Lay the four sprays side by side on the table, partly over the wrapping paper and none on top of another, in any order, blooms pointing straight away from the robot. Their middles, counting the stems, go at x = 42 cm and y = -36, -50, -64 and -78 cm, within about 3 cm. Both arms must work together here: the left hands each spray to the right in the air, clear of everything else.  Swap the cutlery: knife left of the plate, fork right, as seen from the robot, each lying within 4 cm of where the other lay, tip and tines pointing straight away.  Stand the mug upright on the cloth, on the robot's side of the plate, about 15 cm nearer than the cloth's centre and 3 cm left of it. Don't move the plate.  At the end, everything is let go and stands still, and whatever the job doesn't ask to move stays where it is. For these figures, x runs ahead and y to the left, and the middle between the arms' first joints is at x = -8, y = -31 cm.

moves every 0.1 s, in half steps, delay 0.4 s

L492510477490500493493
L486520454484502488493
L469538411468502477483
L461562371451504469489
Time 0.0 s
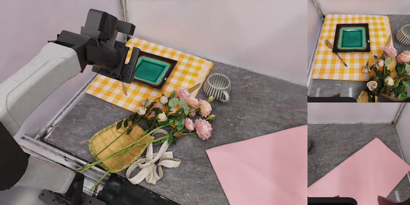C548 R618623324531566568591501458073 L476625385529569566591502458073

L459580343438506464480
L467586331431510458493
L474588328428514455479
L477586329430516455492
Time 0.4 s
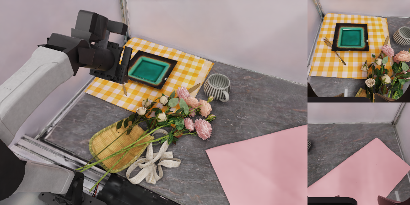C548 R618623324531566568591501458073 L473624380533569565591494459052

L488586350437518456490
L497584370443520455505
L508570405457520462500
L512554433468518468500
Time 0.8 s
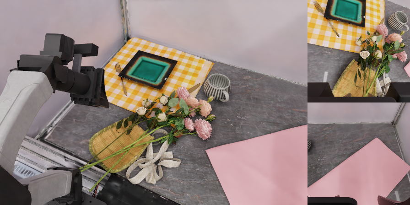C548 R618623324531566568591501458073 L463635360545576547589467468025

L515530459484514479500
L514512472492510486500
L512504482496506491500
L510504483494504492500
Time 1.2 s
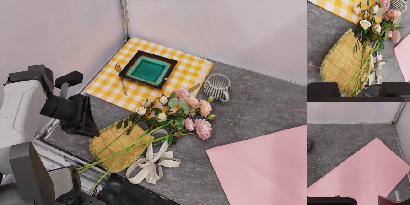C548 R618623324531566568591501458073 L459647344560576524580444477021

L510504483495502493500
L508504483493502494500
L507504486493500494500
L505502491494500496500
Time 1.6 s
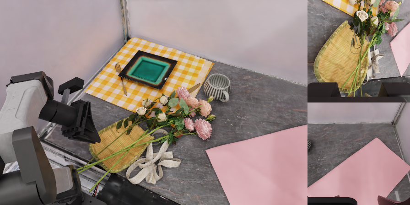C548 R618623324531566568591501458073 L460650342565574519576440475021

L502502495
hold
hold
hold
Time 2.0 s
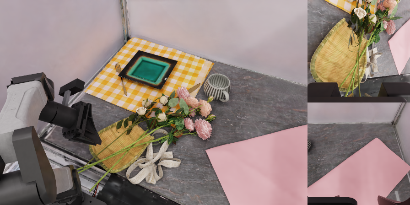C548 R618623324531566568591501458073 L461650340567573517574438476021

hold
L513504525505496502500
L527506547508492503500
L534528546505492502500
L532548538503490501500
L528552523499490503500
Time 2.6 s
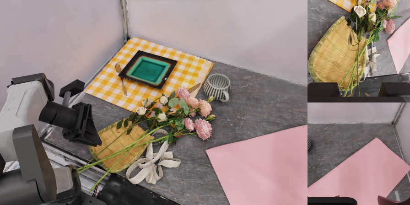C548 R618623324531566568591501458073 L461650340567572516574437477021

L525544517501494502500
L519526524503496503500
L512518527506494504500
L510514522506496504500
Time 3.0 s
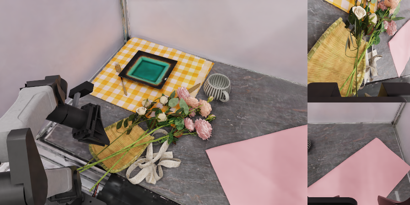C548 R618623324531566568591501458073 L467655342568572515573436478021

L507514512504498505500
L504512509502498505500
L500508511502498505500
L499504512504498505500
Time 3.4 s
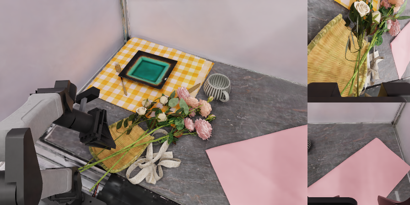C548 R618623324531566568591501458073 L470660343568572515573435479021

L498504510504498505500
L497504508502498505500
L497504508502498505500
L497502508
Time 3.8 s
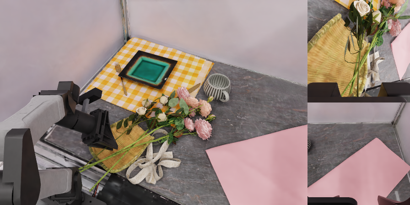C548 R618623324531566568591501458073 L471661343568572514573435479021

L498502505
hold
hold
hold
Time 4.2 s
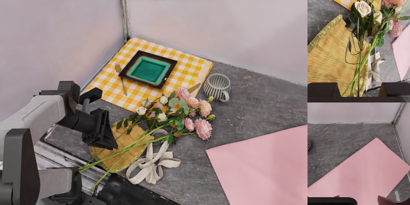C548 R618623324531566568591501458073 L471661343567572515574436479021

hold
L500498500502500499479
L500498500502500499479
R481500513500500504500 L502480499505500496491
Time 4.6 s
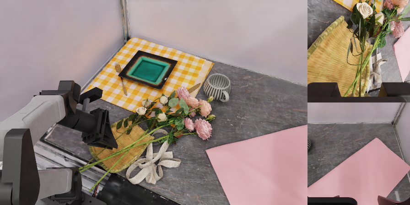C548 R618623324531566568591501458073 L471662344566573516575437479021

R464500527502502510500 L501460497508502494500
R429498553502504519489 L508424499517502488500
R403502573501506528489 L516390502525502482500
R386510583498510536489 L566396515529504483498
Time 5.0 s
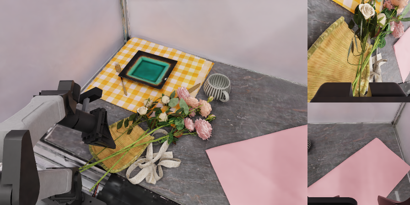C548 R618623324531566568591501458073 L471662344566573517575437479002

R384516579495514539500 L610416517524506485498
R385518577496518541487 L644444524519506487498
R385516577496518541500 L645456547517492490498
R385516577495518539487 L645458571522482490498
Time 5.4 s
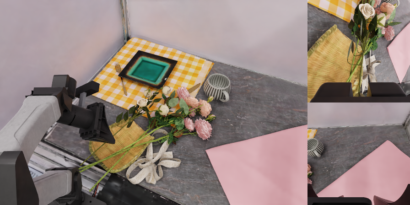C548 R606620333524565572592509461059 L472652345568569524573438472002

R383514578495518539500 L649454581526480491498
R387514576495516537487 L653442585534480487498
R392516572495516537500 L657434584537482484498
R412518558494514531491 L658430581538484481498
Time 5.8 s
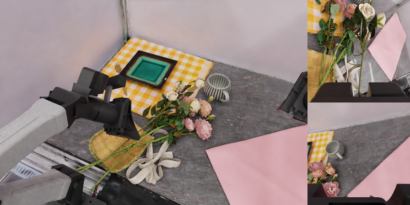C548 R587620348513568572587527459043 L493646342573565520566439456002

R427520548492512527500 L658434577535488485498
R450520531491510519500 L651440569533490485498
R463520521491508515500 L644444563531492486498
R478522505491506509500 L617450553527494488498
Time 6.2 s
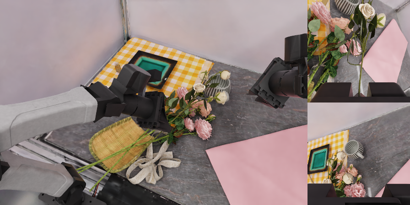C548 R568619361503568573580542457029 L516644349572563528567444451002

R487526499489504505500 L596456545522494490498
R490526498490502502500 L566464536518496492498
R492526497490502502500 L547472527515496494498
R492526497489500500500 L529480520511498495498
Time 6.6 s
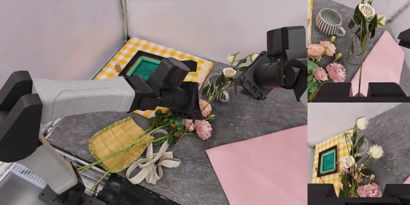C548 R561619367500567574574550454027 L540639356574556536566449444002

R492526497489500500500 L520484515507500497498
R494524496491500500500 L515484513507500495498
R496518495494500501500 L514482511505500496498
R498508496 L514484511505500496498
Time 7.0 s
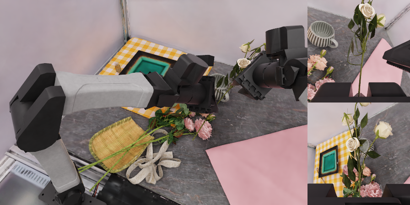C548 R560619367500568573572551453027 L549636360575552541566451443002

R499504498 L514484511505502496498
L510486509
L507492506
L504496500
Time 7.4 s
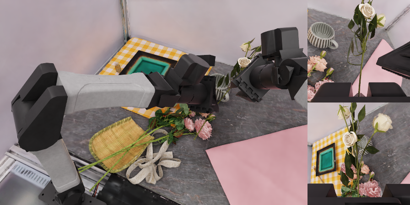C548 R559621367500571571572549451027 L550636361575552542566451443002

hold
hold
hold
hold
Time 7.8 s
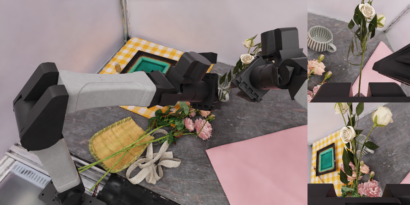C548 R559621367500571571572549451027 L551634361576550542565452441002

R495518524504502498500
R492532547507506497500
R493544558507506497500
R497548558505506498500
R505530546506504499500
R507508536509504500500
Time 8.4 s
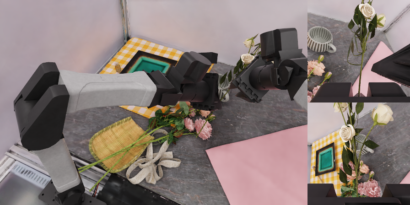C548 R559623368500571571572549451027 L551634362576550543565452441002

R509496531509504500500
R510496528509504500500
R509496525506504499500
R510494522506502499500
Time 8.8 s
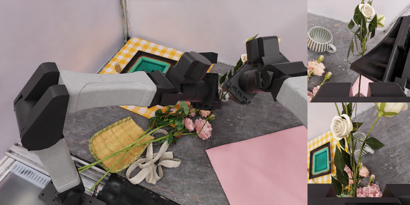C548 R557632373501572569572547449027 L551634362576550543565452441002

R509488520508502499500
R511482519509504500500
R509480520509502500500
R511480519509504500500
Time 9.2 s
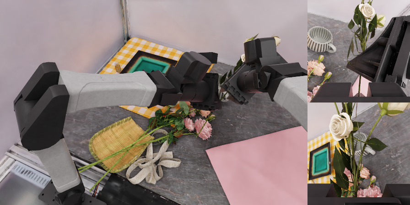C548 R557634375501572569572547449027 L551634362576550543565452441002

R507482516509502500500
R506484513506502499500
R506490508
R506494504
R504500500
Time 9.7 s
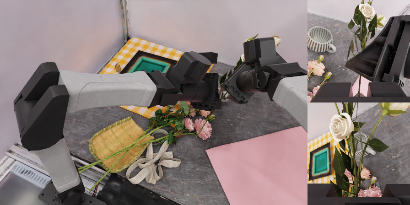C548 R557633376501571570572548450027 L551634362576550543565452441002

R503506497
R501506497
R499506498
R498506496
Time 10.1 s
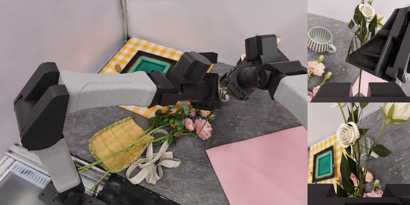C548 R557631377502569572572549451027 L551634362576550543565452441002

R500504496
R500504496
R500502496
R500502496
R500502496
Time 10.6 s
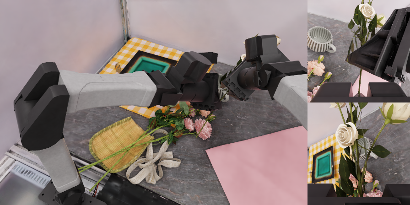C548 R557631377502569572572549451027 L551634362576550543565452441002

R498502496
R500502496
R499502498
R501502497
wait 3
R500500500500500500473
R500500500500500500473
R500500500500500500486
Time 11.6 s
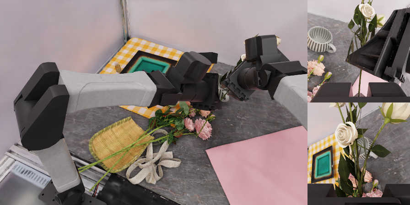C548 R557631377502570572572549450027 L551634362576550542565452441002

R496498502
R495498502 L500502500500498500516
R495498502 L500502500500498500516
R495498502 L499502503500498500515
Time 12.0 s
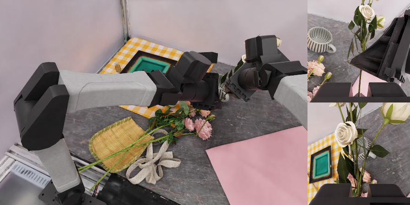C548 R558632377503570571572548450002 L551634362576549542565452441002

R496498502
R497498503
hold
hold
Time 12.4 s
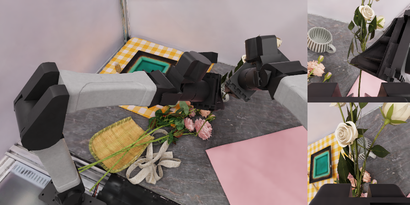C548 R558632377503570571572548450002 L551634362576549542564452441020

L474488485
L448472472
R520500496 L400482467500506509500
R539504489499498498498 L359500468499510518500
R579510472496494495498 L337544478496516530500
R616504455492492492498 L330586487494522542500
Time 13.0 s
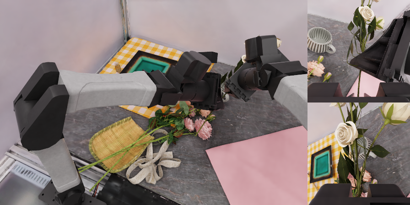C548 R558632377503570571572548450002 L551633361576549543564451441018

R640492445496488491498 L333612484492528547500
R643478442498486490498 L335618477491534550500
R635480438497480488498 L336608470492536545500
R627488435495478489498 L339598468493538543500
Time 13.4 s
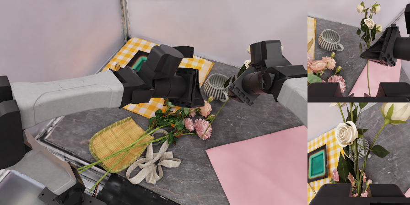C548 R564637375502574568571546447002 L532628360576549543565454439018

R622500431491476489498 L368602464493538538500
R624506424486476489498 L396610463492540536500
R624506424486476489498 L437600462491536528500
R623506426484474489498 L466586467493530523500
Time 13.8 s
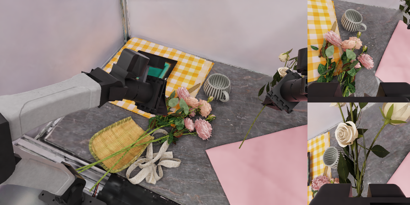C548 R590638369505575566573542446002 L507643363566565536568467435018

R623506433485474491498 L482556473495520513500
R625512441485474491498 L489530481499512507500
R623524437483474492498 L493514488499508503500
R619528432482474493498 L496510491498506501500
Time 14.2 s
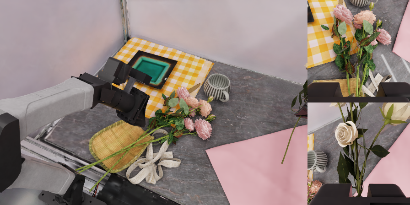C548 R614640359505579561577536447002 L492656361559576526564475427018

R613538435482476493498 L495510489
R606546438482476493498 L497510488498506501500
R586562447482476495498 L495510489
R568574455482476495498 L496508491
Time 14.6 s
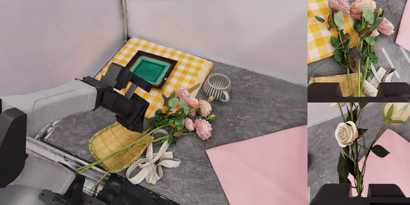C548 R638642351506582558581530449002 L490660359557579522562477425018

R547582464485478496498 L498504495
R538582472487480495498
R528564483493484494498
R522554490495488493498
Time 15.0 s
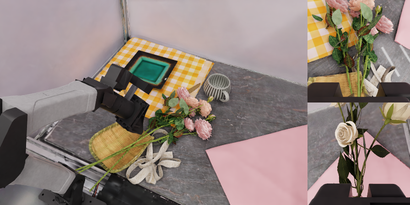C548 R658650343506585552585523452002 L490661358557579521560477423018

R515536494498490495498
R513520494498494496498
R509510496498496496498
R507508495
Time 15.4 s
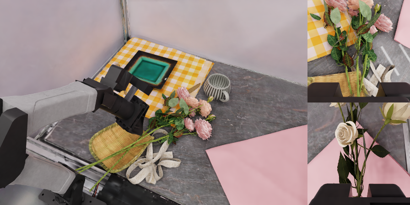C548 R663662339503589546588520457002 L490662358558579520559477423018

R507508495
R504508494
R504508494
R504506494
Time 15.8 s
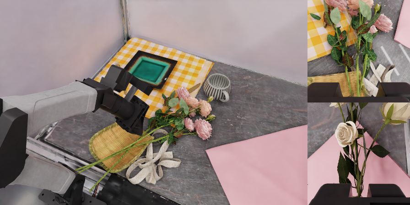C548 R664664339503589546589519458002 L490662358558579520559477423018

R502506495
R501504497
hold
hold
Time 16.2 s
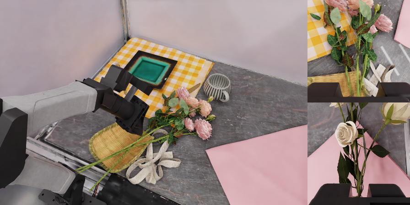C548 R664664339503589546590518460002 L490662358558579520559477423018

hold
hold
hold
R502526505496494502498 L520520515502498499500
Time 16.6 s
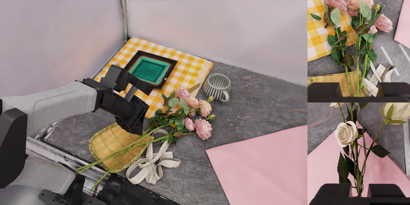C548 R665665338503589546590518459002 L490662358558579520559477423018

R507552510490490502498 L540540531505496498500
R502566505491492504498 L544556526503498501500
R495562498491494504498 L543558518501498502500
R493534494 L532536519
R500516504 L528520523505496498500
R503510507 L522514521505498498500
R502512505502498499498 L519516513
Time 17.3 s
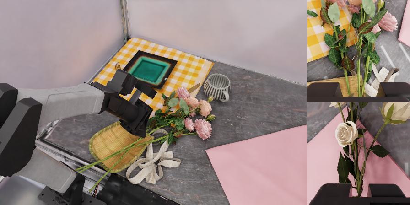C548 R666674338499591541590518461002 L493668359556580519560476424018

R499510503 L515512509
R500504504 L510508509
R498500505 L508506508
R498500505 L508506508
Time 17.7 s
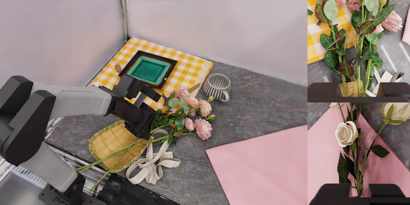C548 R665678337498592540590518461002 L496672360556580519560476424018

R498500505 L507506506
R498500505 L507506506
R500500504 L504506505
L502504505
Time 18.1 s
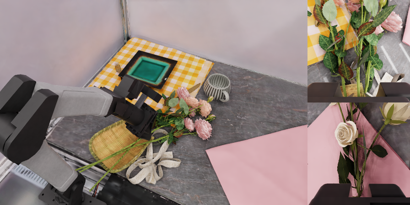C548 R665679337498592540590518461002 L497673360557580519560476423018

L502502504
hold
hold
hold
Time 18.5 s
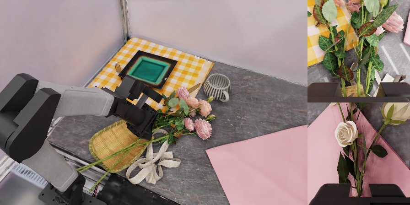C548 R665679337498592540590518461002 L497674361557580520560476424018

hold
hold
hold
hold
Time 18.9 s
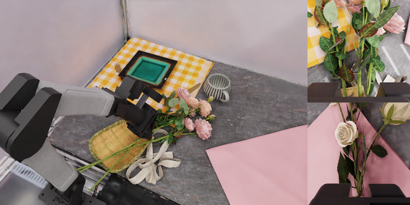C548 R665679337498592540590518462002 L497674361557580520560477424018

R498500501500500500516 L499500498498500501482
R498500501500500500516 L499500498498500501482
R498474496506502499515 L498478501500500500495
R504452485507506497500 L497458503502500499500
R498406477517510495500 L502416510505500496500
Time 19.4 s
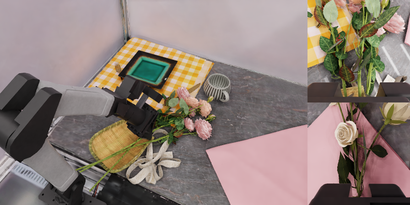C548 R665679337498592540591518462003 L497674361557580520560477424012

R492358471528514494500 L508378518508500492500
R449342483538518492500 L528344529511500486497
R413344506547520488500 L539330529511502486497
R370380522549520492500 L572360521503496481497
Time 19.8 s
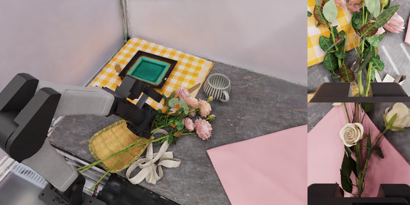C548 R664678338496591542590521463019 L497673361556581519560476424003

R348410543548518494500 L601392510494490476497
R346428553548518494504 L629432504486484473497
R353430549550522493500 L640452510483478472497
R364422545551526493505 L649448526488474468497
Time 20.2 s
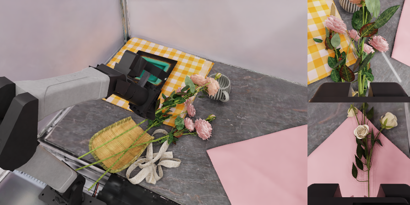C548 R655662332503584554588524459019 L503650367561575526559478423003

R370416542551530493500 L659430539496472460497
R370416542552530494500 L663418546498472457497
R370420538551532497500 L663416546500472456497
R370428531550534500505 L641422543500474461497
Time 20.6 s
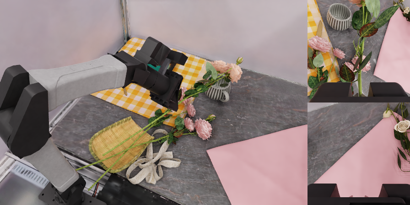C548 R627656337505573568587530462022 L522642366567571523560467427003

R372430528548536501505 L619430537500478465497
R375430524549538502505 L584440531501482473497
R381430522550540504500 L560448528504486479497
R386430520550542504500 L536454521503490483497
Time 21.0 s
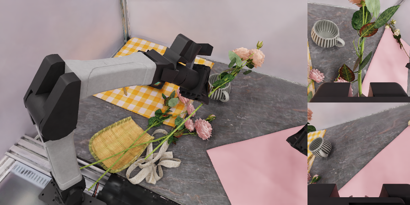C548 R600648342510557582587535465024 L546637370574562528562456435003

R390432518551542506500 L523460518505494487497
R403442519546542506505 L515464515506496489497
R414442518544540507505 L513466514507498490497
R441432520541538508500 L513468514507498490497
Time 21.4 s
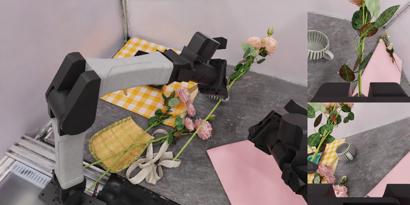C548 R572642347514540590586540469028 L559633373577555533562449440003

R457426517540532511500 L512468512507498490497
R483434510532528512500 L512472512507498490497
R491446504525520511500 L508478508504500494497
R492454501517512510500 L506486504
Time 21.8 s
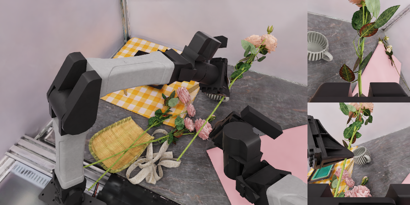C548 R550640350523524594585542468033 L559632373577554533562448442003

R491460500516506511500 L503492503
R491468500510502509500
R490474498510500507500 L499506498
R492476497508498508500 L498506496
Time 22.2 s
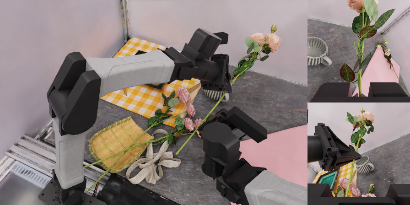C548 R546635352535514593581546463033 L561629375578551536561448441003

R491476495508498508500 L500506496
R492478497507498506500 L498506496
R494480496505500507500 L499506498
R498482496504500505500 L499506498
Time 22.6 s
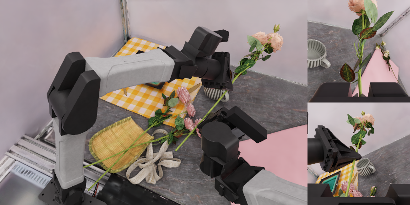C548 R546634352536512593580548463033 L561628375579550536561447441003

R501484497504500505500 L499506498
R504486498 L497504499
R504490500 L497504499
R503496501 L497504499
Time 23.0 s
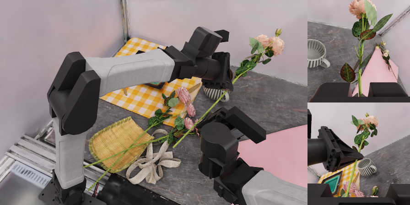C548 R544633352535511593579549464033 L561628375579550536560447440003

L497504499
L497504499
L497504499
L497504499
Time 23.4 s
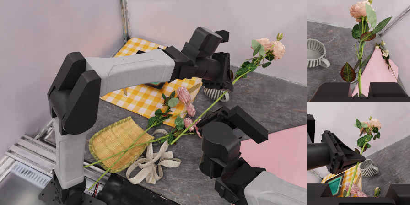C548 R544631352535510593579551465033 L561628375579550536560447440003

L497504499
L497504499
L497504499
L497504499
R502504499 L497504499
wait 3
R494498481493518505500
R486494464489534509500
R459478468484536514500
R442480478482530514500
R479516503479522503500
R520556520478516490500
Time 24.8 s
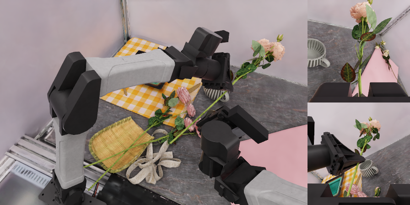C548 R543629351537511592576553463033 L561629375579550535560447441003

R554582529477512482500
R562576542481512482500
R553566540485506485500
R538560536487502486500
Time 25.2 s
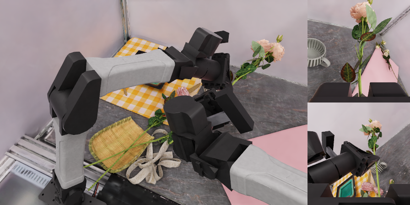C548 R532616352543517588563565457033 L561629375579550535561447441003

R521554528489498490500
R512546521489498490500
R509544516490498491500
R512544512490500491500
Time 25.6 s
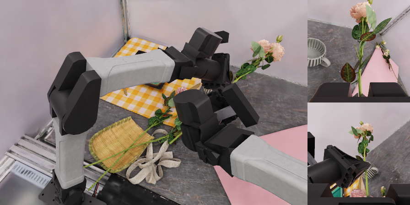C548 R541622358551520584561560449033 L561629375579551535561447441003

R511542510491500491500
R508540508491500491500
R503540503491500491500
R503542501490500491500
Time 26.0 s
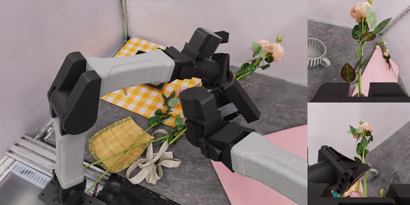C548 R543624361551520584562559448033 L561629375579551535561447441003

R503540501490500491500
R503540501490500491500
R504536498491500491500
R505524498493500494500
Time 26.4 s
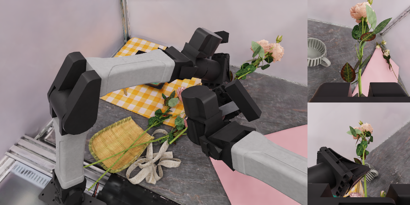C548 R544624362551520584562559448033 L561629375579551536561447441003

R504510498
hold
hold
hold
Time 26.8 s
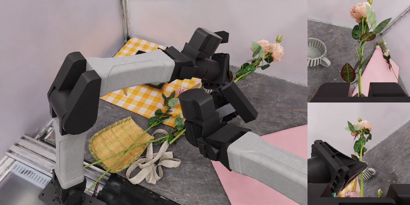C548 R544629362551522583564555446033 L561629375579551536561447441003

R500498500500500500467
R500498500500500500467
R500498500500500500480
hold
L502498499500500500515
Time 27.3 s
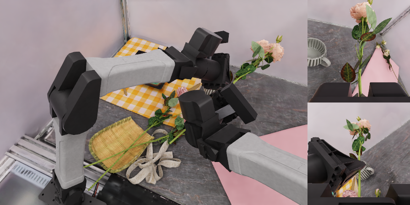C548 R544629362552522583564554446026 L561629375579551536561447441003

L502498499500500500515
L500498500500500500514
hold
R500496500
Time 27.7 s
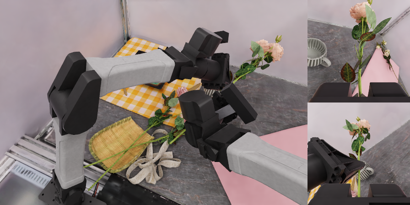C548 R545630362552522583564554446003 L561629375578551536561447441004

R500496500
R500496500
R500496500
L478484490
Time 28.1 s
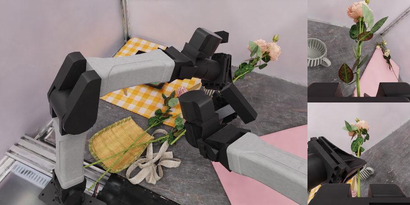C548 R544630362551522583564554446003 L561629375578551536561447441018

L456470480
R522498495502498499497 L413470462
R543502488501496497497 L382474450498504501500
R585506474498492496497 L361504452496506502500
R616500462500488496497 L361528458495506504500
R631488460503484497497 L364554455494508507500
R628480463507480497497 L371562450492512508500
R619484467507476497497 L370558448494514507500
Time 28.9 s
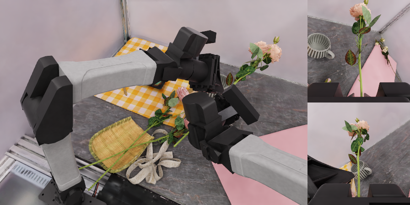C548 R548632361551523583566551445003 L548625368579551535561447441018

R614492465506472493497 L370552448493514505500
R612496466503470492497 L368552444495514504500
R609498465503468492497 L369556442494516507500
R607498466502468490497 L369560435492518508500
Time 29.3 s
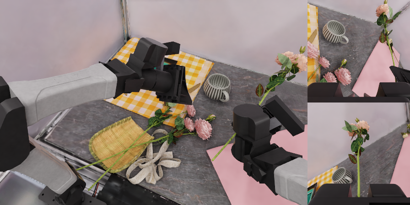C548 R573635353551525582568546443003 L525631362578554533562446442018

R603500466502466490497 L370562433491520509500
R594516470501462488497 L370566428489520509500
R586530471503460488497 L369568422486522508500
R563548479502460486497 L374572418485524506500
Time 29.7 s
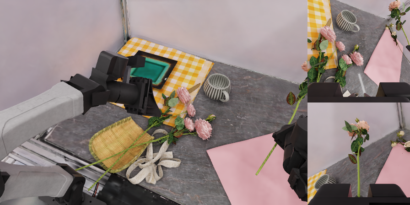C548 R598637345548527584572543445003 L502638356577555532562447442018

R543566488501460487497 L381572413486528504500
R522572495503464488497 L410578415487530501500
R513568499505466487497 L437580421491532500500
R506544504510474487497 L468568438499530498500
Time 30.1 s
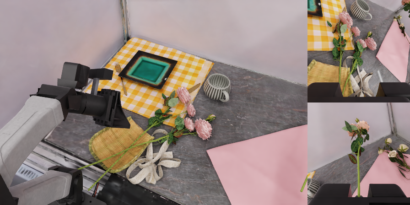C548 R621642338544528585576540448003 L479645351574560531565448444018

R507522506513480485497 L483552457505524498500
R500494509515484485497 L491530480509516500500
R495480509516488486497 L496518491507510501500
R493478505513492490497 L498508495504506500500
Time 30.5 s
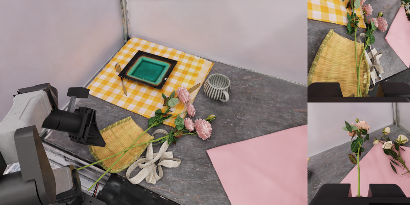C548 R628658335533534588582537456003 L462658342574564520563444446018

R495484502509494491497 L498508496
R493492499507496495497 L500508496
R494494496505496496497 L500508496
R495496498 L500506496
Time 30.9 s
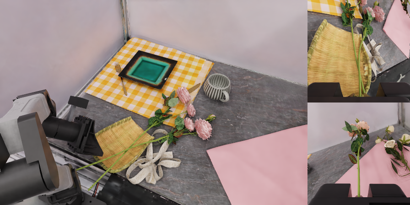C548 R630661336529530591585535461003 L461662338576563516558445440018

R497494499 L499504498
R500494500
R500496500
hold
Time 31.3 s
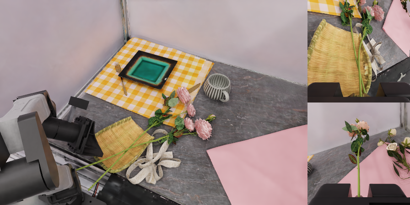C548 R629660336528528592586535464003 L461662338576563515557445439018

hold
hold
hold
R515506495491508480497 L515508515504494498500
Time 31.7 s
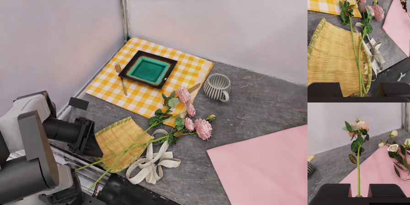C548 R629659336527526593587534465003 L461663338576563515557445439018

R531512491481514462497 L529518531507486497500
R531518491473516444497 L546524534509486496500
R522522495469514435497 L553522536508486494500
R508528499465512437497 L547516532507490495500
R506534499465512437497 L540512526504492494500
R504532505473510449497 L529506526504492494500
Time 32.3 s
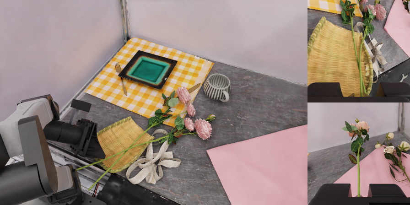C548 R631660335533527591589524461003 L463666338576563517558445440018

R499526507481506458497 L523504523505494496500
R503536501486506473497 L518502516503496497500
R504548498489506485497 L517502510502500499500
R507546495492506492497 L511502506
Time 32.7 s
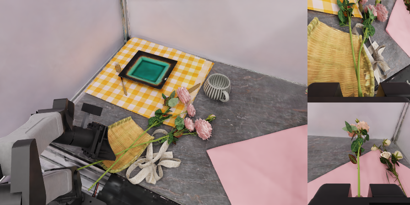C548 R630664336542529586591491459003 L470670339576562518559446440018

R505536496496504495497 L507500506
R500522500 L502500505
R500516504501502497497 L501500506
R499512503 L500500504
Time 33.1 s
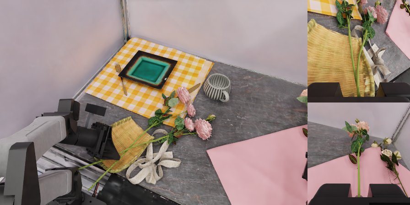C548 R629671336546531583588476460003 L473671340577561518558445440018

R499508503 L500500504
R499506503
R499508503
R498508501
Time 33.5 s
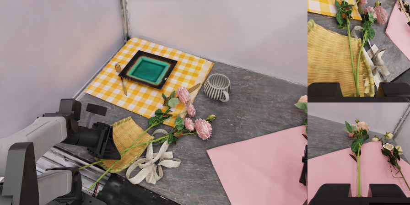C548 R630676335547532582588475460003 L474671340577561519558445440018

R498510501
R498508501
R498506501
hold
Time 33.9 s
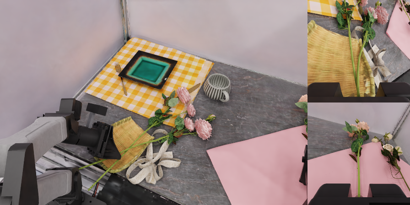C548 R630675335547531583588475460003 L474671341577561519559445440018

hold
hold
hold
hold
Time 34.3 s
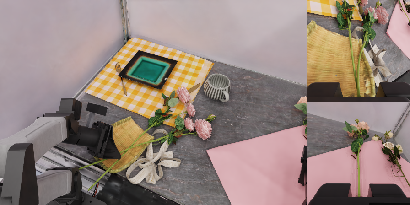C548 R630677335547532582588474459003 L474671341577561519559445440018

R499498503500500500515 L502500499501500497482
R499498503500500500515 L502500499501500497482
R493480490502500504514 L502480499502500495495
R486462478502502510500 L503458501505500491500
R474428457505502517500 L511418506509502485500
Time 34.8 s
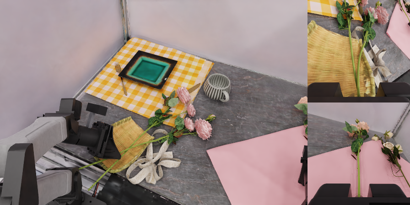C548 R630677335548532582587474459003 L474671341577561519559445440011

R460410439507504525500 L521382513513502479500
R432418456504504533500 L548358520518502472497
R409442477497504543500 L572350514512498468497
R387480511487502550506 L610380511508492468497
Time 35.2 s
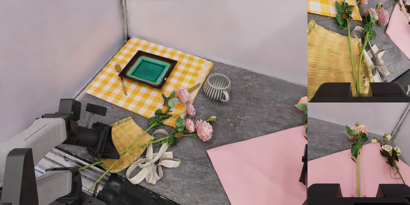C548 R629671335548530583587475458018 L473670340577561520559446440003

R388490530485506550506 L632402527509482470497
R394488538488512547508 L644422550510470474497
R401480539491516543500 L645436571510458474497
R407476543492518541506 L646440584515450474497
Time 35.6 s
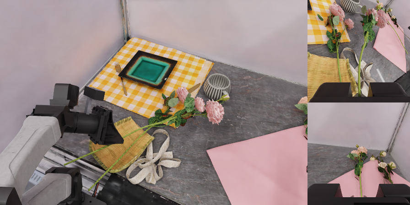C548 R619648334544521587590489457019 L480651344582551526553450431003

R410472544493518538500 L646436589520448471497
R411468546495518537507 L650420591528448468497
R411464546496518537505 L652398592532452464497
R412464548496516537507 L653380590535456460497
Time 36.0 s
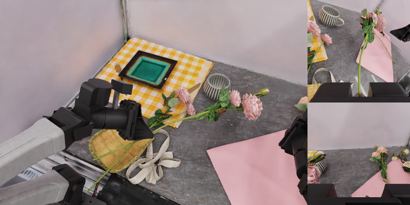C548 R598639345537528589591509459027 L504643343586543527548449428003

R413462550496516535500 L648378583534460459497
R418466547497516532506 L623394570530464463497
R422470545496514530500 L600412559523470468497
R439482531493512525500 L568428544517476475497
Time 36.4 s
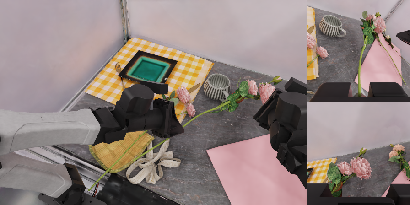C548 R581628357534530589587526458034 L526644350581539543558453433003

R455492522491512519500 L548438535513482479497
R477504508490510513500 L528448525510488483497
R487512501491508509500 L519456518507492486497
R499520494489506505500 L515464513506496489497
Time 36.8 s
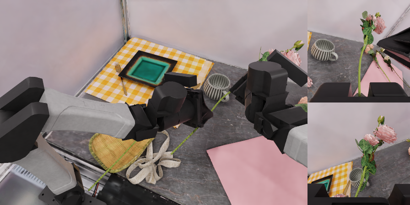C548 R564617368532531590580542457039 L546635357578524557561455435003

R503522492490506502500 L514468511504498489497
R505518491489504500500 L515468509504498489497
R503516492491504500500 L515470509504498489497
R503514492491502500500 L512472508503498492497
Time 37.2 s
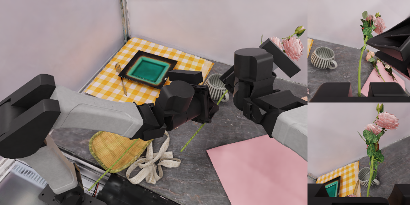C548 R558614372532532589575548455039 L549632360576520562563455437003

R503516492492502501500 L509480505502500495497
R503514492494502501500 L503490503
R502510495
R501506497 L499508498
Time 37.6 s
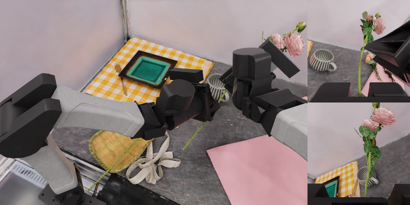C548 R559615372533534588574548453039 L550630361576517563563454437003

L499508498
L499506498
L499506498
L499506498
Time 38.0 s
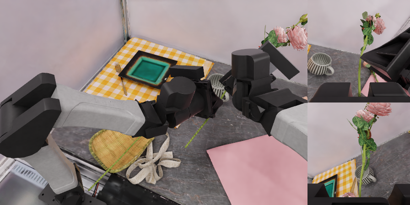C548 R559616371534536587574547451039 L551627361576514563561453437003

L499506498
L497504499
L499504498
L497506499
L497504499
L498504501
L497504499
L497504499
L499504498
L500504500
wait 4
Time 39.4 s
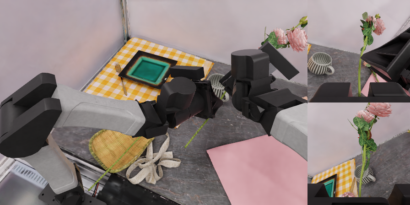C548 R559617371534537586574547451039 L551628361576515563562453437003

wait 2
R514512522494502507500
R528526544488506512500
R534534557488506512500
R543540553489506509500
R531534530490502507500
R514520518493500505500
R507508512495498504500
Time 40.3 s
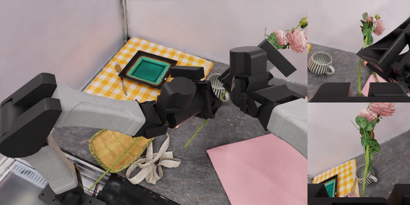C548 R559618375534538586572548450039 L551628361576515563562453437003

R509502511
R506502508
R509504505
R508502503
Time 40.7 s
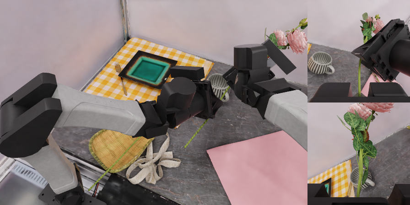C548 R565623381536542583570547446039 L551628361576515563562453437003

R508500503
R508500503
R508502503
R509504500
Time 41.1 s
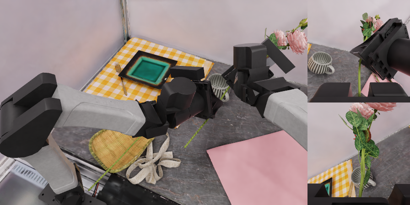C548 R564623382535542583570548446039 L551628361576515563562453437003

R505504498
R501506497
hold
hold
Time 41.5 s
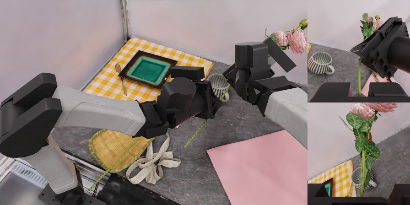C548 R565623382535542584569548446039 L551628361576515563562453437003

hold
hold
hold
R498498501502500499461
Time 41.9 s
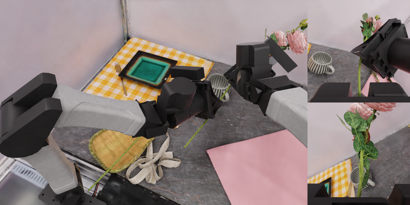C548 R565624382535544583570547446039 L551628361576515563562453437003

R498498501502500499461
R500498500502500499474
R499496503502500499495
R501498502 L499500498500500500515
L499500498500500500515
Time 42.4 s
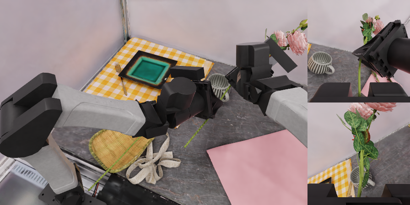C548 R565624382535544583569547446015 L551628361576515563562453437003

L499500498500500500514
hold
hold
hold
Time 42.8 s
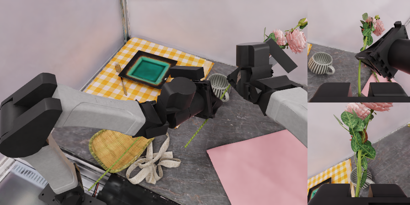C548 R565624382535544583569548445004 L550628362576515564562453437012

hold
hold
L477496482
L456492465
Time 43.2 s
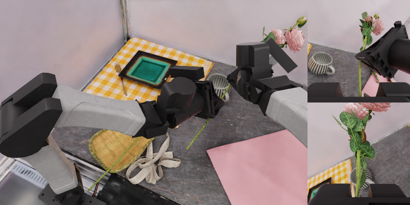C548 R565624382535544583569548446004 L550628362576515564562453437018

R526512489496494502497 L413504451497500503500
R552522479494486501497 L383516449492498506500
R593538463487474501497 L365546466486496513500
R622526450486466502497 L361572476480496520500
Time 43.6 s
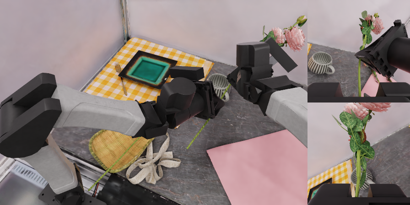C548 R565623382535543583569548446004 L550628360576515563562453437018

R622516450491456504497 L360594485476498526500
R607514455495448504497 L359606483474500529500
R569534463495442504497 L360608474472502530500
R545552469493442505497 L361610467472506530500
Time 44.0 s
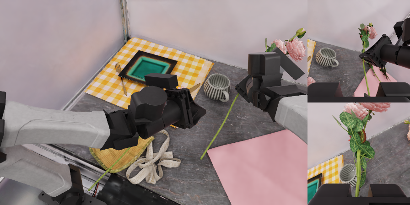C548 R576634379531551580572542445004 L533627352577515562560451437018

R523564477493444505497 L361614463470508531500
R509578485493446505497 L362618460469510533500
R500578489493456503497 L367624452467514534500
R493566490493466503497 L373624445464516533500
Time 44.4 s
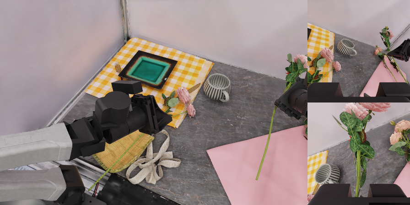C548 R601642371519558579578540452004 L510636352573525564566450444018

R491530495499476503497 L405632439463522530500
R492504501503484503497 L440632434465526524500
R493492503505490502497 L481612438472530515500
R494492501503494503497 L497588453480524509500
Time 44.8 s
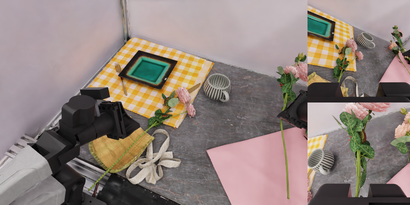C548 R605654368501563577586539467004 L486646353565536567575452453018

R496494500 L502550471489516505500
R496494500 L502526484495510504500
R498496501 L501510493499506503500
R498496501 L499510494
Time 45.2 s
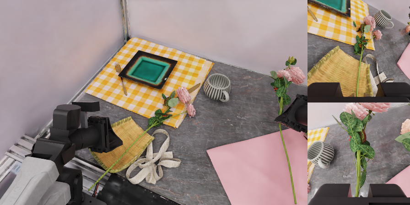C548 R605657368495564577588539473004 L475663348563553557578454457018

L498508496
L500508496
L500508496
L500506496
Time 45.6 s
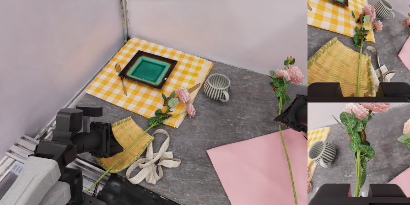C548 R604657368493563577588541474004 L475667345564556553577454455018

L498506496
L501504497
hold
hold
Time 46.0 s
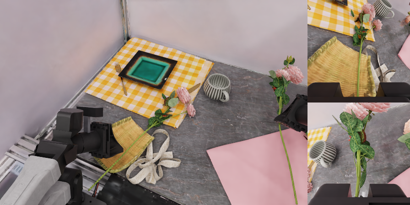C548 R604656368493563577588541475004 L475667345564556552576455454018

hold
hold
R513518490488506483497 L517506528506496499500
R524536481476512469497 L532512553513494499500
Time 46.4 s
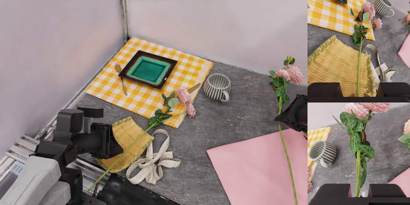C548 R604656368493563577588541475003 L475668345565556551576454454018

R523552479465514454497 L539524553511496500500
R515562480454514446497 L536522552510494498500
R505566487453512442497 L527502551515492495500
R506570484450514441497 L522488549517492495500
R505562491460512450497 L518486540515494495500
R503552501471508458497 L514496527508496499500
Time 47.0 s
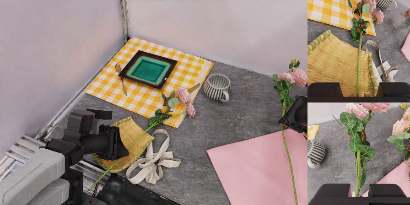C548 R608659367506569572591527467003 L480675346565560546576454453018

R507550495479506472497 L509498516504496498500
R507550486484504483497 L504496514504496498500
R510544483487504490497 L501492513505494498500
R507536486490502493497 L500492511504496498500
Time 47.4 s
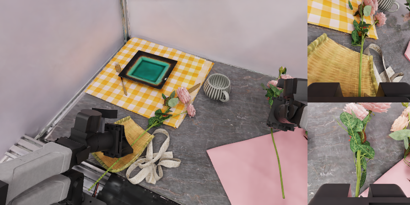C548 R605668369525577559593498463003 L482676350565558549576455453018

R503536488491502495497 L500494509
R502540486491502495497 L500494509
R502536484491500495497 L501494508
R502530484491500495497 L501496506
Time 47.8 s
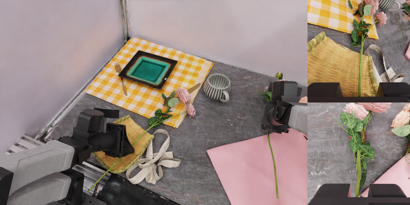C548 R605673369532578554592489462003 L483677350565559548576455453018

R501524487492500497497 L501496506
R500520491494500496497 L500496504
R500520491494500496497
R500520491494500496497 L501496502
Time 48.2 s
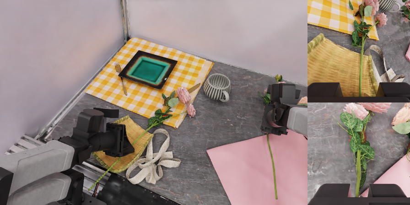C548 R605676368532578553592488462003 L483677351565558549576455453018

R500518489494500496497
R498514490495500498497
R498506495
hold
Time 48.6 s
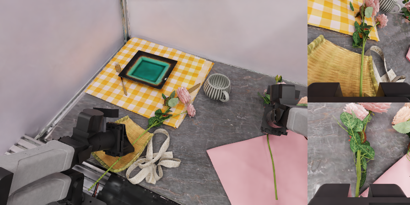C548 R606676368533578553592488462003 L483677351564558550577455454018

hold
hold
hold
hold
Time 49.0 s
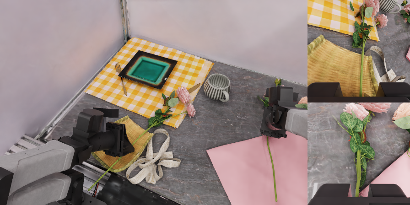C548 R606679367534579551591486462003 L483677351564558550577455454018

hold
hold
hold
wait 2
R500500500500500500515 L501502497500500500482
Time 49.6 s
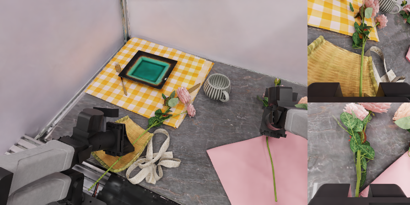C548 R606679367534579551591486462003 L483677351564558550576455454018

R500500500500500500515 L501502497500500500482
R495474493506502504514 L500482500504500498500
R488450488512504508500 L499460503509498496500
R476406476522506514500 L499420503516498491500
R467362471533510520500 L501392502520500487500
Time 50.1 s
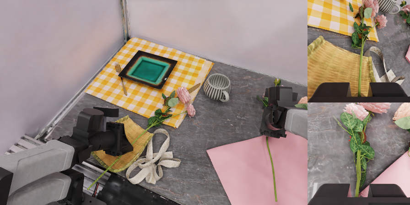C548 R606679367534579551591485462012 L483676351565558550576455453004

R437334482544512524505 L501370497521500484497
R412332493549514527505 L500366491519500483497
R384358501546512530509 L533382490513500485497
R374384497538514531505 L567400492509502485497
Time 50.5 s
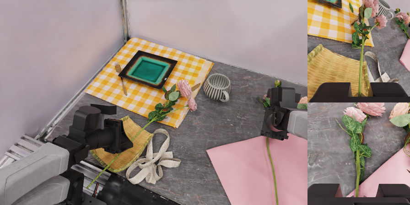C548 R605674363533578553591488460018 L484668352567551554575456450003

R379398494533518531509 L608434503501502488497
R386394494533522531505 L624454528501492488497
R394378498538524531509 L634456550505484487497
R399362505544524531505 L640440560513480479497
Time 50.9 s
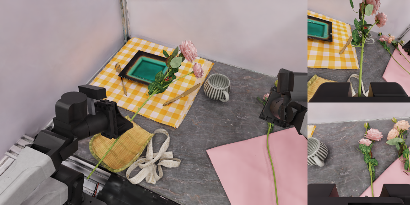C548 R591647364528565571590509457025 L487644353572534560569458440003

R419368505541524528507 L646416563520480471497
R434382503535522526500 L651402560522482466497
R462414499526520519505 L651400556521486464497
R481438495517516514500 L648410548517490469497
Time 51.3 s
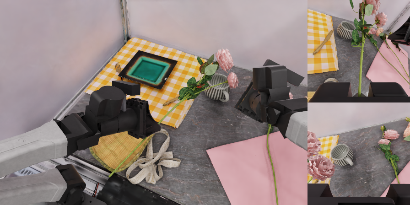C548 R569635365523557579586526456035 L508643349577541550564457437003

R499460494511514510500 L623426540514490472497
R506466493508510508500 L601438532512492477497
R507470495507506506500 L570450524509492481497
R504472494507504506500 L548460520506492484497
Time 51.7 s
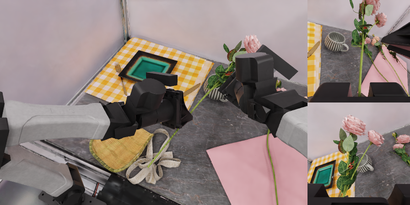C548 R556621366523546586580542456040 L532637356577533554563457436003

R502472495507504506500 L526470515505492487497
R502470495507504506500 L514478511504494489497
R502472495506502504500 L509482509502496490497
R502474495506502504500 L508482508502496490497
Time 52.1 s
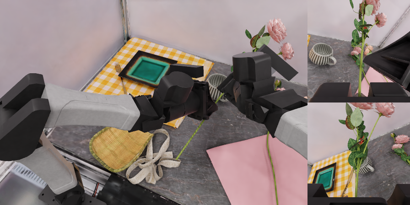C548 R556620366526545585578543454041 L548631359579526556561455435003

R501484497 L508482508502496490497
R500496500 L508482508503496492497
R498506501 L506486508503496492497
R498508501 L504490505502498495497
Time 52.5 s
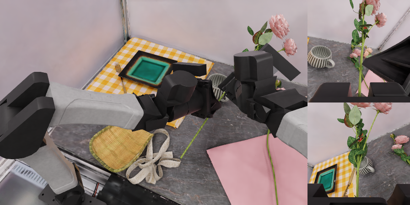C548 R557618366526544586576545454041 L550630360579525557561455435003

R498508501 L503494503
R501508502
R501508502
R501508502
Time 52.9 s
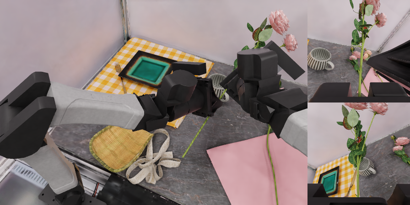C548 R557615366526542587575547454041 L550628361579522558561454435003

R501508502
R501508502
R501508502
R501508502
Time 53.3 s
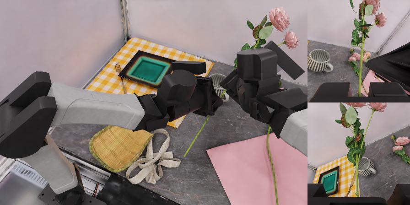C548 R557615366526542587575547454041 L551627361579520558560453435003

R501508502
R501508502
R500506500
R500506500
R500506500
R500506500
R500504500
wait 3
R507510525500496500500
R511518550502494499500
R511524561502494499500
R517516564504496500500
R509494551510496502500
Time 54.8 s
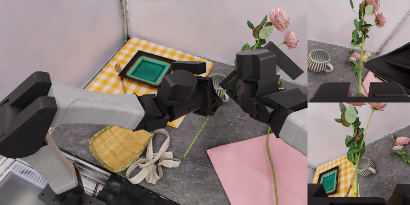C548 R556616366526543586576547454041 L551627361579520558560453435003

R503474540512496503500
R498468531514496502500
R500470530512496503500
R502476523512498503500
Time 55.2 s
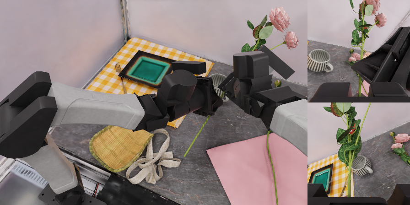C548 R559625372526548584577542452041 L551627361579520558560453435003

R503478521510498502500
R500478515510498502500
R499478513508498503500
R499480513508498503500
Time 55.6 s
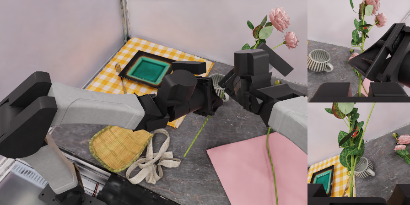C548 R560625375525546585577544453041 L551628361579521558560453435003

R499480513507498501500
R499480513507498501500
R500484509507500501500
R498492505
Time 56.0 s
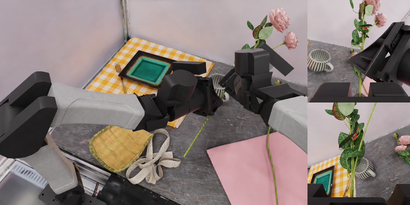C548 R560625376525546585577544454041 L551628361579521558560453435003

hold
hold
R501504497
R501504497
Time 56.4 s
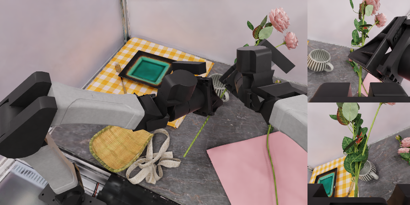C548 R560622378524543587577546456041 L551628361579521558560453435003

R501504497
R501504497
R501504497
R501504497
R501504497
R501504497
R501504497
R501504497
R501504497
R501504497
R502504499
R502502499
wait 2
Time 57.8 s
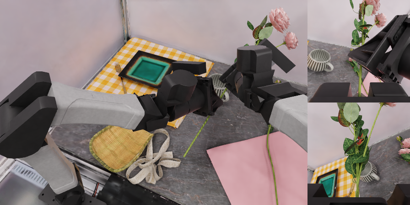C548 R560622378524542587577547456041 L551628361579521558560453435003

R499500498500500500460
R500500500500500500460
R500500500500500500472
R502498499500500500494
L499498503500498500515
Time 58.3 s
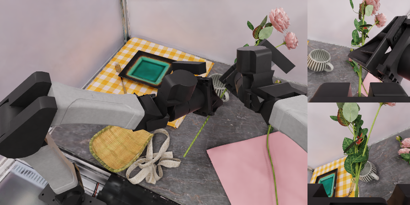C548 R560622378525543587577547456035 L551628361579521558560453435003

L499498503500498500515
L498498501500498500514
hold
L497504499
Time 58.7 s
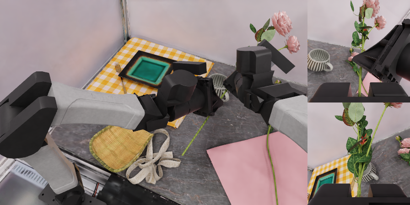C548 R560623378525543587577546456004 L551628361579521558560454435004

L497504499
L499504498
L474498481
L449492464
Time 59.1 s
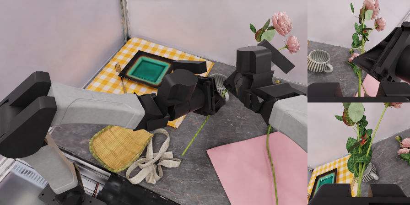C548 R560623378525543587577546456004 L551627361579520558560454435018

R519500498494490501497 L429514488497504517500
R538500496487482501497 L423540523494508531500
R569502493477470503497 L438582573490514551500
R586496491471460504497 L449616601487518565500
R575488491474456505497 L466620607485528570500
R553494492476452504497 L471622598485534570500
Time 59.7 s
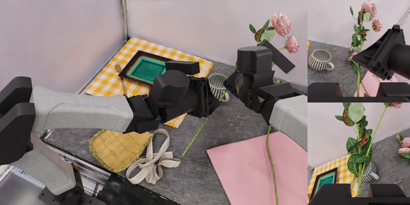C548 R561623378523544587577546456004 L545624359579521558560454435018

R522516490477456502497 L469620593485536570500
R501532488475460502497 L463616590484534568500
R488532488480470500497 L459616590484534568500
R488518492488480499497 L454616590482532569500
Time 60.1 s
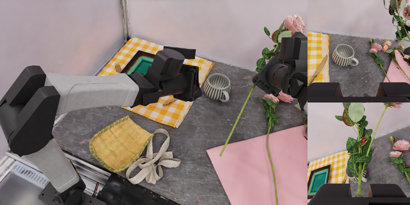C548 R579621377513554583579545459004 L537637380570545556571469437018

R488506497495486498497 L450610575482528563510
R495498502499492498497 L447602558482526558510
R496496506501494497497 L447584532484522548511
R499496507503494497497 L452568519486518539505
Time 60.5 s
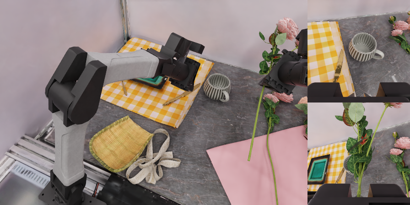C548 R582623376500562578584543466004 L534652400557568545570487430018

R499496507 L461544502490512526500
R500500504 L472528495492508517500
R500500504 L482516493496506511500
R500498504 L488512499496504506500
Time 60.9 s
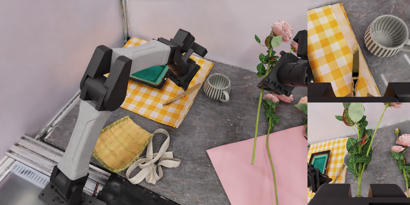C548 R581624375497564577585542468004 L530665413543583536565500424031

R502498504 L492512501
R502496504 L494510501
R501496502 L492514501
R501496502 L493514499
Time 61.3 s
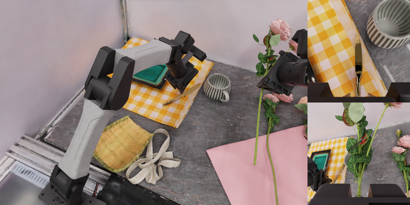C548 R581624375497563577586541470004 L527668413537587532562502422033

L496510500
hold
hold
hold
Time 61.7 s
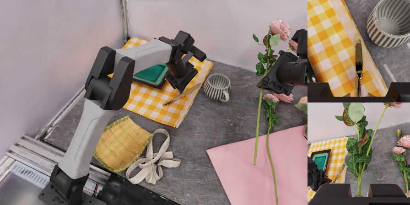C548 R581624376497563577586541470004 L526669413537588531561502421033

hold
hold
hold
hold
hold
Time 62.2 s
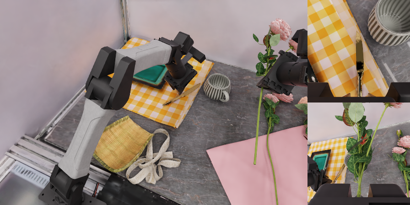C548 R581624376497563577586541470004 L525670413536588530561502421033

hold
L497520499497500503500
L494540496493498505500
L494550496492498506500
L495552498492498506500
L496538500495498504500
L499522503
L500510504
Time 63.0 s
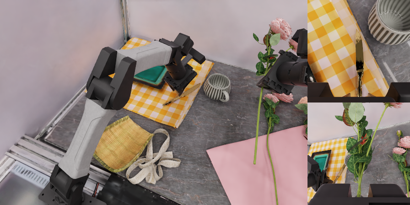C548 R581624376497563578586541470004 L525672413535589529561502421033

L501508506500498500500
L501512506
L501516506
L501510506
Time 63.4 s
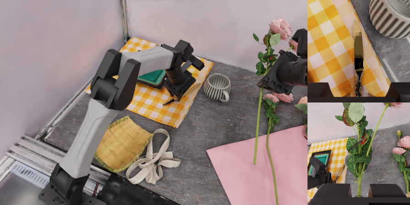C548 R581624376497563578586541470004 L524678412532591526561501421033

L501504508
L501502508
L501502508
L501502508
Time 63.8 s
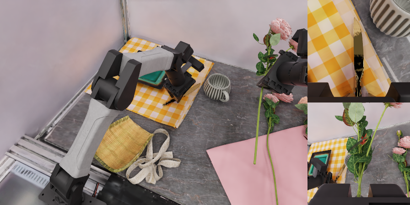C548 R581624376497563578586541470004 L524680411532592525561500421033

L501502508
L501502508
L503502507
L503502507
L502502505
L502502504
L502502504
L501502502
L500502500
hold
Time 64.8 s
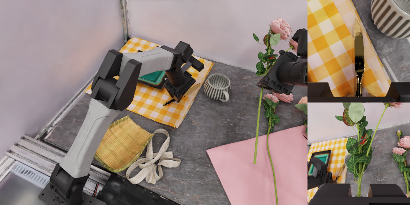C548 R581624376497563578586541470004 L525680412532591525561500421033

L500502500500502500467
L500502500500502500467
L498504496499502503480
L497504493497500503490
L497504493497500503490
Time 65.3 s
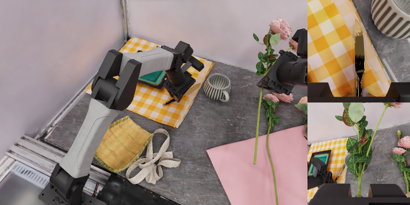C548 R581624376497563578586541470004 L525680412532591526562501421027

L497502493497502503490
L497502493
L496504491
L496502491
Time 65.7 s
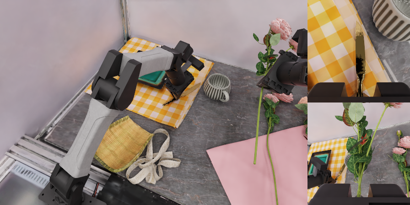C548 R581624376497563578586541470004 L525680413533591527562501421011

L496502491
L496502491
L495502493
L495502493
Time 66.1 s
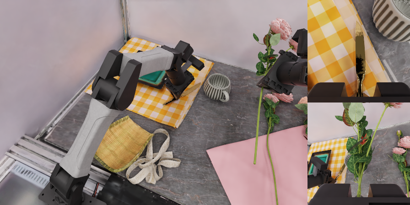C548 R581624376497563578586541470004 L525680413533591527562501421011

L495502493
L497502493
L496502495
L497502497
L497502497
L498502496
hold
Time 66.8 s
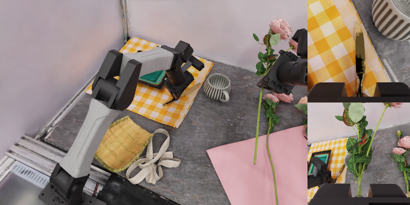C548 R581624376497563578586541470004 L525680413532591526561501421011

hold
hold
L497482499501488497490
L499462498502476495490
L489438494503456492490
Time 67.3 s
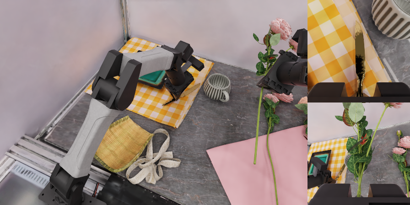C548 R581624376497563578586541470004 L525680413532591526561501421011

L476412491507440490490
L455410487512432488490
L446408491519430483490
L460436503521444482490
L484462522521456484490
L505484541521472484490
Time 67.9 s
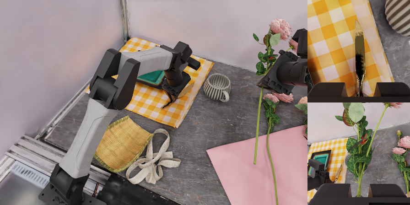C548 R581624376497563578586541470004 L520679409525593527575500433011

L515496544519482487490
L520494541516488486490
L521496539514492487490
L522496536512494488490
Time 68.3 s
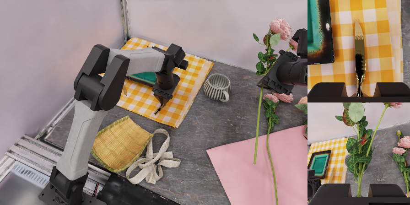C548 R581624376497563578586541470004 L511676402515594531588502453011

L520494535513494490490
L520490535513494490514
L520486535513494490514
L519486533513496490513
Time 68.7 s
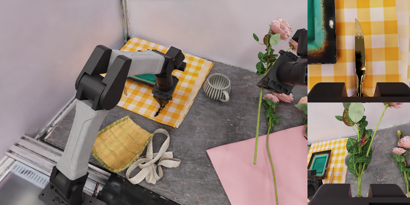C548 R581624376497563578586541470004 L511679403513594532590502456011

L524486531511496486500
L526486530513498485500
L524486531514498487500
L524486529512498488500
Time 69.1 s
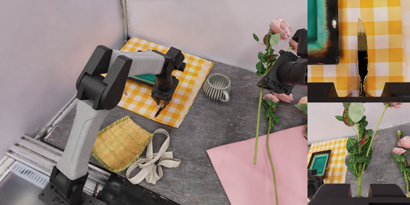C548 R581624376497563578586541470004 L510680403511594532590504458025

L524486529512498488500
L517456523513488490500
L507424516510478493500
L461408530510462493500
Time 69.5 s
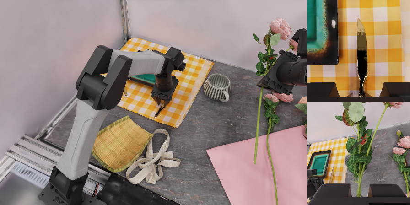C548 R581624376497563578586541470004 L510680404512594533591503458024

L415400546511448495500
L366418557510440498500
L337436567509438500500
L337452567509440500500
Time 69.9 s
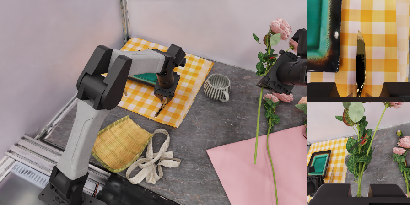C548 R581624376497563578586541470004 L514677408515591538593500464024

L345466560507446501500
L368476547506452499500
L386484544508458499500
L421494535508468499500
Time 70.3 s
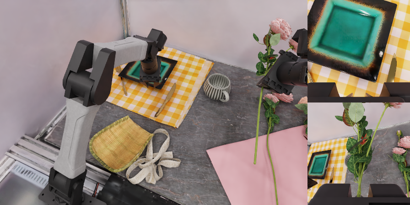C548 R581624376497563578586541470004 L495668420506588547600497493024

L446504526507476501500
L473506512503486503500
L487508501499492503500
L497504493
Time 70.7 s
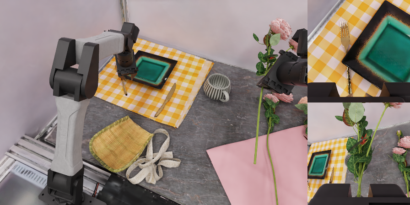C548 R581624376497563578586541470004 L473668429494587549598496520024

L497500493
L499496492
L497496493
L497496493
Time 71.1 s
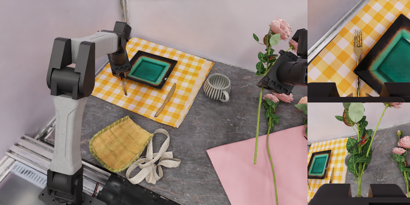C548 R581624376497563578586541470004 L468669433490586551596495528024

L497496493
L499496492
L499496494
L502496495
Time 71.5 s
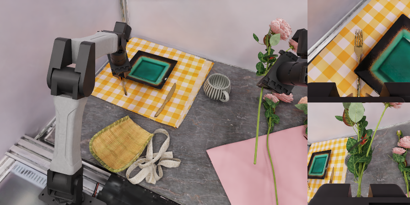C548 R581624376497563578586541470004 L468669433489586551596495529024

L501496497
L502496499
L500496500
L500496500
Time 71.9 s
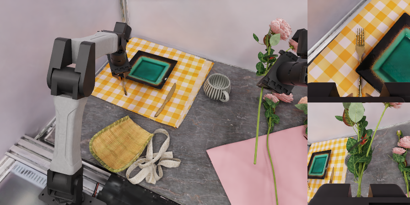C548 R581624376497563578586541470004 L467669432488586550596496529024

L500496500
L500496500
L500496500
L500496500
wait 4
L501496502
hold
L505514498493500499500
L510534493482500499500
L510546493480500500500
L509566491478500501500
L505574481478500501500
L503566481480500500500
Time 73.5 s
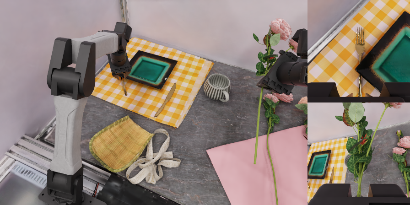C548 R581624376497563578586541470004 L468669432488586549596497529024

L503550488485500500500
L503542492488500499500
L504542494489500500500
L504544494489500500500
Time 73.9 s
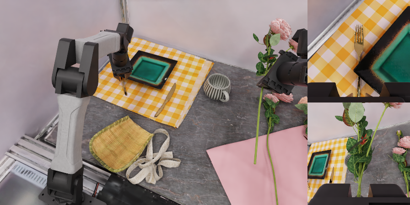C548 R581624376497563578586541470004 L468672432488589545596498529024

L502542495489500500500
L502538495491500500500
L502534495491500500500
L503532497491500500500
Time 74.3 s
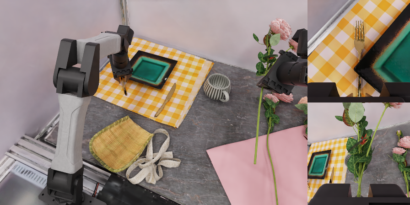C548 R581624376497563578586541470004 L468674431488590543596499529024

L503532497491500500500
L503532497493500499500
L501530493493500499500
L500520491
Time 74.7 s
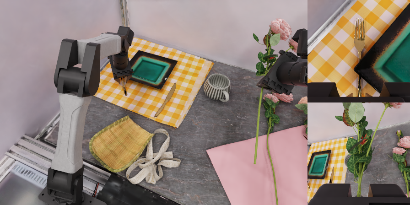C548 R581624376497563578586541470004 L468675431488590542596500529024

L499510494
L500506496
L498506496
L498506496
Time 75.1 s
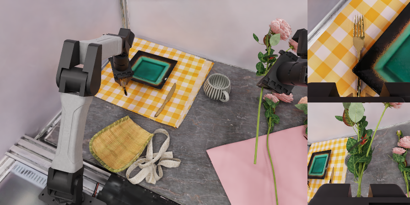C548 R581624376497563578586541470004 L469678431488591540596500529024

L498506496
L498504496
L499504498
hold
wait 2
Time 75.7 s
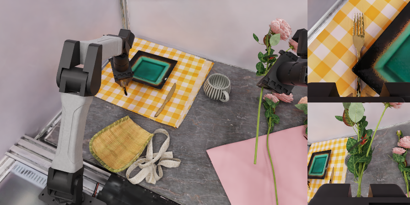C548 R581624376497563578586541470004 L469679431489591539596500529024

L500502500500500500476
L500502500500500500476
L500502500500500500490
L500502500500500500494
L500502500500500500494
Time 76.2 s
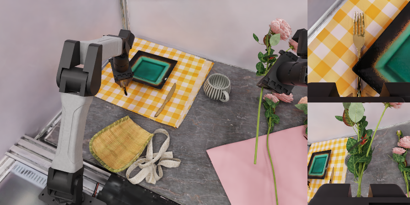C548 R581624376497563578586541470004 L469679431488591539596500529017

L500502500500500500494
L489498500
L478494499
L468492497
L456492495
L442490493
L433488492
L446450491498500505494
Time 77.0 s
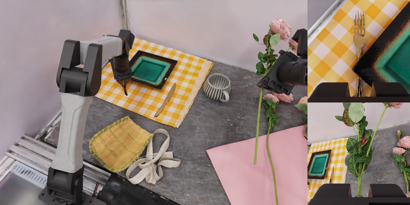C548 R581624376497563578586541470004 L469679431489591539596500529007

L466410491499502507494
L526390480501518506494
L580374478508532503494
L622390470513542501494
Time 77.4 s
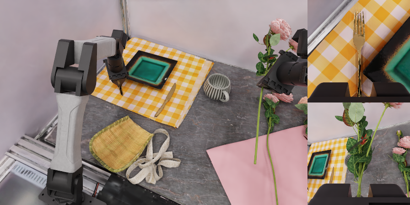C548 R581624376497563578586541470004 L463679431490591539595498530006

L651410462514550498494
L655430460514550498494
L644446460514546496494
L637450464514544496494
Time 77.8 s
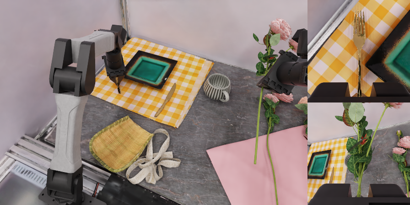C548 R581624376497563578586541470004 L466673427491593536597501523006

L639450467515544494494
L643448472516546493494
L650448478516546493494
L638466481515544494494
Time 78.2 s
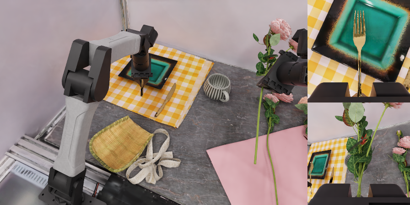C548 R581624376497563578586541470004 L492668418501592539600500496006

L619490478509540496494
L570524485503526501494
L539544498500514504494
L513546514500504504494
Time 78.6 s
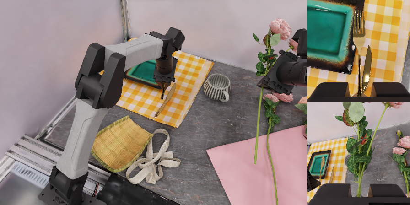C548 R581624376497563578586541470004 L516664412513590542596499473006

L507538521501502502494
L510514524
L512494527509502496494
L512484527509502496494
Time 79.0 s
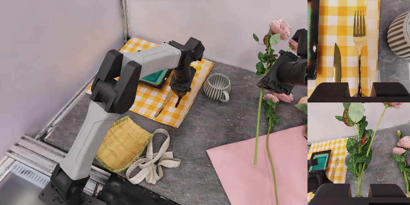C548 R581624376497563578586541470004 L528672406517591537591499459006

L510488524507502497494
L510488522507502497518
L507486521507502497518
L506486519507502497517
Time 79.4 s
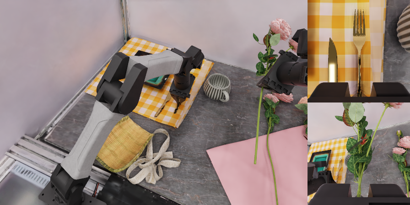C548 R581624376497563578586541470004 L528679406514593534591501459006

L506484519507502497500
L506482519507502497500
L504482520507502497500
L505484517507502497500
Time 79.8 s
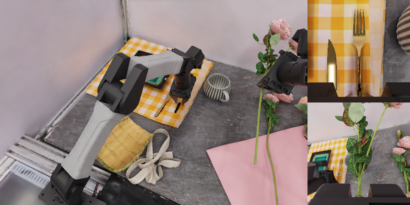C548 R581624376497563578586541470004 L528680406515593534591500459026

L505486515505500498500
L501462508505500498500
L500436504505500498500
L464422488507502497500
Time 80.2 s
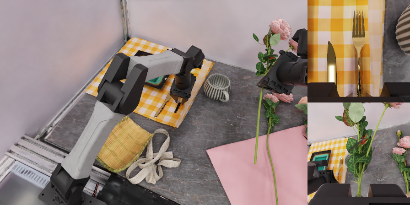C548 R581624376497563578586541470004 L529679407516592535591500459024

L430410470509502496500
L403432460508502494500
L409454468513502490500
L440486483512502488510
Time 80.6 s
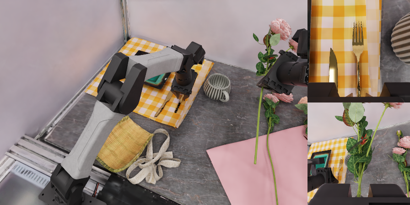C548 R581624376497563578586541470004 L530676409518591538591500458024

L463510486509504491510
L492508492508506492505
L504494494506506493500
L508478499507504490500
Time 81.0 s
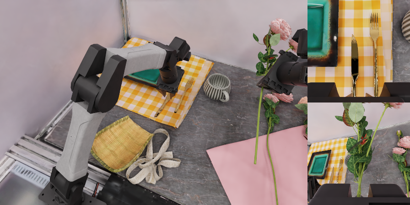C548 R581624376497563578586541470004 L514668404517590541591501459026

L508476499505502491500
L504476494504502494500
L500478489
L500482489
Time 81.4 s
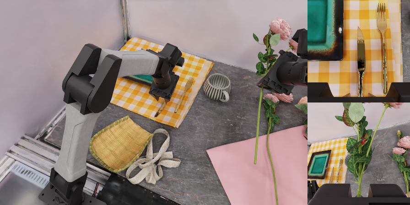C548 R581624376497563578586541470004 L510672403518589542591501458034

L501490493
L500502496
L499508494
L499508494
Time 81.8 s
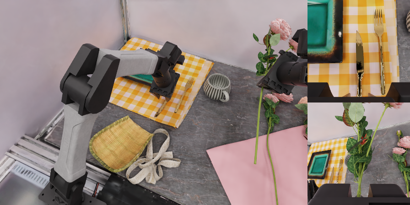C548 R581624376497563578586541470004 L511670403521588544590500457034

L500506496
hold
hold
hold
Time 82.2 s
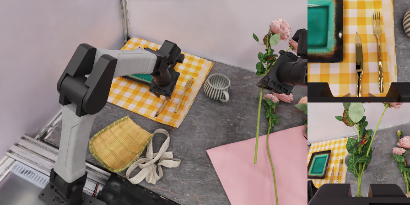C548 R581624376497563578586541470004 L511669403522587544590499457034

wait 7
L501524502495498504500
L502546505492498506500
L502556505490498507500
L502556505490500507500
L506532508495500502500
L509512511
L513502514502500499500
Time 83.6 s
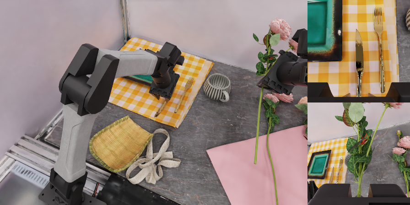C548 R581624376497563578586541470004 L511673402520589542590500457034

L513502514
L510506513500500500500
L507510512
L507508512
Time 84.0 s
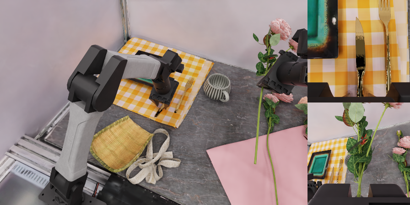C548 R581624376497563578586541470004 L510679401517591537590501457034

L509504509
L509504509
L509504509
L507504510
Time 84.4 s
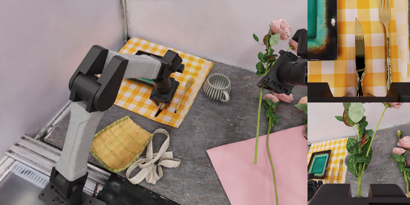C548 R581624376497563578586541470004 L510680402517591537590501457034

L507504510
L506504508
L504504505
L503504503
L502504504
L502504504
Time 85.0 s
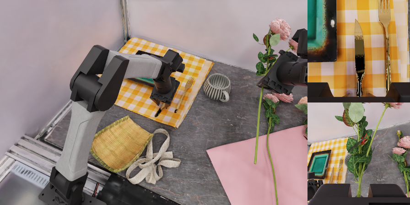C548 R581624376497563578586541470004 L511680402517591537590501457034

L502504504500500500466
L503502501500500500466
L499502498500500500480
L496502495498498501490
L496502495498498501490
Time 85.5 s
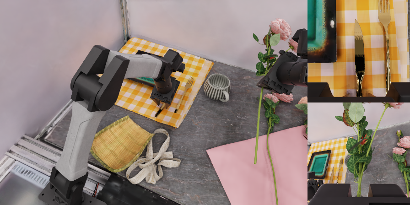C548 R581624376497563578586541470004 L511680403517591537590501457027

L498502495498500501490
L498502495
L496502495
L496502495
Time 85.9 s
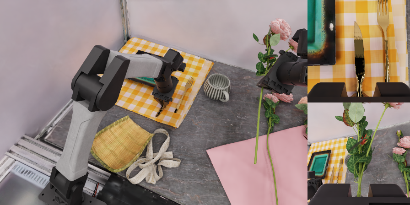C548 R581624376497563578586541470003 L512680403518591538590501457011

L496502495
L498502495
L498502495
L496502495
L496502495
L496502495
L496486495
L496468495
L496440495
L496412495
L460394524504498498490
L428380554511496495490
L390392582515496495490
L369410599518498496490
L366428603520502496490
L371438599520506496490
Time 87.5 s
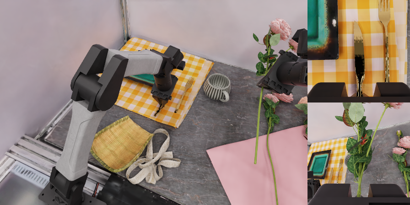C548 R581624376497563578586541470003 L509676402515593533591501458011

L381438596520510496490
L386438603523510497490
L385446605523510497490
L380464599517510499490
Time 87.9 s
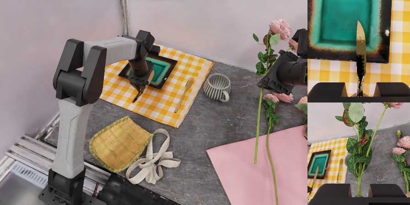C548 R581624376497563578586541470003 L485670415512593536594502465011

L394496577511510500490
L411516561509512500490
L457528536503514501490
L489528529503512501490
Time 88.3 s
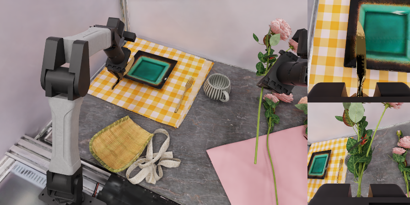C548 R581624376497563578586541470003 L464665429513589543594502467011

L513516529504512500490
L516506530506510499490
L520498531508510499490
L523498527508510499490
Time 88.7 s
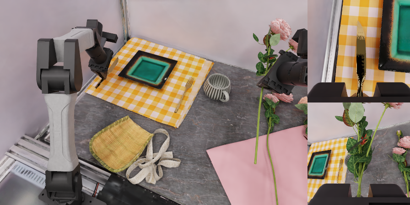C548 R581624376497563578586541470003 L448673435512591540595502468011

L526490524509510500490
L527486521509510500490
L527488517508510499490
L526488515506510499490
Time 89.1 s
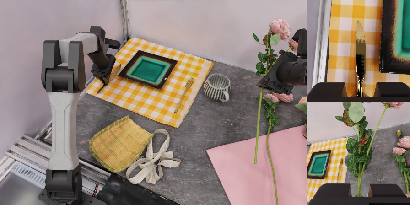C548 R581624376497563578586541470003 L450679434513592536594500465011

L520488515506508499490
L514488516506508499490
L512488517506506499490
L509488516506506499490
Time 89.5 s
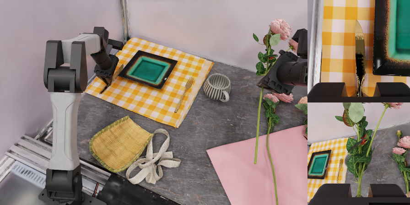C548 R581624376497563578586541470003 L453680434514592535593500463011

L509488516506506499490
L509488516506506499490
L509488516506506499490
L506488515506504499490
L503490512
L498490510
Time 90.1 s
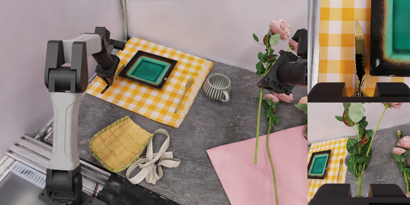C548 R581624376497563578586541470003 L454680434515592535592500461011

L495490509
L497492508
L498492505
L499494503
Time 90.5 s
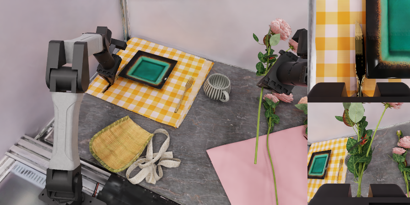C548 R581624376497563578586541470003 L455680435516592536591500459011

L497494503
L498494501
L498494501
L500496500
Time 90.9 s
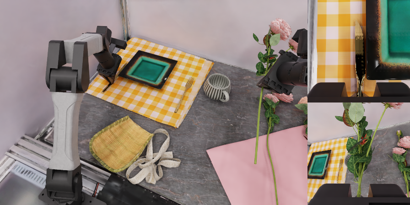C548 R581624376497563578586541470003 L455679436516592537591501459011

L500496500
L500496500
L498496501
L498496501
L498496501
L500496500
hold
L500496500500500500514
L498496501500500500514
L500468500504502498513
L501442497506506499500
L530410493512512497500
L557386490517518495500
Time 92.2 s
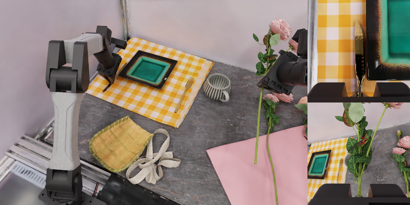C548 R581624376497563578586541470003 L455679436516591537591501459019

L600406489521520493500
L639438483518524492500
L659478478514522492500
L657508474510518493500
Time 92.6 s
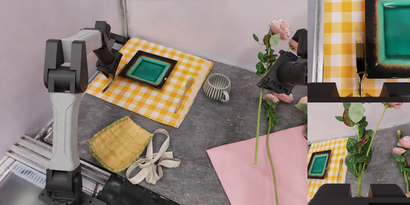C548 R581624376497563578586541470003 L456671437517589541590503458023

L643516476508514494500
L635506484511510495500
L635498493515508495500
L634498498517508495500
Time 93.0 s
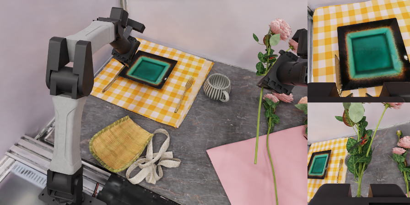C548 R581624376497563578586541470003 L478657437527582551584506445023

L641498501517508495500
L642508501515510495500
L640520500514510496500
L636526497513510499500
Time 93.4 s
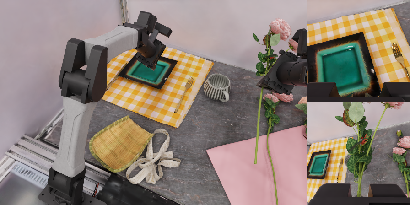C548 R581624376497563578586541470003 L503655433535577553578508438023

L633530494511508500500
L630532493511508500500
L612542486509508500500
L594556480507506501500
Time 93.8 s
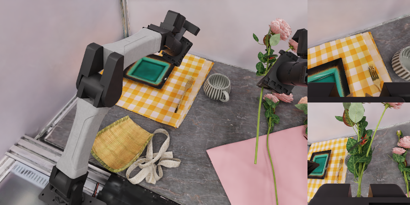C548 R581624376497563578586541470003 L528650432543568559572513432023

L562566481502504505505
L545564489502502504505
L523554498
L507544506
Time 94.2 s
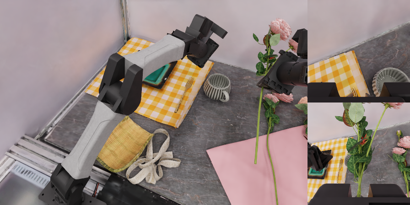C548 R581624376497563578586541470003 L551648430551560562567517428023

L500540509498496505500
L499542507496496506500
L498544505496498506500
L494552501494498507500
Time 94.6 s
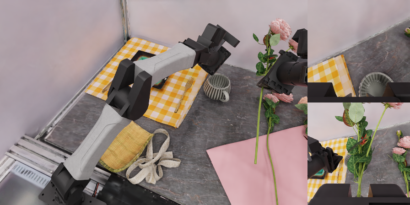C548 R581624376497563578586541470003 L559651427553559561564519426028

L493552499492498508500
L495544498493498505500
L495530498495500504500
L497512497
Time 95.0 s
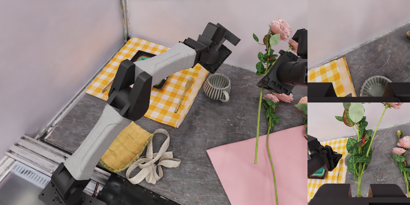C548 R581624376497563578586541470003 L560650428553557563565520427028

hold
L498494501
L500494500
L498494501
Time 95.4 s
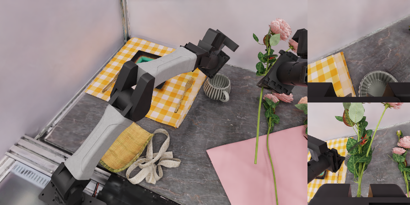C548 R581624376497563578586541470003 L559657428551560562565520427028

L500490500
L500490500
L501488502
L501488502
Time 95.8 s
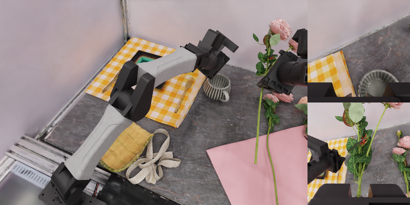C548 R581624376497563578586541470003 L559657427550561561565520427028

L501488502
L501488502
L502488499
L502488499
L502490499
L502490499
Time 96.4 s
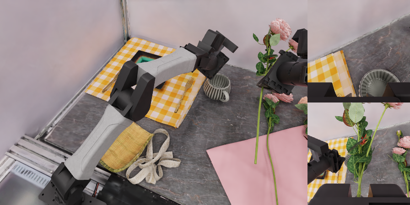C548 R581624376497563578586541470003 L559658428550561561565520427028

L502490499
L509508509505500496500
L517528519508500492500
L520544522508500492500
L520554520
L516556517
L510566513
L506576508493500505500
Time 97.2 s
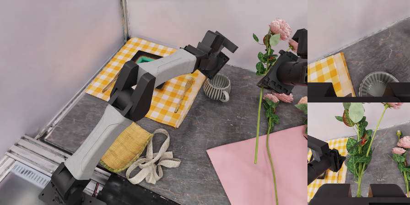C548 R581624376497563578586541470003 L560658429552558563566520427028

L505574507494500507500
L505560507494500507500
L505546507
L502536505
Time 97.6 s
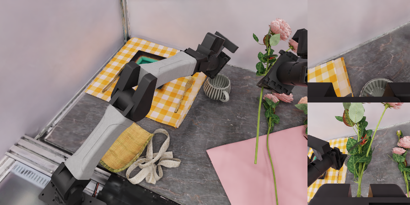C548 R581624376497563578586541470003 L562659431554554565566520428028

L498538501495500504500
L497544499493500505500
L496546500494500507500
L496544500493500505500
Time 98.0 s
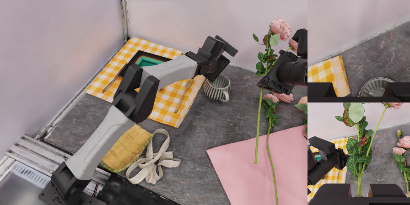C548 R581624376497563578586541470003 L563662432554554565566520428028

L495536498495500504500
L497516499
hold
L501496497
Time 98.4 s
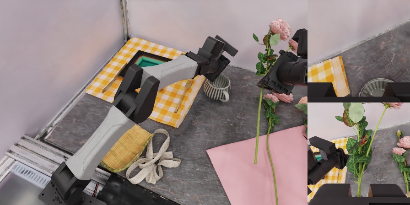C548 R581624376497563578586541470003 L563664432553555564566520428028

L501496497
hold
hold
hold
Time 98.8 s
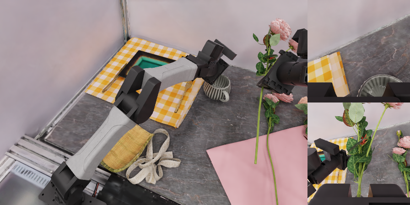C548 R581624376497563578586541470003 L562668432552557563566520428028

hold
L499498498500500500472
L499498498500500500472
L499498498500500500485
L499500498499500503491
L497482497499500503491
L497464497499500503491
L485438487
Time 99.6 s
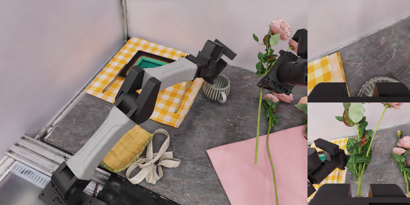C548 R581624376497563578586541470003 L563668432553557563566520427009

L476410480
L460390474505500496492
L447368475508500492492
L455362492514498487492
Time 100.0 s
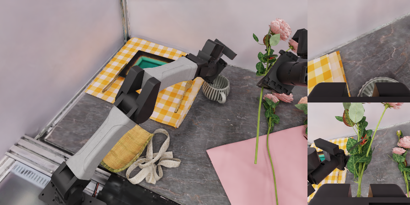C548 R581624376497563578586541470003 L562668431552559562565520427009

L468358512520498480492
L491374524521500478492
L507396525521500478492
L521412523519502479492
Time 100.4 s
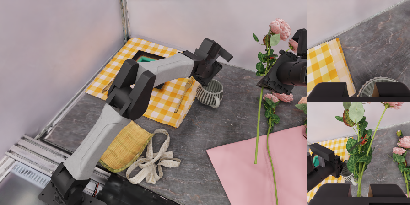C548 R581624376497563578586541470003 L553666424546567557564520425009

L526418519517502479492
L526416519519502479492
L526414519520502480492
L524416520518502481492
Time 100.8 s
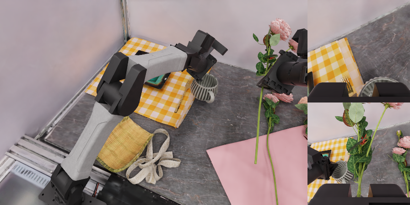C548 R581624376497563578586541470003 L547659424546567559565520427009

L521424517516502482492
L517442514513500485492
L512464512509500491492
L507486506
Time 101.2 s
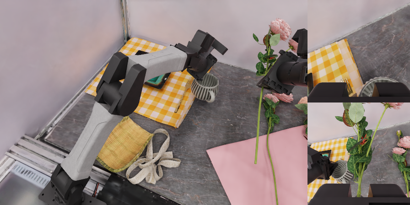C548 R581624376497563578586541470003 L548658424547565559565520426009

L503504501
L498512501
L496512502
L497512499
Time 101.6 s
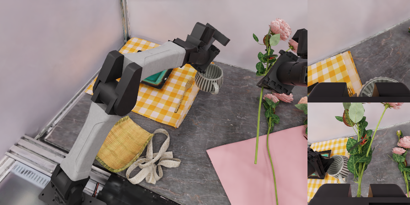C548 R581624376497563578586541470003 L551648426552557563566520427009

L499514498
L497516499
L496516500
L496516500
L497518497
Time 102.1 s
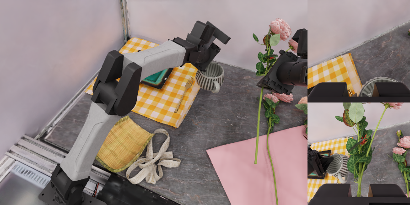C548 R581624376497563578586541470003 L551647427553556564566520428009

L498516496
L498516496
L497514499
L497514499
L500512500
L502512499
L500510500
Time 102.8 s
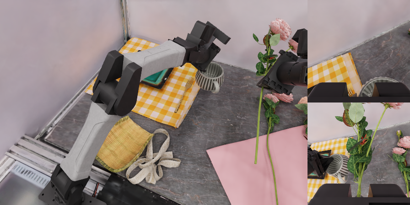C548 R581624376497563578586541470003 L551647426553556564566520427009

L500504500
hold
hold
hold
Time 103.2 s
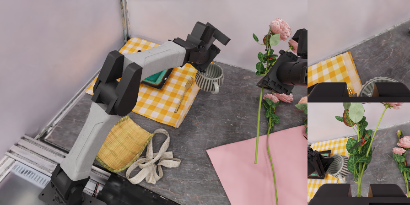C548 R581624376497563578586541470003 L551649426552557563566520427009

L476496500499496498492
L450498500499492498492
L404498496500486500492
L367480500503480497492
L351450509509474491492
L356424520518474486492
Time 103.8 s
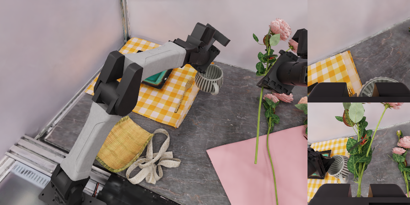C548 R581624376497563578586541470003 L550651426552558563566520427009

R489522509496500502497 L366420522521474484492
R478542519492502501497 L369434514518476486492
R458580534485502500497 L366452509515476489492
R440616548480502500497 L362468504511478491492
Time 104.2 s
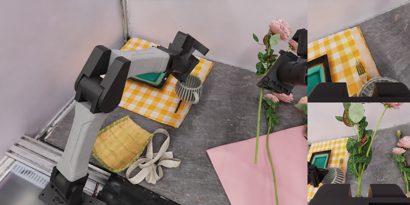C548 R581624376497563578586541470003 L528659423541566562571520432009

R426640559476502500497 L358474501510478493492
R426642559476504500497 L358474501510480493492
R438632558480506500497 L365476501511482495492
R450624550485506500497 L369480501511482495492
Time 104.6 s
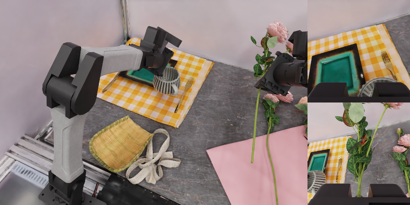C548 R578628378497565576586541468003 L505652425534562571581520445009

R469616533487506501497 L399506499511490495492
R484610522492504501497 L427532497509498496492
R492594517495502502497 L470548496509506496492
R495588513 L497550497509508496492
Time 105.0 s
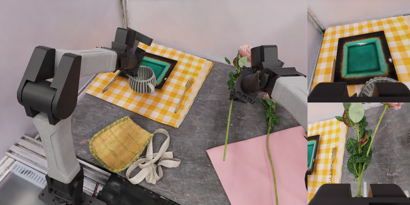C548 R566651385496575565586536464003 L480653425523561576588520457009

R496582511497500503497 L512540503509508496492
R496580506 L515536509508508494492
R496572506 L511532506507506495492
R495566504495500504497 L510528502507504497492
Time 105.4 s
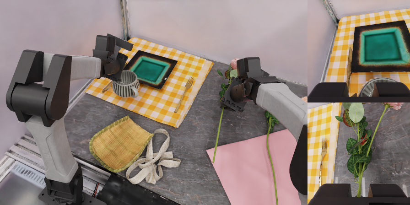C548 R564665388496579561586534461003 L465659424518561577591521463009

R495552504 L508520499505504498492
R495542502 L505514498
R494534501 L505508498
R494532501 L505508498
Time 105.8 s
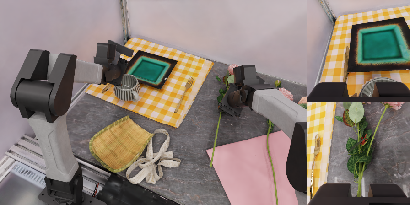C548 R564672388496579561586534461003 L466664425520559578590520462009

R496532500496500502515 L506510493501502497518
R497530497496500502515 L506512493501502497518
R498522496496500502514 L504512494499502498517
R498512495 L501520487
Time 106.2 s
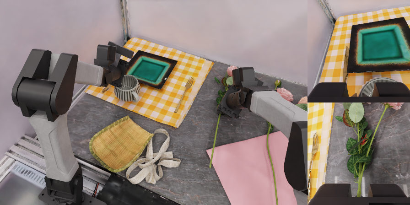C548 R563675389496579561586534462003 L466665425520558579590521462009

R498508495 L497526479490500502500
R499506494 L497526479488500503500
R500504496 L497520484490500502500
R501502497 L496514491492500501500
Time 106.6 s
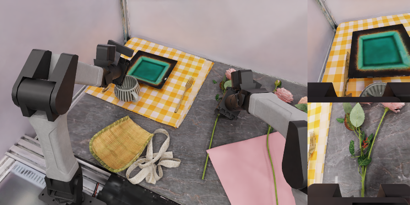C548 R563678389495580560585535461019 L467663427522553582590521462027

L497512493494500501500
L498508495
R500478491 L493484488
R502456484 L488458479
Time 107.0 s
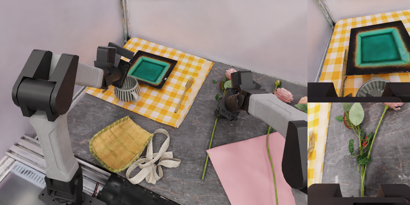C548 R563678389495580560585535461018 L467665426522555580590521461027

R502416471 L484430468
R505376461 L482404460
R504346459 L474396450
R504334463509500500500 L467404440
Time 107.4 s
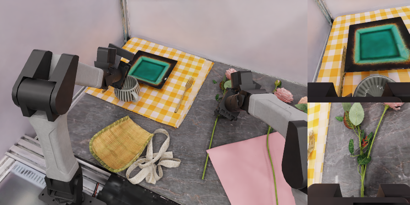C548 R563678388495580560585535461018 L467666424522558578589520460027

R502362471508500499500 L469430444
R502396475 L475452452
R505432481 L483482471495500504500
R505452482 L488494483495500504500
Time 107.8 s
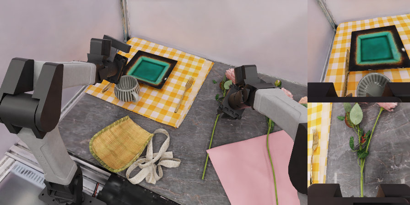C548 R563668383495582557585533460018 L465652418523556580590519460027

R506454489 L490494493
R505452496 L491488500
R504450498506500499500 L493484503
R503448501509500500500 L493482505505500502500
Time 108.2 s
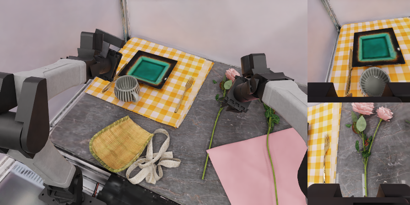C548 R564658381495581558585534460018 L463645412523557579590519460027

R503450501509500500500 L493482505507500501500
R501458502509500500500 L495482504507500501500
R499476503 L498484505
L500490504
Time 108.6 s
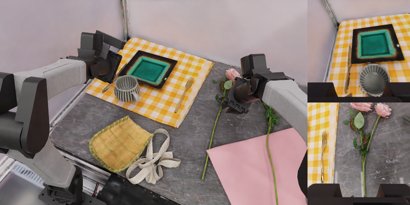C548 R564658380495583556585533460018 L462646410523559577590518460027

R502512499 L500496504
R502514499 L500498504
R502514499 L500498504
R500514500 L500498504
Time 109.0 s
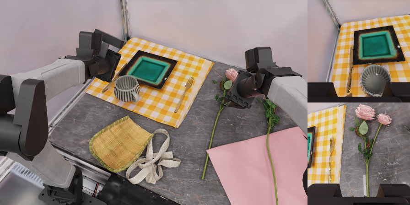C548 R564651380495579560585535461018 L462644410522558579590520460027

R499514498 L500498504
R499514498 L500498504
R502514499
R502514499
R500514500
R499514498
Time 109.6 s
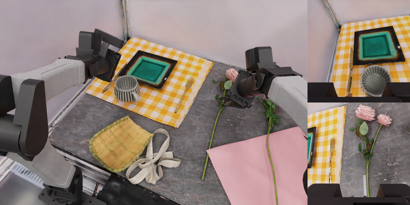C548 R564650380495579561585535461018 L462644411522557579590520460027

R499512498
R500512500
R500510500
R500506500
hold
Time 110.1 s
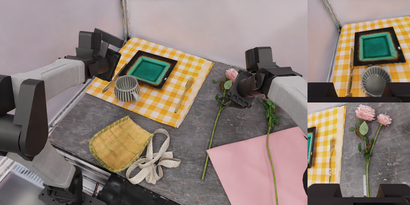C548 R564651380495579560585535461018 L462644411522557579590520460027

hold
hold
hold
hold
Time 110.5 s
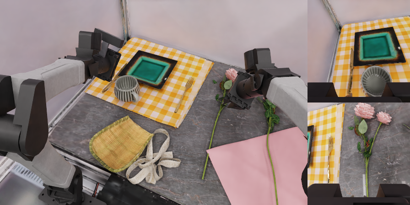C548 R564652380495580559585535461018 L462644411522557579590520460027

hold
hold
hold
hold
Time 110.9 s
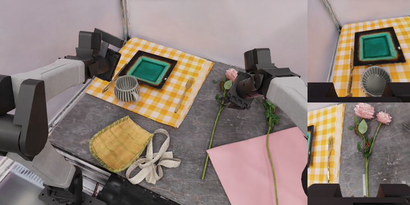C548 R564652380495580559585534461018 L461644411522557579590520460027

hold
hold
hold
hold
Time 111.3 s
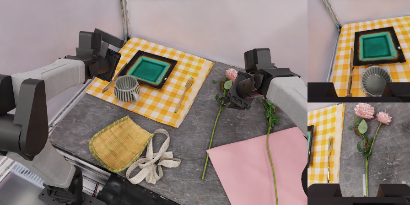C548 R564652380495580559585534461018 L461644411522557579590520460027

done
